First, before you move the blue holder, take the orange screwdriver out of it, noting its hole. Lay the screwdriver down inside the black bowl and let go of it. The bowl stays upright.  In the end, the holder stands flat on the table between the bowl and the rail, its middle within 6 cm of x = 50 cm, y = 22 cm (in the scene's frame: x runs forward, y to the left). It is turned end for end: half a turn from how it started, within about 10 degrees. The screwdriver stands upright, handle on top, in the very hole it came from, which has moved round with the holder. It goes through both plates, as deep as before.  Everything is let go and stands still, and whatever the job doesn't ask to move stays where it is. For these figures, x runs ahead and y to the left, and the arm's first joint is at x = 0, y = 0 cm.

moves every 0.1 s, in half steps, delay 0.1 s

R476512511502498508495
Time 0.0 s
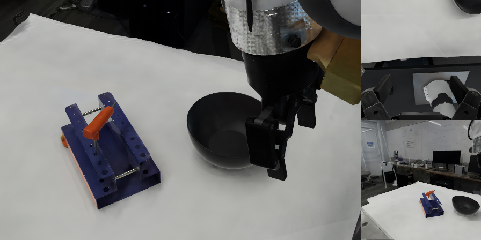C546 R536605339526596490553495585085e630506316

R453522523505494513495
R431534532507492521489
R422544542510490522493
R420546545510488522495
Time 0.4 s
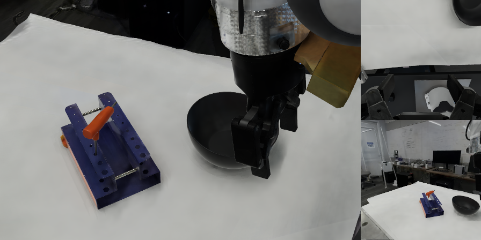C546 R529607341518598492552497585076e628506317

R421548547510488522493
R419546548511488524493
R420544550511488524493
R420542550511488524493
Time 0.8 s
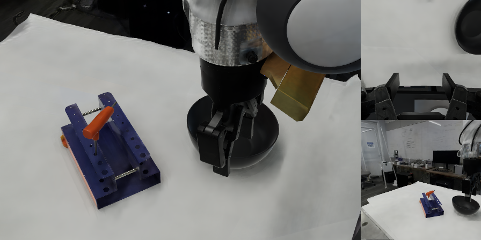C546 R517614347506600497549500587066e622507320

R420544550511488524493
R420542550511488524495
R424542548511488521493
R431538544510488519493
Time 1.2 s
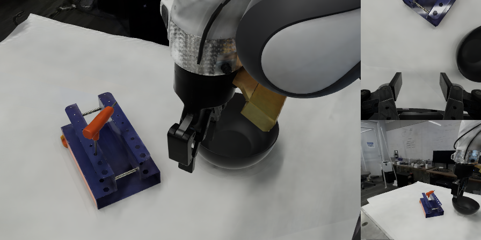C546 R505620353494600501545502589058e616508323

R439532539509490516495
R448524535508490514500
R457518530506492511500
R464514526505492509500
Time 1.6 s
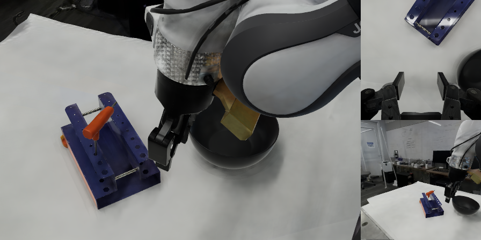C546 R496624357485599504541503591052e610509326

R469512523506494508500
R474510523506494506500
R477510521506494506500
R479510520506494506500
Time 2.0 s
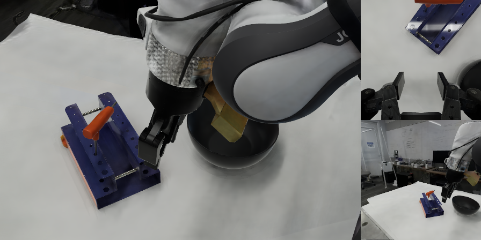C546 R492626359481598505540503592052e607510328

R479510520506494506500
R483508518505496504500
R488506516
R491504514
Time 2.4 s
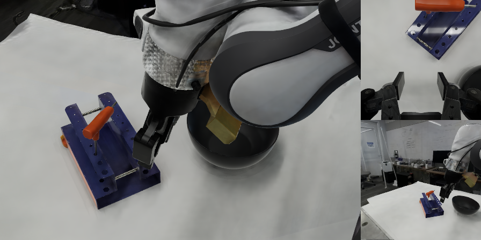C546 R490627360479598506539503592052e606511329

R495502512
R495502512
R497502511
R498502508
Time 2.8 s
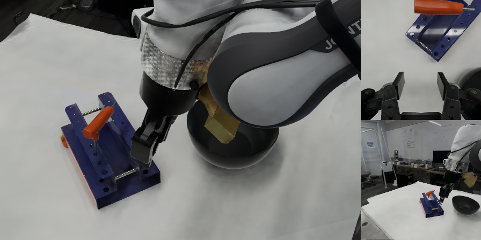C546 R489627361478597507538502592052e605511329

hold
hold
hold
hold
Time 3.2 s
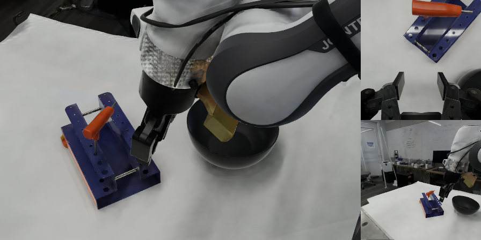C546 R489628362478597507538502593052e605511329

hold
R485508506503502514500
R471516513509504529500
R463526520511506542500
R467536520513508545500
R471538518511510546500
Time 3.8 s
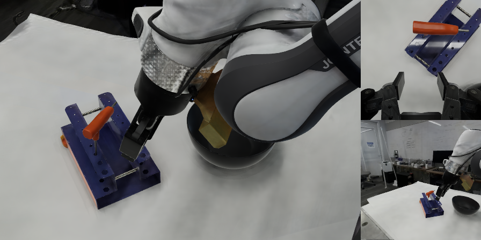C546 R483628365463592512537503593052e602512331

R472536515509512543500
R481526503504510532500
R474524503503510535500
R466520505506510540500
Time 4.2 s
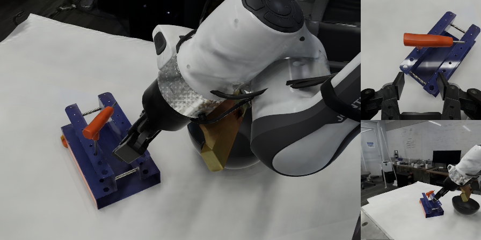C546 R478633369446582519539504592052e595516332

R458520511506508540493
R459524513506508536493
R463524515504508525495
R466514521502508517492
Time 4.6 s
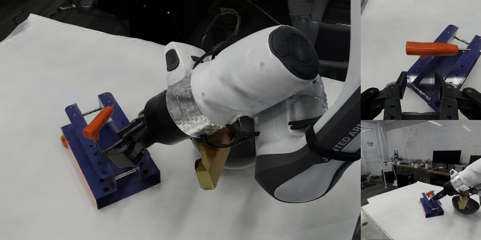C546 R473636370432569522539508592045e584521326

R466502521500508509492e471524502
R467494520498508505494e484514509
R470492516497506504500
R478494514
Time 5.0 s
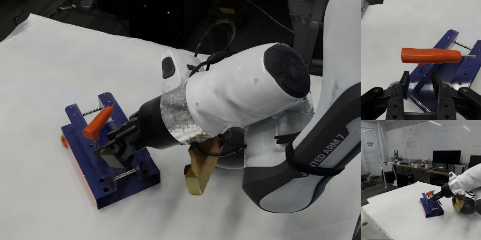C546 R468637372428566524540509591036e578525325

R480500513
R482502512
R484504509
R489504506
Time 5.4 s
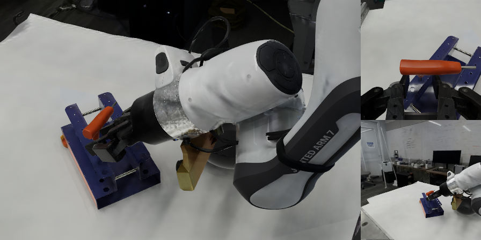C546 R466636373427564525540510591036e577526326

R493506504
R496506502498504496464
R499506503498504496464
R501504502498504496467
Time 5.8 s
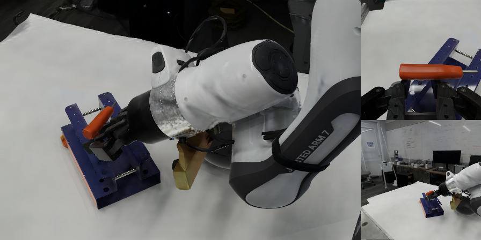C546 R464636374427564525540510591029e577527327

R499502503496504497477
R501500502497504499486
R501500502499502498488
R504500500499502498488
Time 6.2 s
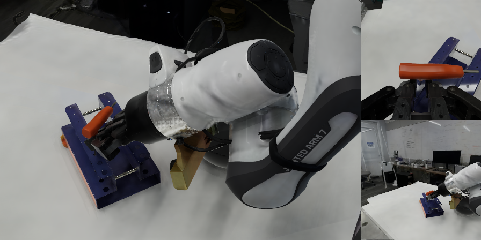C546 R464637374428565525541510591013e577527327

R504500498499500498488
R504500498
R504500498
R504500498
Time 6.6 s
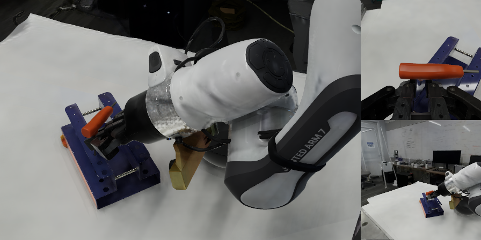C546 R464637374429565525542511590013e577527327

R504500498
R504500498
R504500498
R504500498
R504500498
R504500500
R504500498
R504500498
R504500498
R504500498
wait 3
R504470503
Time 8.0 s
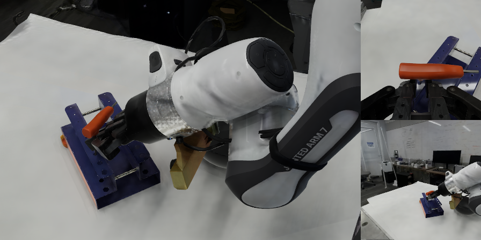C546 R464637374429566525541510590013e578526327

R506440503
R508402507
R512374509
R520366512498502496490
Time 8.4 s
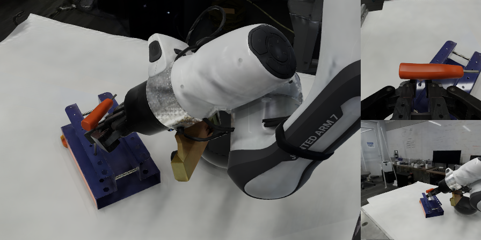C546 R465630374429566525541510591013e583523328

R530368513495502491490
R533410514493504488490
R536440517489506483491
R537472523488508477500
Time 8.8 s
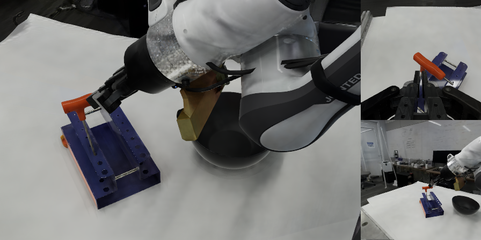C546 R468614376433570524541508591002e597514331

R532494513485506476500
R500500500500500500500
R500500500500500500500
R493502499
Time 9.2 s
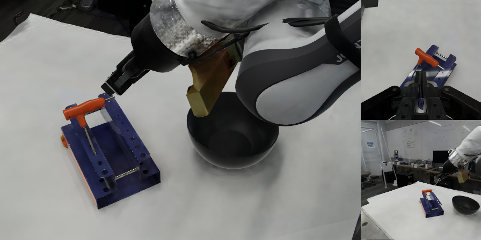C546 R473611378440577523543506590001e605512333

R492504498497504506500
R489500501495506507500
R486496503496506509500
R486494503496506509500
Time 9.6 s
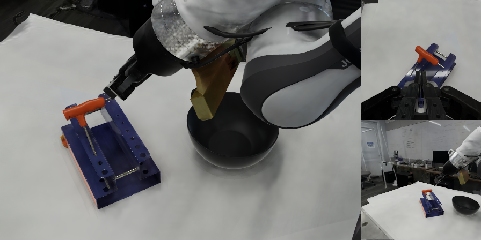C546 R474613378441577523541504591001e605512333

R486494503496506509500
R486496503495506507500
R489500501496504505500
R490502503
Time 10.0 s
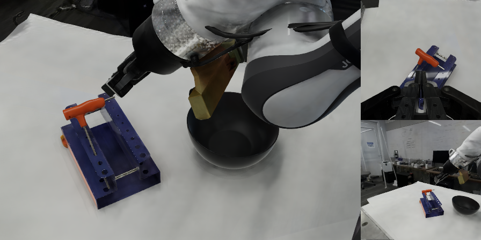C546 R473611378439576524543506590001e605512333

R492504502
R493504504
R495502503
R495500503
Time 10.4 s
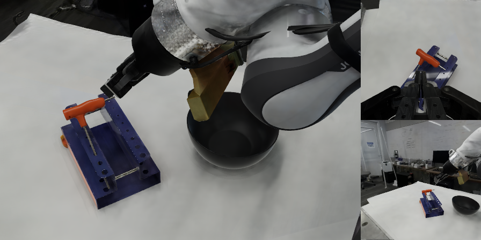C546 R473612378439576524543507590001e604512333

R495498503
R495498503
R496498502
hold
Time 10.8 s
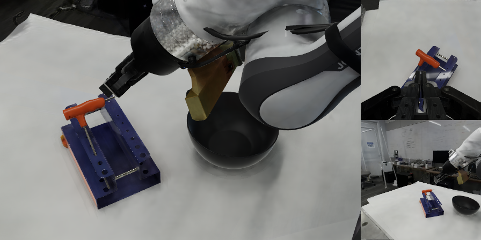C546 R472612378439576524544508590001e604512333

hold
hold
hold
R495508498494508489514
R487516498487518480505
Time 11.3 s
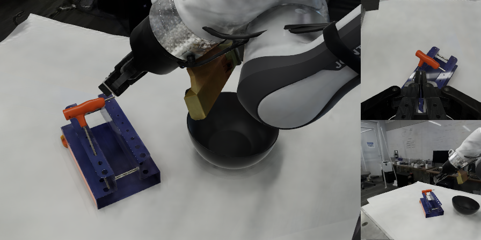C546 R472612379439576524544507590002e603512333

R482522496479528473506
R475522495475534470500
R472522499475536470508
R471526502475538470505
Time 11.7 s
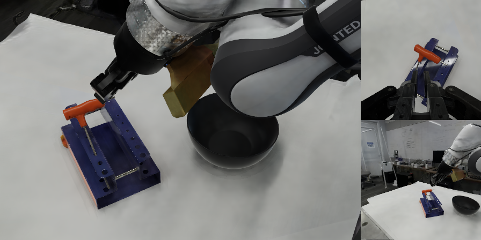C546 R471615378452585522554509584010e601513333

R472528503476538468507
R472528503476538468500
R471528504476540468507
R469528505476540468505
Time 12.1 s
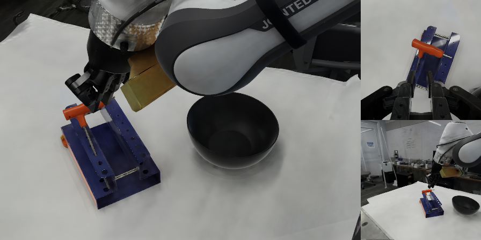C546 R468618377469594518568509573019e594517335

R468528508476540468508
R468528508478540467505
R474522511485530476500
R475520513488530477500
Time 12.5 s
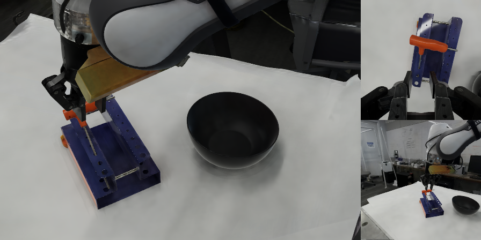C546 R465622376487599509580506560028e585524338

R480520513489528479500
R483516511488528477500
R482514512488528477509
R482514512490528478509
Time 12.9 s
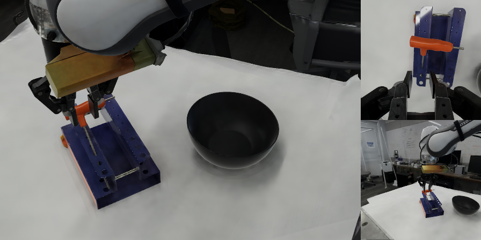C546 R462624375497600501586502551029e577531341

R483516514490528478506
R484514513494526480500
R489510513497520486500
R491506514502514490500
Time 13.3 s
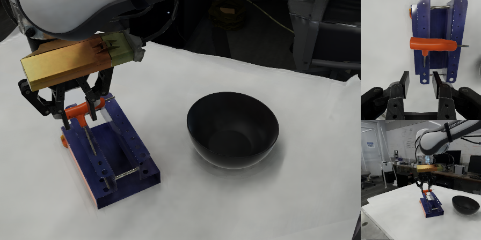C546 R460626375506600494590497544037e570539344

R498502513503512494500
R502498512506510494500
R507498512506510494500
R511498512506510494500
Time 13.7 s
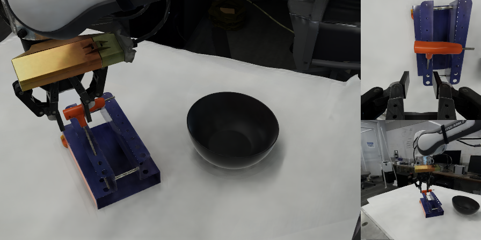C546 R459627375507600493591497542037e568543344

R508498511504508495500
R506500508504506495500
R503502505
R502502504
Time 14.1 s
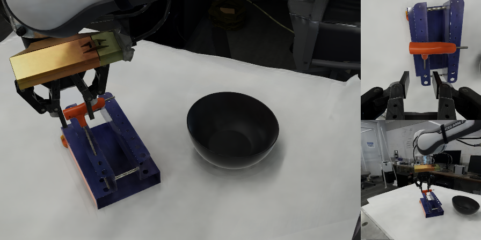C546 R459626376508599494592495539037e568543344

hold
R502502504
R502500504
hold
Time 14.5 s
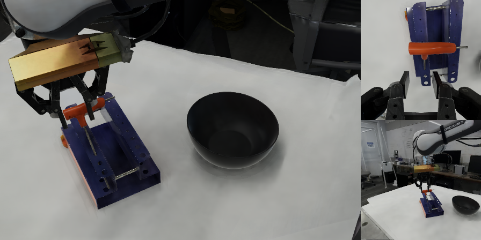C546 R460627376509599495592494538037e567543344

hold
hold
hold
hold
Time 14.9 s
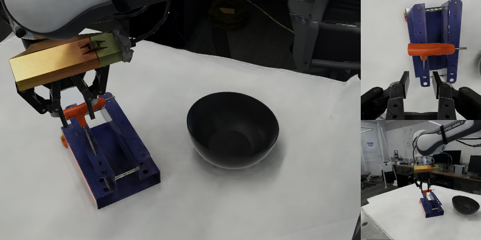C546 R460627377509599495592493538037e567543344

hold
R505512504502496499500
R509526509503494496500
R508538514503494496500
R505544513501494497500
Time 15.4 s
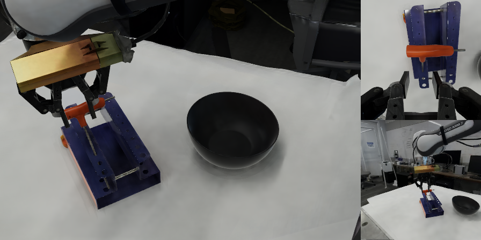C546 R460628378510599497592492539037e567544344

R502538512
R497532515
R493524517
R491522516500496504500
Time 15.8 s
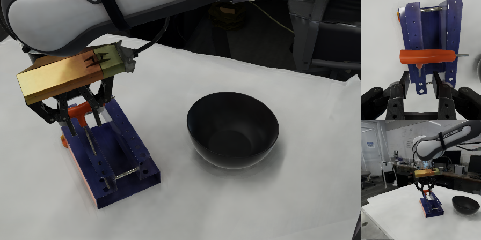C546 R462633378513599497592489539037e566546344

R489522517500496504500
R489522517500494504500
R487522518500494504500
R486520517498494505500
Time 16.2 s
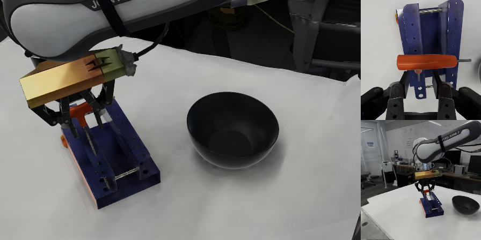C546 R462636380514599497591489539037e565547345

R487514514499496507500
R488510511499496507500
R490506510498496505500
R491504509498496505500
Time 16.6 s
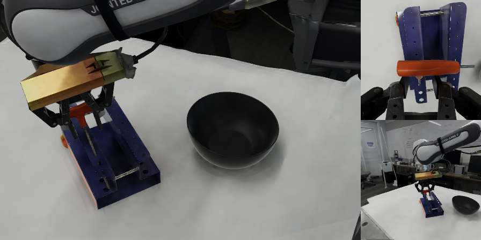C546 R461637380513599497591489539037e565548345

R491504509498496505500
R492504506
R495504503
R499504498
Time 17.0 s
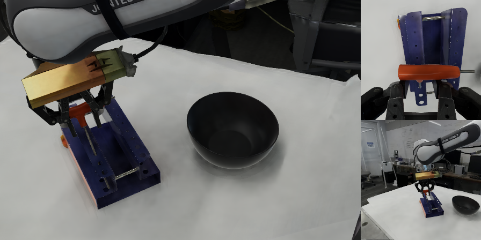C546 R460637382512599498591490540037e565548345

R498502496
R500502496
R500500496
R500500496
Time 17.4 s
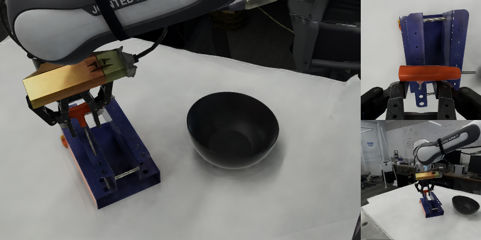C546 R460638382511599498591491541037e565548346

R503500496
R503500496
R503500496
R504500498
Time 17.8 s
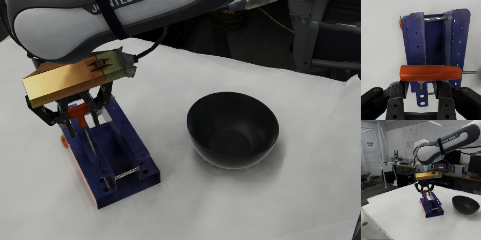C546 R460638382511599497591491541037e565548346

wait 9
R502498499502500499464
R502498499502500499464
R502498499502500499467
R502498499502500499476
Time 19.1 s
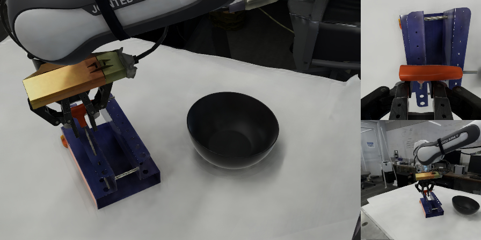C546 R460638381511599497591491541020e565548346

R502498499502500499486
R502498499502500499486
R502498499502500499486
hold
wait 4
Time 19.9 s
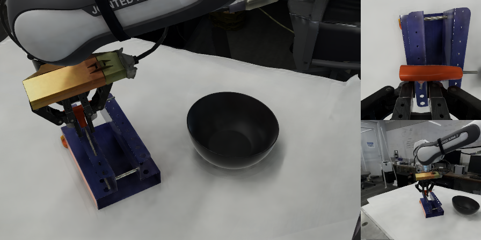C546 R460638381511599497591491541015e565548345

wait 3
R498490505506500503490
R497482511515500508490
R492472515519500510490
R493464520523502513490
R493456522523502513490
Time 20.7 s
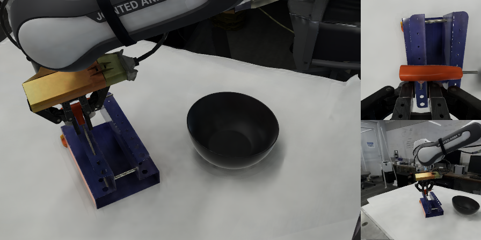C546 R459636382508600503591491541014e566545344

R495456521523502513490
R496454522522502511490
R494452523522502511490
R492448527519502510490
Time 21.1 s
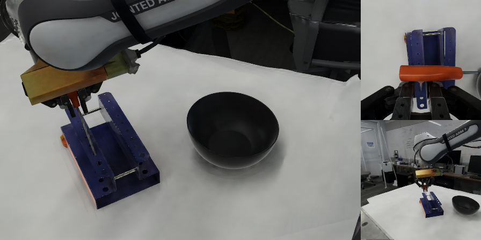C546 R458629386502599514591492540014e569539341

R488446529516502509490
R485446531513502507490
R484448534510502506490
R485466526507502505490
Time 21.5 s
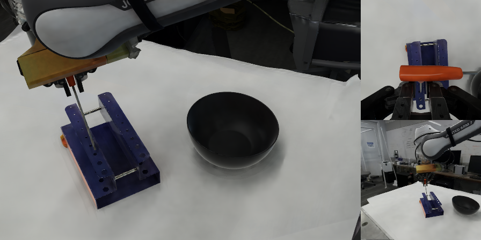C546 R457620389498598522592493539014e572535339

R484482517
R485496510
R485504506
R485504506
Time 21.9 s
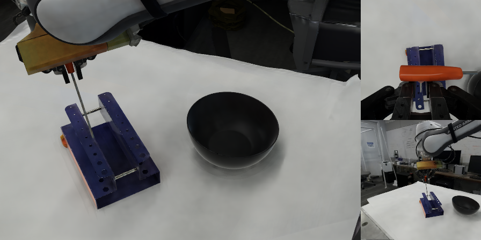C546 R457616391496597524592494539014e573534339

R485504506
R485506506
R487506505
R491506505
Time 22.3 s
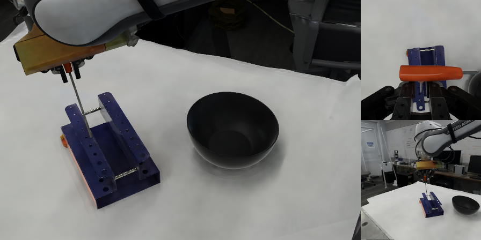C546 R456616391496597524592494539014e572535339

R495504503
hold
hold
R505496497
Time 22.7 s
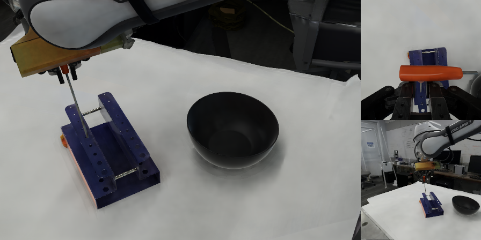C546 R454617392496597525592494538014e571536339

R505496497
R508498498
R508498498
R506498499
R505498497
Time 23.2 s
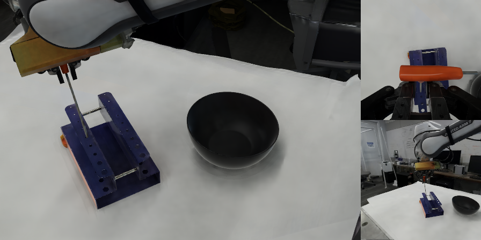C546 R454617392496597525592494538014e571537339

R504498498
R504498498
R504498498
R504498498
R504498498
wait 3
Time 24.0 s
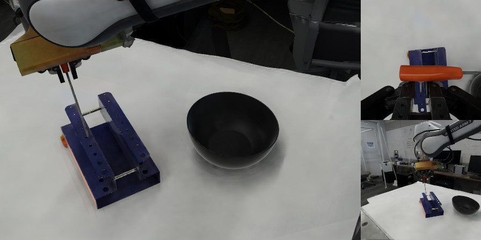C546 R454616392496597525592494538014e571536339

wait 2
R532504501491492491490
R562504505483484484490
R586504508475476479490
R598502509468472479490
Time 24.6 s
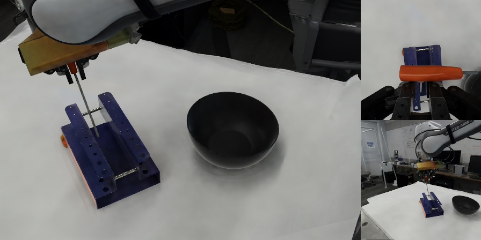C546 R459617393501597522591490541014e572535340

R582500504470474482490
R580502498468474483490
R580506493468472483490
R570508490469474485490
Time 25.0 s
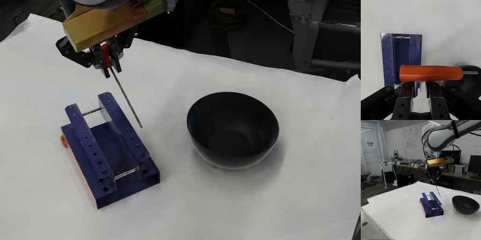C546 R474617396512599511584484552014e576533343

R571514493469474485490
R574518494469474485490
R572518495470476487490
R573526497470476487490
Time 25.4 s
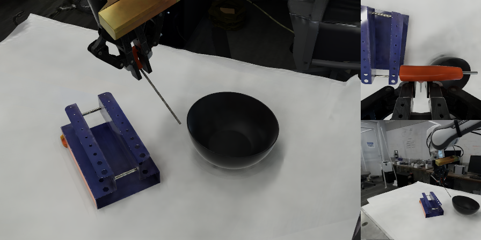C546 R486619397522597501576482563014e578531345

R575530496468476487490
R578536497468476487490
R552528495476482493490
R549530494477484494490
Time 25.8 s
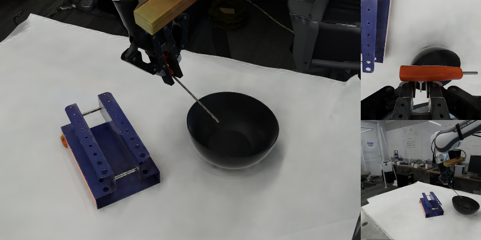C546 R499624398533594493567482572014e580531348

R544528492478484496490
R544530492478484496490
R538528495480486497490
R529524496483488498490
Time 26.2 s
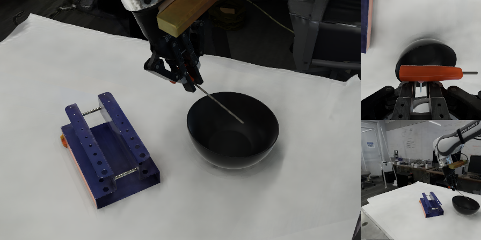C546 R508628398539591488561484577014e581531349

R522518495484490500490
R516514496487492500490
R511512499488492502490
R507512501489494501490
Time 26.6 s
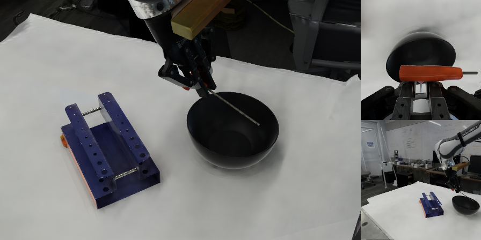C546 R513631398543589485558486580014e581531350

R505512502490494503490
R505512502490494503490
R504512503490494503490
R499510503490494503490
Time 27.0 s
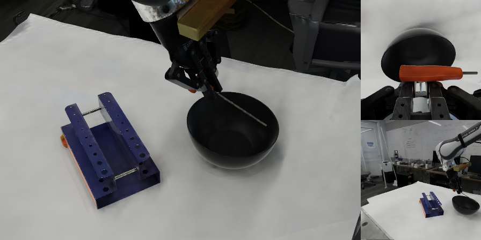C546 R516632398545588483556487582014e581531351

R495506503493496504490
R490506503494496506490
R488506502494496506490
R488504502494496506490
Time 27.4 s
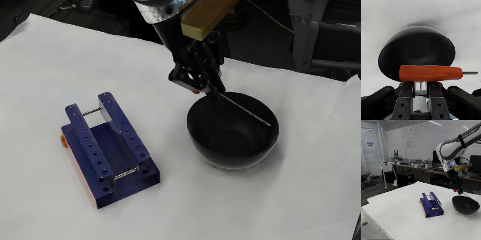C546 R517633398546587483556487582014e582531351

R488504502496496505490
R488504502496498505490
R488504502
R488504502
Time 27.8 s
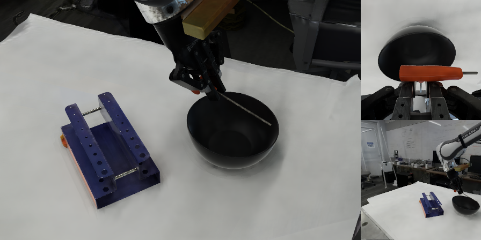C546 R517633398545587482554489583014e582531351

R488504502
R488504502
R488504504
R492504502
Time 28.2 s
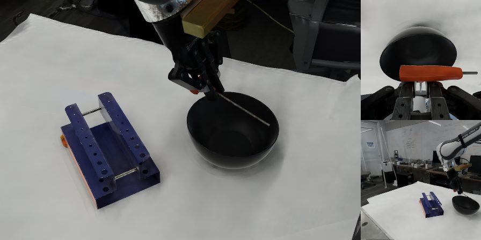C546 R517633398544588481554490583014e582532352

R495504503
hold
hold
hold
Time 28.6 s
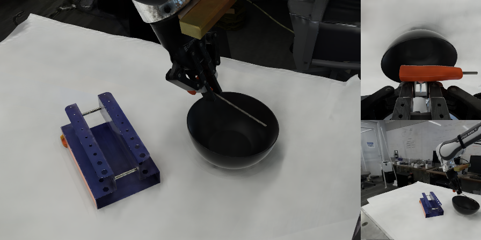C546 R516634398544588481554491583014e581533352

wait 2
R500520500498498501490
R496540500496498500490
R497540499
R502548499
R503546501
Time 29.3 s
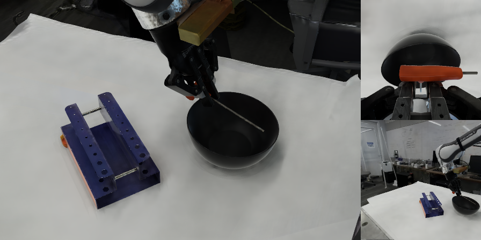C546 R515637398544588481554492584014e580534353

R504542500
R508536498
R513530495
R515524494
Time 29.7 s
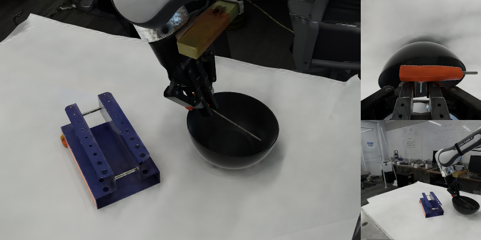C546 R515644398544588480554492584014e578536354

R519520492
R519514492
R519516492
R519518492
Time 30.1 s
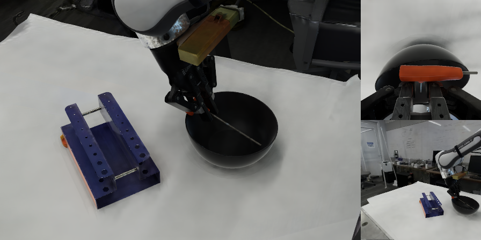C546 R515646398544588480554492584014e578537355

R517518493
R517512493
R515508494
R513506495500498500520
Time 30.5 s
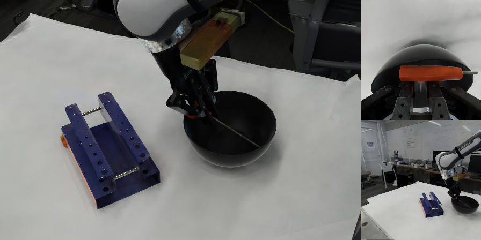C546 R516648397544588480554492584014e578537355

R512504496500498500520
R512502496500498500520
R512502496500500500512
R510498497
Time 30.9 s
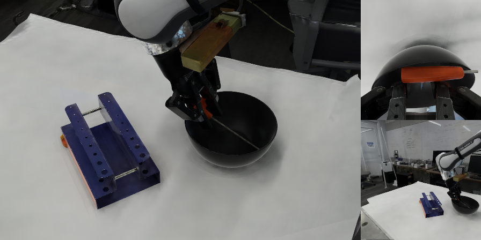C546 R516649397544587480553493584033e578537355

R508496498
R506492499
R504492498
R502494499
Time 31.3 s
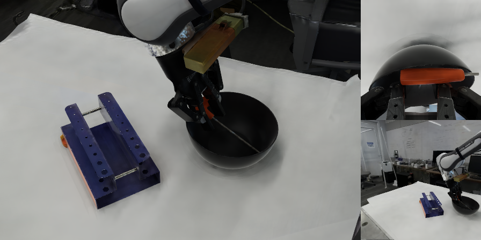C546 R517649397544588480554493584035e579536354

hold
hold
hold
hold
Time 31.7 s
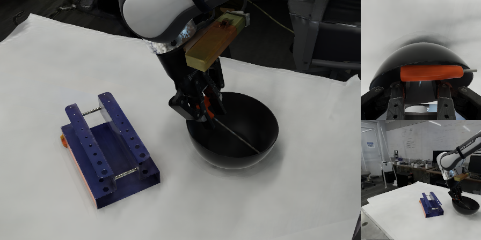C546 R518649397544588480554493584035e579536354

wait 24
R498474501
R498448501
R491424500500502500500
R488406495503504501500
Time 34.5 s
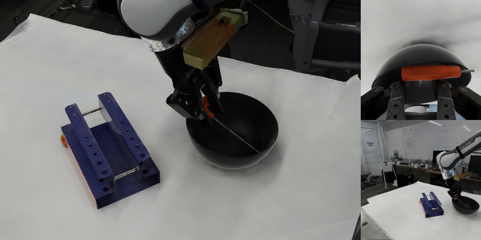C546 R516647398543588480554493584035e579536354

R465416485506512508500
R445436473511518512500
R443458469513522511500
R433474468517526514508
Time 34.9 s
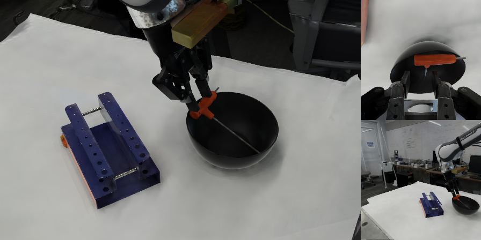C546 R509637397537591481558494582035e580533352

R425482470517530516508
R427484473518530517506
R422482474518530517500
R421482475519532519500
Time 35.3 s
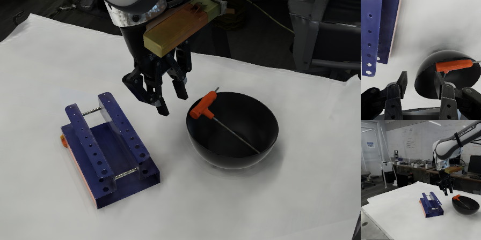C546 R496635392527595484567493574043e579533349

R425482474517530518500
R424486473517530518507
R424490473516530517507
R420496473516530517505
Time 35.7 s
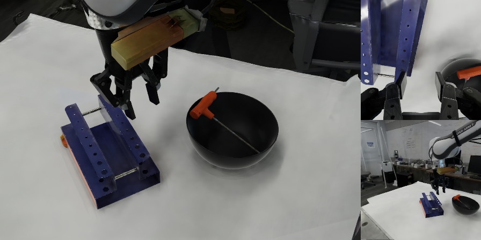C546 R483633389515598490577495564048e577533346

R421508475515526515500
R427518478511522512500
R437524484509518509500
R447526490508516507500
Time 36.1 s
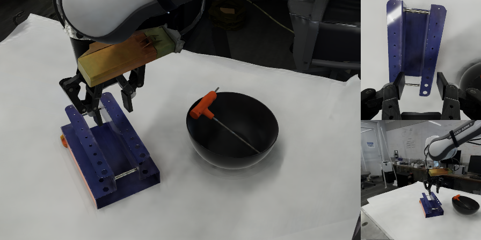C546 R471634384506600495583498556050e575534344

R457522496507514505500
R465516498506512503500
R472512499505510502500
R478510501505510502500
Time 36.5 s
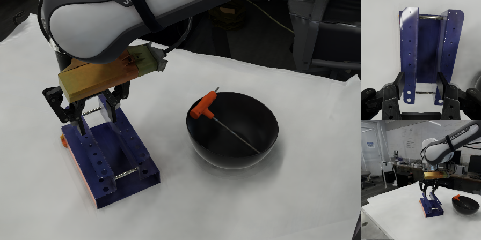C546 R465637382502600497586500552050e572537343

R479510500505508502500
R482510501505508502500
R484510500504508500500
R487510500504508500500
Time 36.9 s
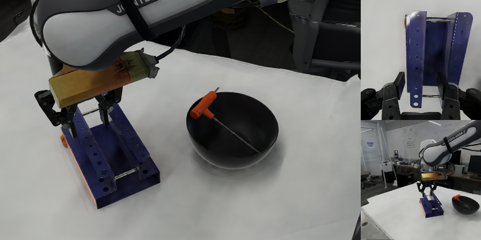C546 R461638382500600498587501550050e570539342

R491508500504506500500
R495506503504506498500
R499504503504504498500
R500502504
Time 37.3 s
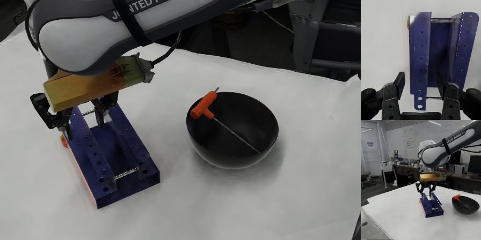C546 R460639381500600498587501549050e569540342

R503502505
R505502504
R505502504
R504502503
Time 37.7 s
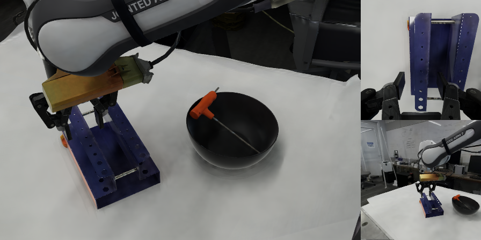C546 R460639381500600499588501548050e569540342

R504500503
hold
hold
hold
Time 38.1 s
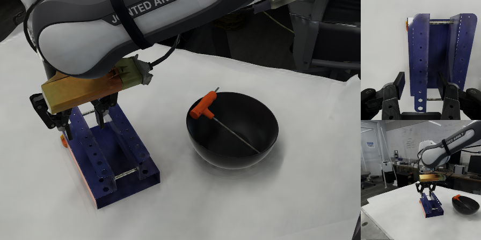C546 R460639382500600500588500548050e569540342

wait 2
R502514499
R502526499
R502530499
R502532499
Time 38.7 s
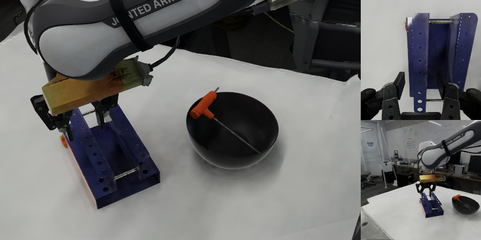C546 R460640382501600500588499548050e568541342

R498530501
R496526502
R496524500
R496520500
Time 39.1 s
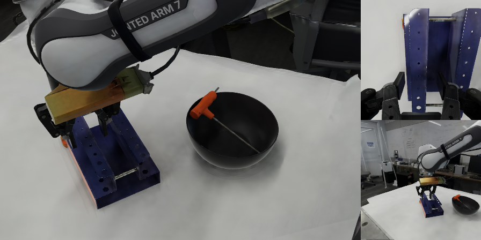C546 R461645382502600500588498548050e567542343

R496520500
R496520500
R497518499
R498512501
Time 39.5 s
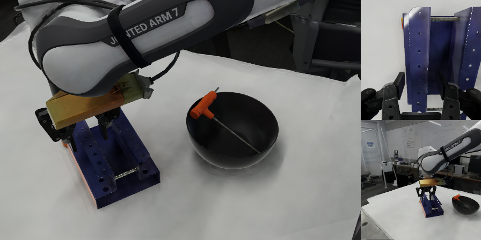C546 R460647382502600500588498548050e567543343

R498508501
R498504501500500504460
R497504499500500504460
R497504499500500504460
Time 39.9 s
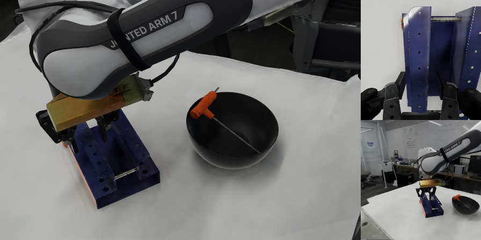C546 R460648382502600500588498548042e566544343

R501504497499500503463
R504504498499500503472
R505504497500500500474
R505504497498500501474
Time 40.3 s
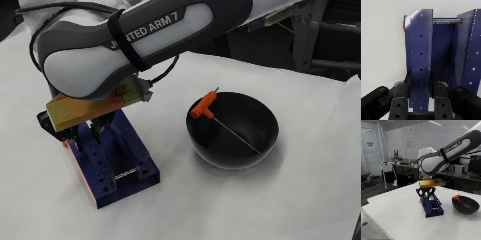C546 R460648382501600500588499548026e566544343

R505504497500500500474
R505504497
R505504497
R505504497
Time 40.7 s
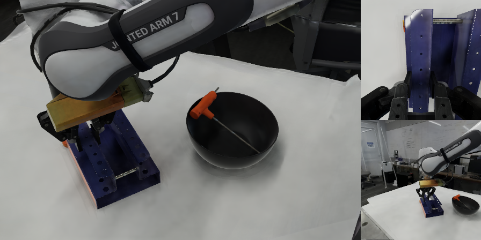C546 R460648382500600500588500548027e567544343

R505504497
R505504497
R505504497
R505504497
R505504497
R505504497
R505504497
R505504497
R505504497
R504492498
R504480498
R503468501
R503456501
R503456501500476500490
R503456501499450498490
R503456501499414498490
R503458501499390498490
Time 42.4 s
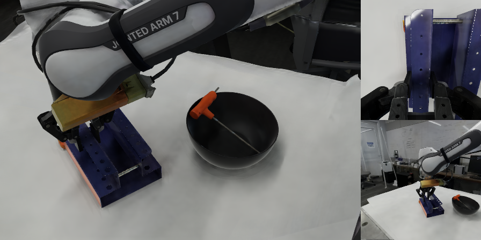C546 R459648382500600501581500558027e567543343

R503458501497376499490
R504458503497368499490
R505458504499366498490
R506460503499364498490
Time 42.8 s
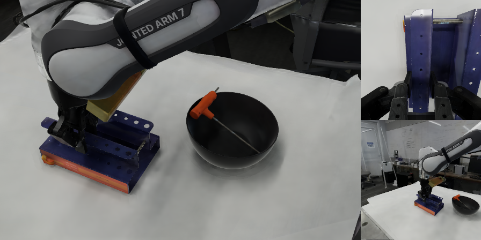C546 R459647382499600500534500594027e568543345

R506460503499364498490
R505462502499364498490
R505462504501364497490
R503464505501364497490
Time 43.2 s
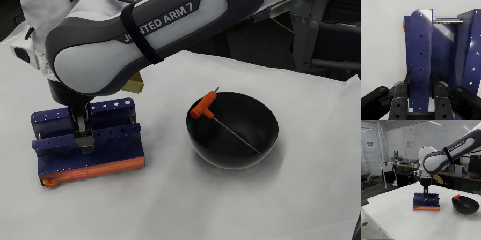C546 R460647381499600500468500595027e569543348

R502464508499366498490
R500466509499366498490
R499466512499380498490
R498468513500392500490
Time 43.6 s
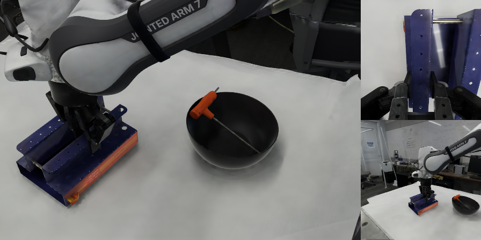C546 R460646381500600500416500554027e570543350

R518466495500420500490
R538466477498440501490
R559464462500454500490e558434503
R574456451501460502490
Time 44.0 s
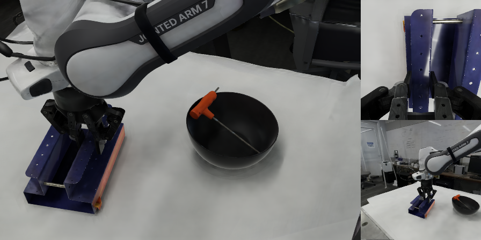C546 R462647378501600499401501517027e572542352

R584456448501462502490
R590454447501464502490
R591454449504464503490
R588454453504464503490
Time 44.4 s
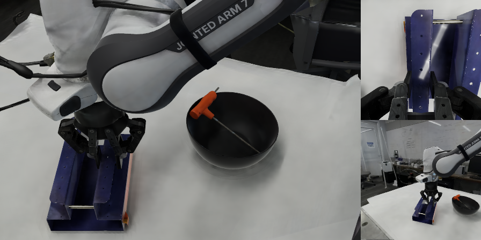C546 R472647369502600498400502499027e579534351

R585454452505464504490
R584452450505464504490
R581452452503466505490
R580450450503466505490
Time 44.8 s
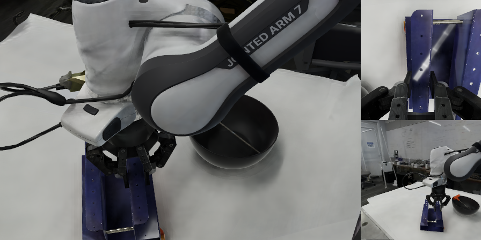C546 R484647360503600499402502482027e587526348

R577450449501466506490
R574450451501468506490
R565450456501470506490
R555450464501474506490
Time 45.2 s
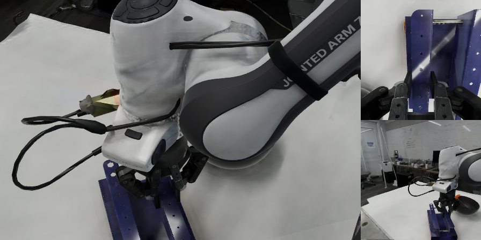C546 R496647351503600498406503466027e594519342

R542450473504476507490
R524452485504484507490
R508462494502488508490
R497470499502492508490
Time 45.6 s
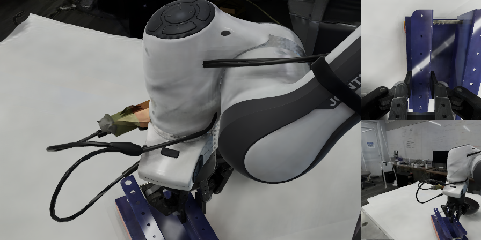C546 R505647345504600499410503456027e600514336

R488474504500494509490
R482478505500496509490
R482482505501496506490
R482486505500496504490
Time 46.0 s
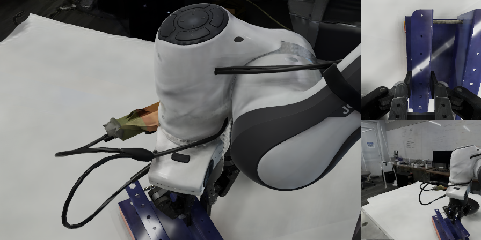C546 R506648345502600500411502455027e601514335

R482486505
R482492505
R482498505
R482498505
R481498503500496504522
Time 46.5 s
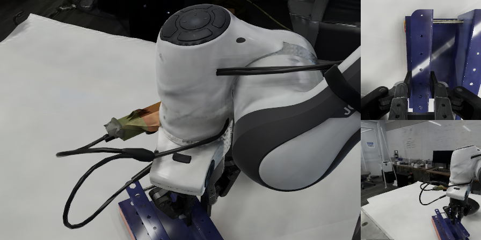C546 R506648345502600500411502455027e601514335

R481498503499496503522
R481498503499496503522
R482494505499498503514
R479488507500498504506
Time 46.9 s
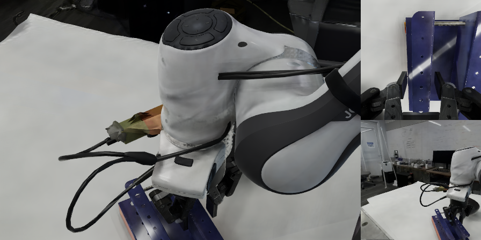C546 R507649344502600500411502454046e601514335

R480486509
R481488508
R487490505
R492494502
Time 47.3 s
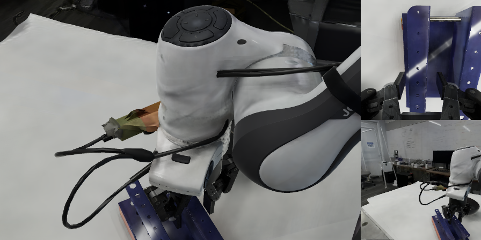C546 R505648345500600500411500454049e601514336

hold
hold
R504502498
R504502498
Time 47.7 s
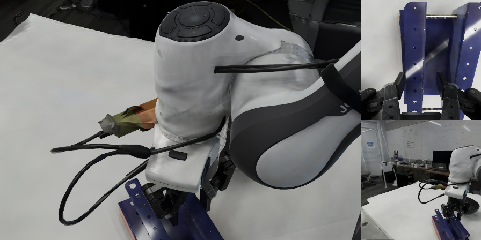C546 R504648345499600500412499453049e601514336

R504500500
hold
hold
hold
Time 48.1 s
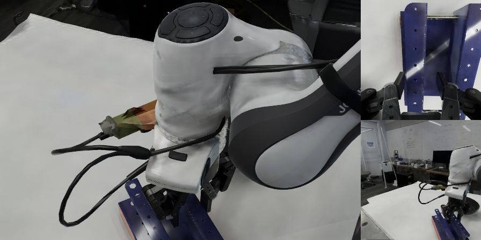C546 R504648345500600500412500453049e600514336

hold
R502480499
R502462499
R503440501
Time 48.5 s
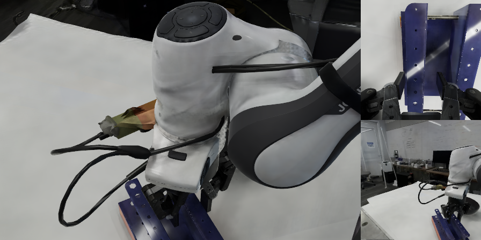C546 R504647345500600500412500453049e601514336

R504422500
R506434499500530500500
R508454498501558502500
R509476495501598502500
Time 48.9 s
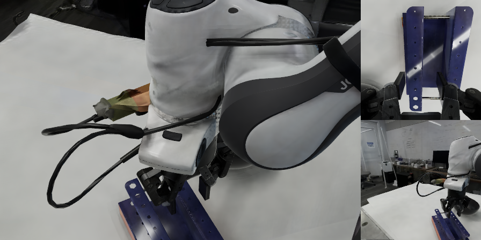C546 R503639346501600500409500458049e603512333

R510490493500626500500
R510496493500644500500
R508496494500652500500
R505496493499654503500
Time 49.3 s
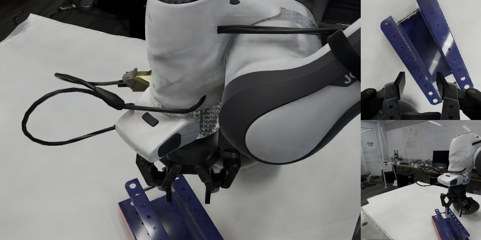C546 R504638346501600500401501514049e604512332

R505496493499656503500
R505494493499656503500
R504494495501658502500
R504492495501642502500
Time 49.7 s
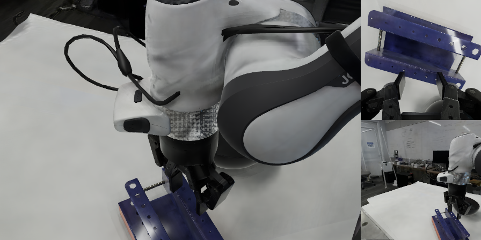C546 R504638346501600500438501578049e604512331

R504492495501626502500
R510486519500594496500
R516480543499570489500
R523474569495554482494
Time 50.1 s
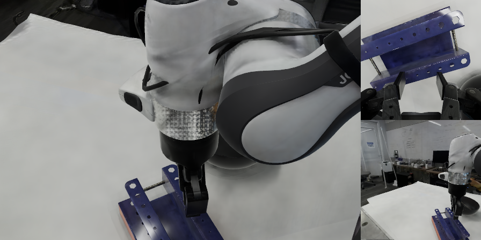C546 R505638347503600500490500600049e604512331

R524470583493548479494
R516478564493536483500
R513484563492536481500
R513488563491536480500
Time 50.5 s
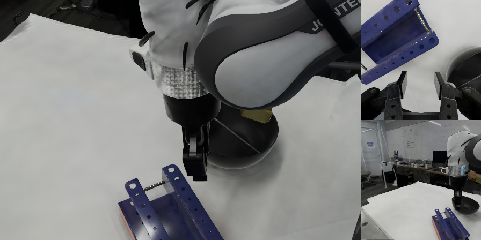C546 R509634359513599498510501599043e604512334

R510492552492532481500
R509496563492532481495
R511500571493534479495
R509502563494530480500
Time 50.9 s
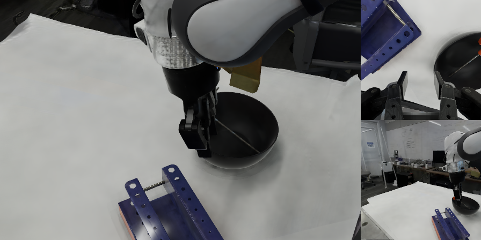C546 R512631368521597492524503597040e601515339

R509510572496530480500
R512516577495532478500
R510520574498530479500
R510526574499528480500
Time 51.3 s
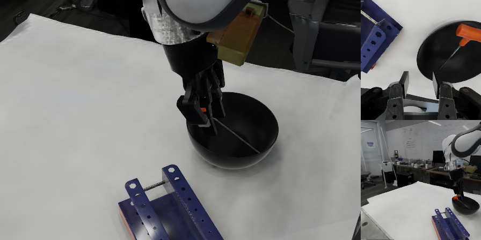C546 R515631379529594485537503593038e597519346

R506528567499524482500
R506528558500520484500
R503524548501518486500
R503522539501516488500
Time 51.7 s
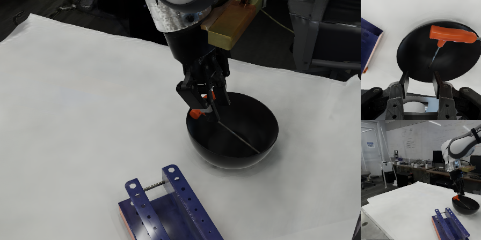C546 R518634388535592480546502589038e593524353

R502518533501514488500
R502516529502512490500
R502514524504512491500
R502514524504510491500
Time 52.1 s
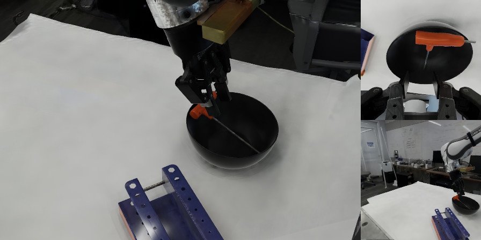C546 R519636393537590476550502586038e591528356

R502514521504510491500
R502514521502510492500
R502514517503508494500
R501512511503506494500
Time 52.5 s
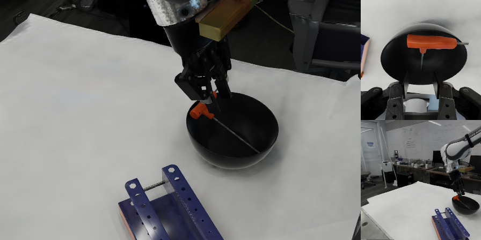C546 R519636395538589475553501585038e589530358

R501510506504506495500
R500508504504504495500
R500506504504504495500
R500506504504504495500
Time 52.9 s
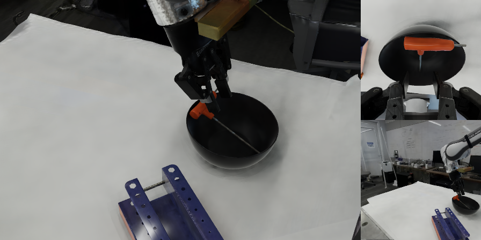C546 R519637396539589474553501585038e589531359

R499508503504504495500
R498506501
R499504498
hold
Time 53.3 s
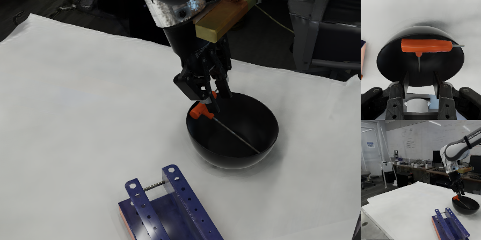C546 R519638397540588475555499583038e588531359

hold
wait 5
R500516500
R498530501
R498532501
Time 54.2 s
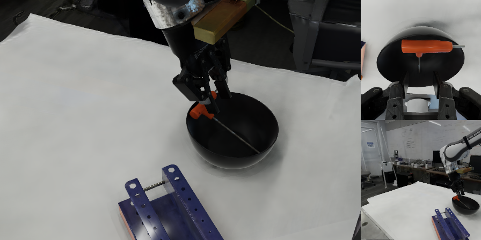C546 R519638396540588475555498583038e588532359

R496540502
R493540504
R491538505
R489536506
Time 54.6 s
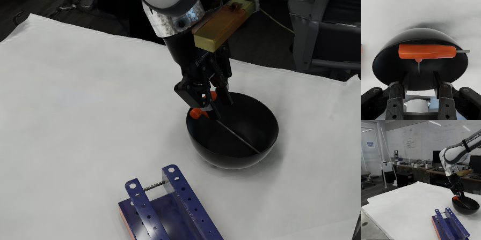C546 R520642396542587474555498583038e587533360

R488530504503498505500
R488528504503498505500
R488528504
R491530505
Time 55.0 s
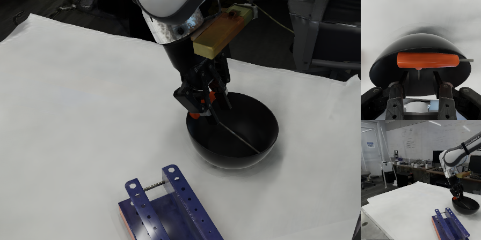C546 R519645396542587475555498584038e586535361

R491526505
R493520504
R493516504
R493512504
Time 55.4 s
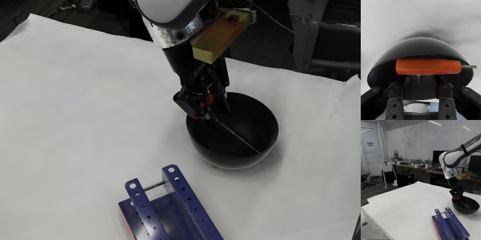C546 R519647397542587475555498584038e585536361

R493510504
R492510502
R494510501
R499508498
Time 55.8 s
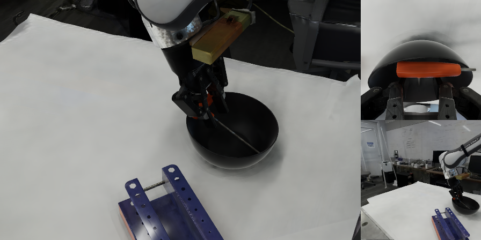C546 R518648397540588475555498584038e585536361

R502506499
R504502498
hold
hold
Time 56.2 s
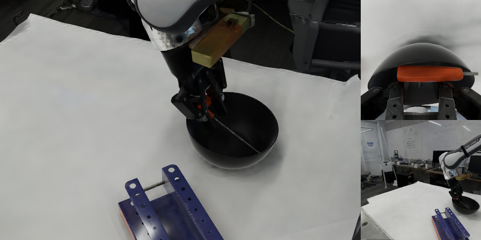C546 R518649397540588476554498584038e585536361

R502496499
R502496499
R502496499
R502496499
R502496499
R502496499
R502496499
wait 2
R502498499500500500462
R502500499500500500462
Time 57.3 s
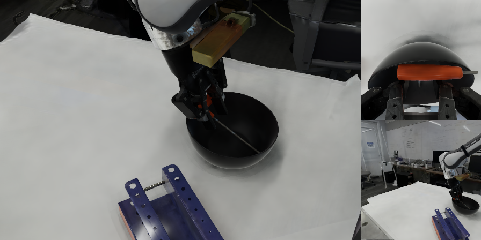C546 R518649397540588476554498584037e585535361

R500500500500500500466
R500502500500500500475
R500502500500500500484
R500502500500500500489
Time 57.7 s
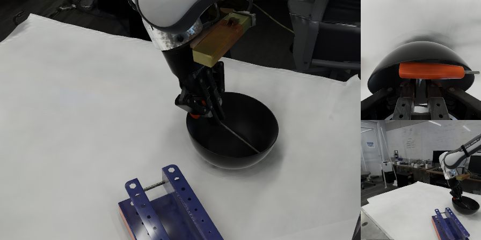C546 R518649397540588476554498584011e585535361

R500502500500500500489
R500502500500500500489
R500502500
R500502500
R500502500
R500502500
R500502500
R500502500
R500502500
R498502501
R501472502
R501444502
R497410495505504504490
R497380486510506506490
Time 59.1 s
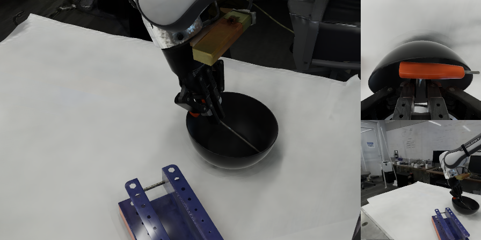C546 R518647397539589477554498584011e586534360

R492380464518512513490
R489390442527520517490
R487414425533524523490
R486432419537526526490
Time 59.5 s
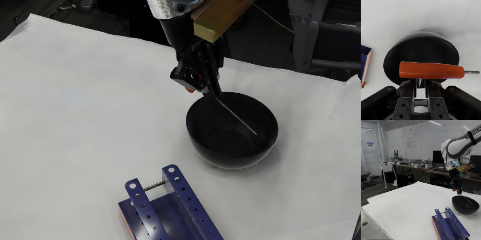C546 R515632396532594486558492581011e592525353

R490444419537526526490
R492448422537528528490
R492448430539528527490
R492446434542526527490
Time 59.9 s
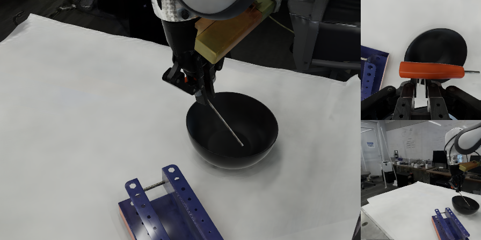C546 R511624386518598501568487572011e601515340

R492444438542526527490
R490442439542526527490
R488442440542526527490
R485442442542526527490
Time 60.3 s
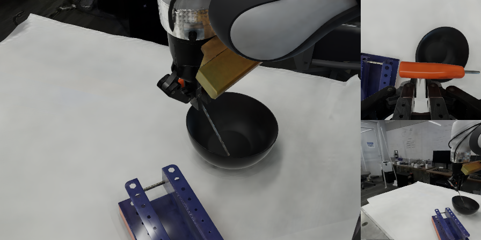C546 R508618377506598520577483561011e610510328

R483446443542526527490
R480448442543526529490
R479454443543526529490
R477460444541526530490
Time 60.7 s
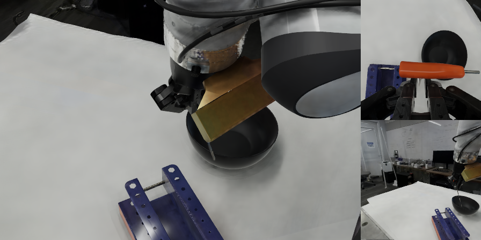C546 R506611369497591540586482548011e617507320

R481468460530520522490
R481472465525518521490
R481474474524516519490
R481474476524518519490
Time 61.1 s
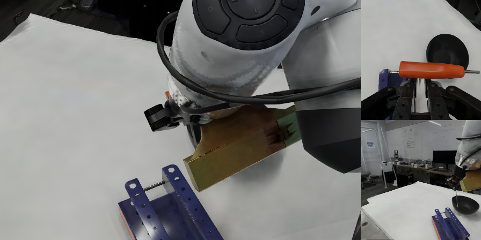C546 R503609361491583555591485539011e619507316

R484476479521516514490
R487476480517514511490
R486476483516514509490
R485478485516514509490
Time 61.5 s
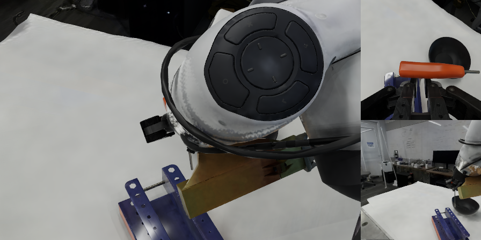C546 R502608358488577562593488533011e619507315

R483480484515514510490
R480482484515514510490
R480482484512512509490
R480482488510510506490
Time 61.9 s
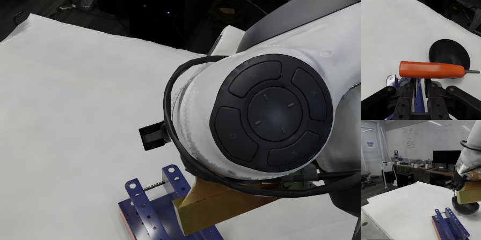C546 R502607355487572568595490529011e618507314

R481482494507508505490
R481480499505508504490
R480480501504508503490
R482480501502508504490
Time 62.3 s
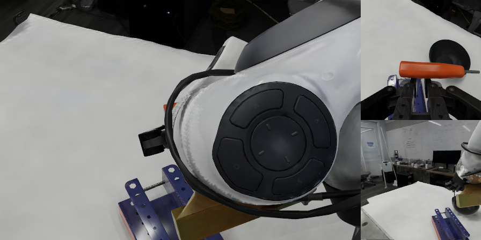C546 R502608354487571570595490528011e618507314

R479480500502506504490
R481484499501506502490
R484490500
R491496500
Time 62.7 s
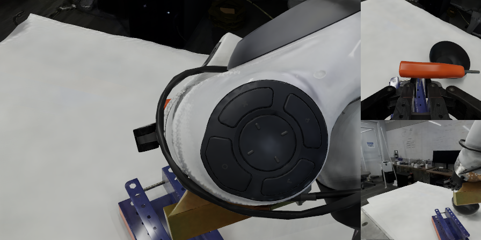C546 R500605354487570571596491526011e617507315

R495500503
R499502503
hold
R504500503
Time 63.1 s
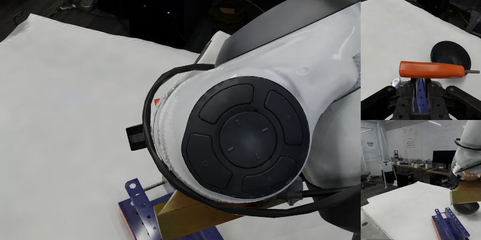C546 R499605354488570570597491525011e615508316

R504498500
R504498500
R504498500
R504498500
R503498501
R504498500
R503498501
R504498500
R503498501
R504498500
R504500500
R504500500
hold
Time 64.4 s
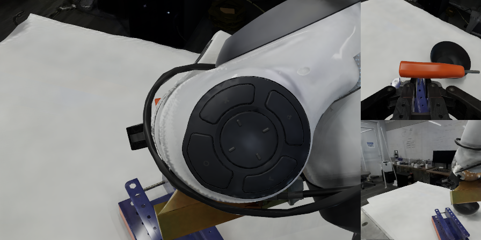C546 R499605354488570571597491525011e615508316

hold
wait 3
R499518498
R501534497496498500490
R499536498
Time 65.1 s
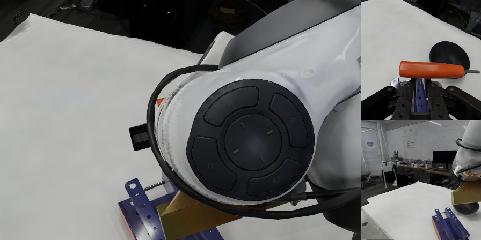C546 R500606354489570571596491525011e615508315

R496542497494500501490
R493542499495500503490
R489542497493500504490
R489540497493500504490
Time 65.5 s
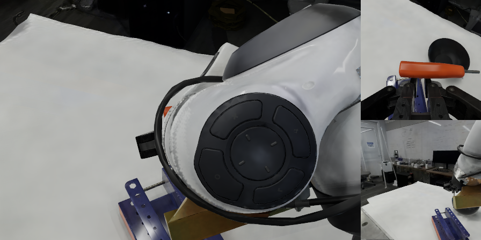C546 R502610354489570570596490525011e615508316

R489532497495500503490
R487528498
R486528496
R486526496495500503490
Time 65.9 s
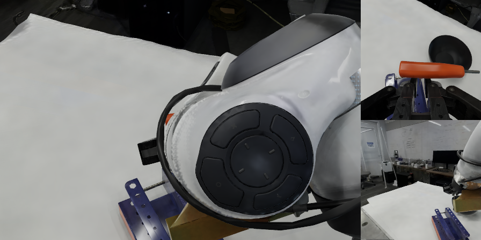C546 R502613355489571569596490525011e614508317

R488528495495500503490
R488528495495500503490
R487524498
R487520498
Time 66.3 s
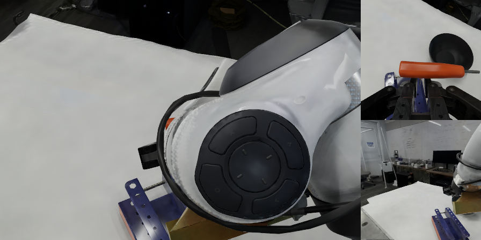C546 R502615354490572569596490525011e613508318

R487516498
R487514498
R487514498
R489512497
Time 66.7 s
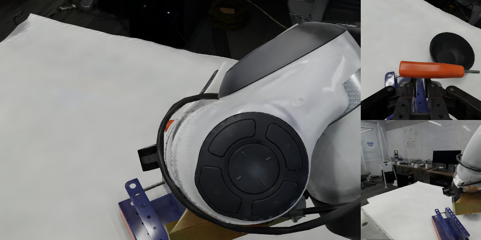C546 R502616354489572569596491525011e612508318

R493510499
R494504501
R494498501
R496496502
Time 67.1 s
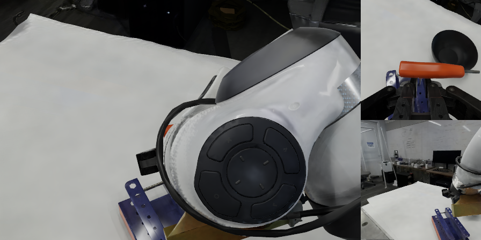C546 R501618354489573568596492525011e611509319

R496496500
R496498502
hold
hold
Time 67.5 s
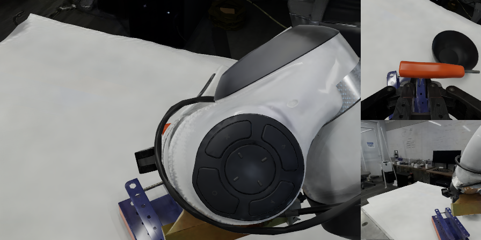C546 R500617354488573568596492525011e611509319

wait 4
R499500498
hold
R499502498
R499504498
R498504501
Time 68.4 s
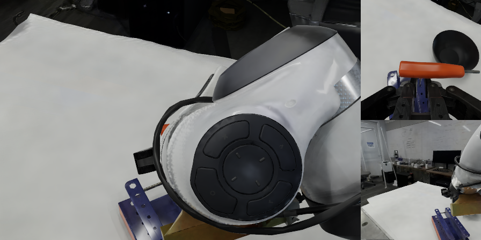C546 R500617354488573568596492525011e611509319

R498504501
R501506502
R501506502
R503510501
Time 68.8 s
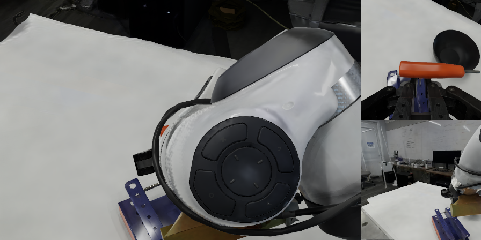C546 R500618354488573567596491526011e610509320

R503512501
R503514501
R504518500
R504518500
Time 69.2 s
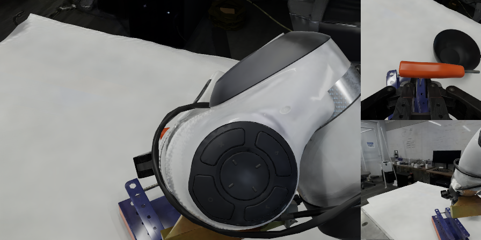C546 R500620354488573568596491526011e609509320

R504520500
R504520500
R506520499
R506520499
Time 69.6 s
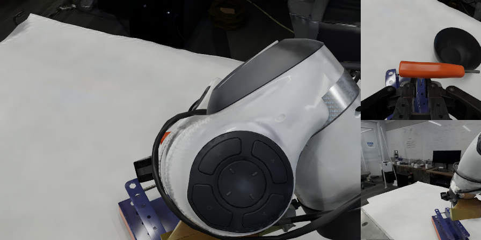C546 R500622354489573568596491526011e608510322

R506520499
R507520501
R509520500
R509520500
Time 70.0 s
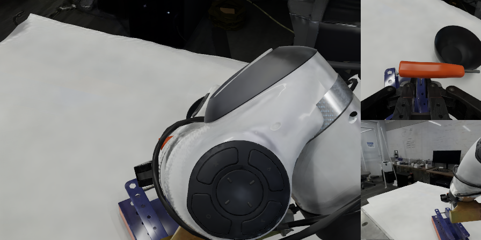C546 R500624354489573568596491526011e606510323

R508522498
R508522498
R511522499
R511522499
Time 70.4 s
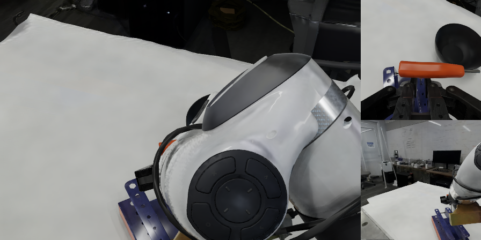C546 R500627355489573568596491526011e604511324

R511520499
R511522499
R511522499
R511520499
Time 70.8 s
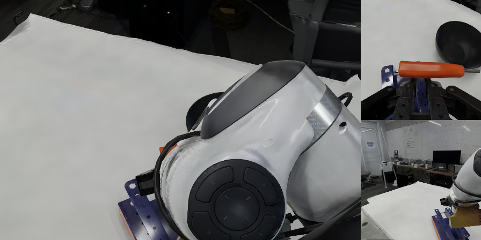C546 R500630355489573568596491526011e603511325

R511522499
R511522499
R511520499
R511520499
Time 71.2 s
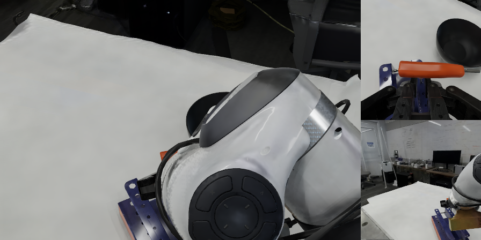C546 R500632355489573568596491526011e601512326

R511520499
R511520499
R511520499
R511522499
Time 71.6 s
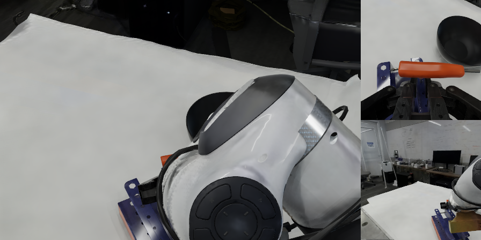C546 R500635355489573568596491526011e600513327

R511518499
R511514499
R510508497
R508504498
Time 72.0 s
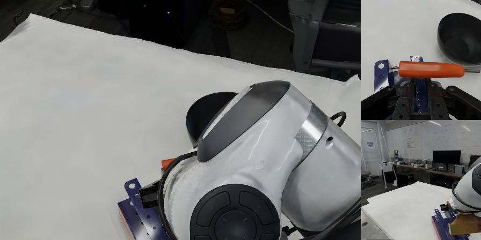C546 R500637355489573568596491526011e599513328

R508502498
R508500498
R509500500
R509500500
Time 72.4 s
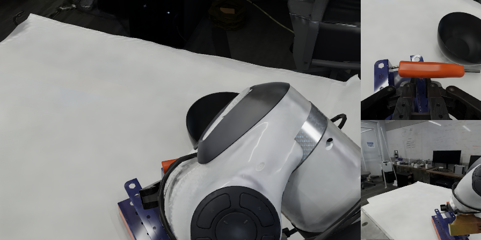C546 R501637355489573568596491525011e598513328

R509500500
R509500500
R506500499
R506500499
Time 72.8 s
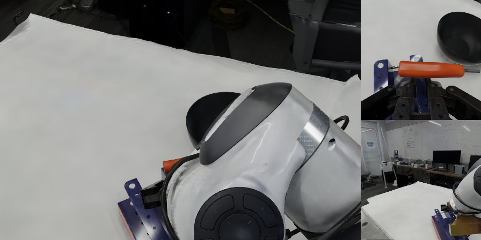C546 R501637355488573568596492525011e599513328

R500500500
hold
hold
hold
R500500500500500500526
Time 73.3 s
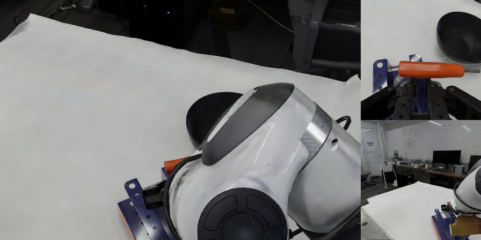C546 R501637355488573568596492525011e599513328

R500500500500500500526
R500500500500500500526
R497498499500500500516
R496496500500500500507
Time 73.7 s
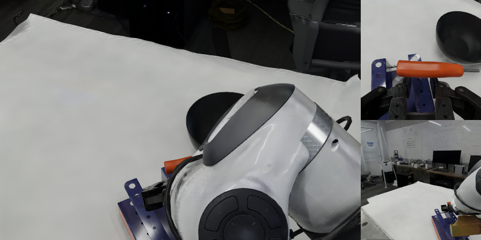C546 R502638355488573568596492525033e599513328

R496496500
R496496500
R496496500
R496496500
R496496500
R496498500
hold
R503494480
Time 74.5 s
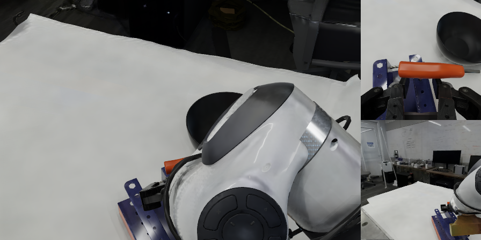C546 R501637355488573568596492525037e599513328

R508488460
R513478443
R517466434
R522440436
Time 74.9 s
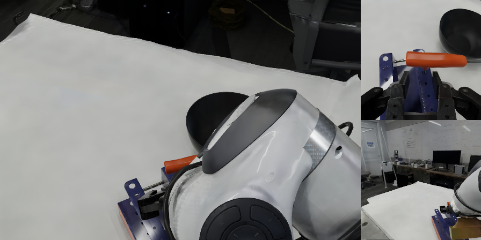C546 R500636349487573567596493526037e600513326

R526420443
R527412454
R527410465505502497500
R525436480504502495500
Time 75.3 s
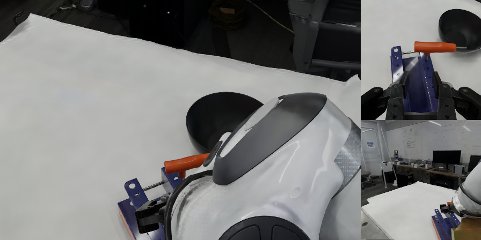C546 R501627340486574566596495526037e605510321

R524464494504502495500
R523488501503502494500
R523502506502502492500
R522506504502502492500
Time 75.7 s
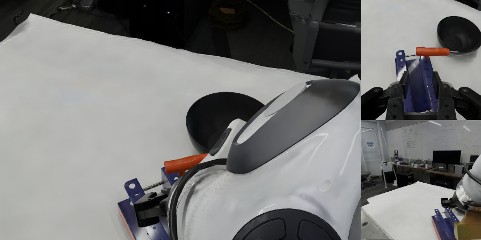C546 R501620338485573567596496526037e610509317

R522506504502502492500
R517504502502500495500
R512502501
R505498502
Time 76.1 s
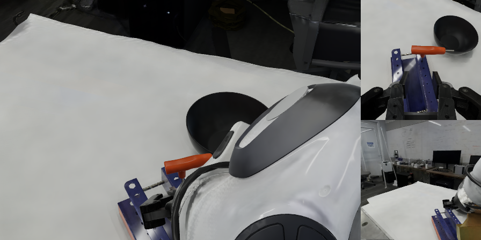C546 R503621338488573568596493525037e611509317

R502496504
R501496502
hold
hold
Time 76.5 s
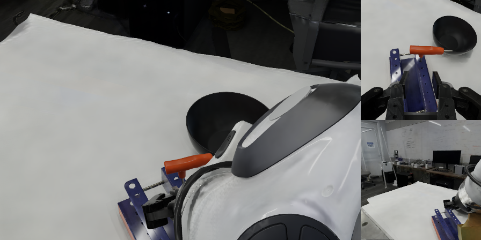C546 R504621338488573568596492525037e611509316

hold
hold
hold
hold
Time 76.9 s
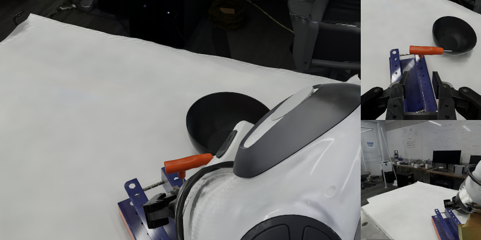C546 R504620338488572568596492526037e611508316

hold
hold
hold
hold
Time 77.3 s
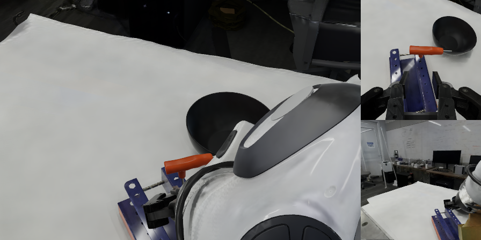C546 R504620338488572568596492526037e611508316

hold
hold
hold
hold
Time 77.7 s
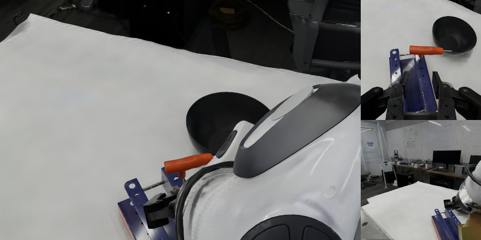C546 R504620338488572568596492526037e611508316

done
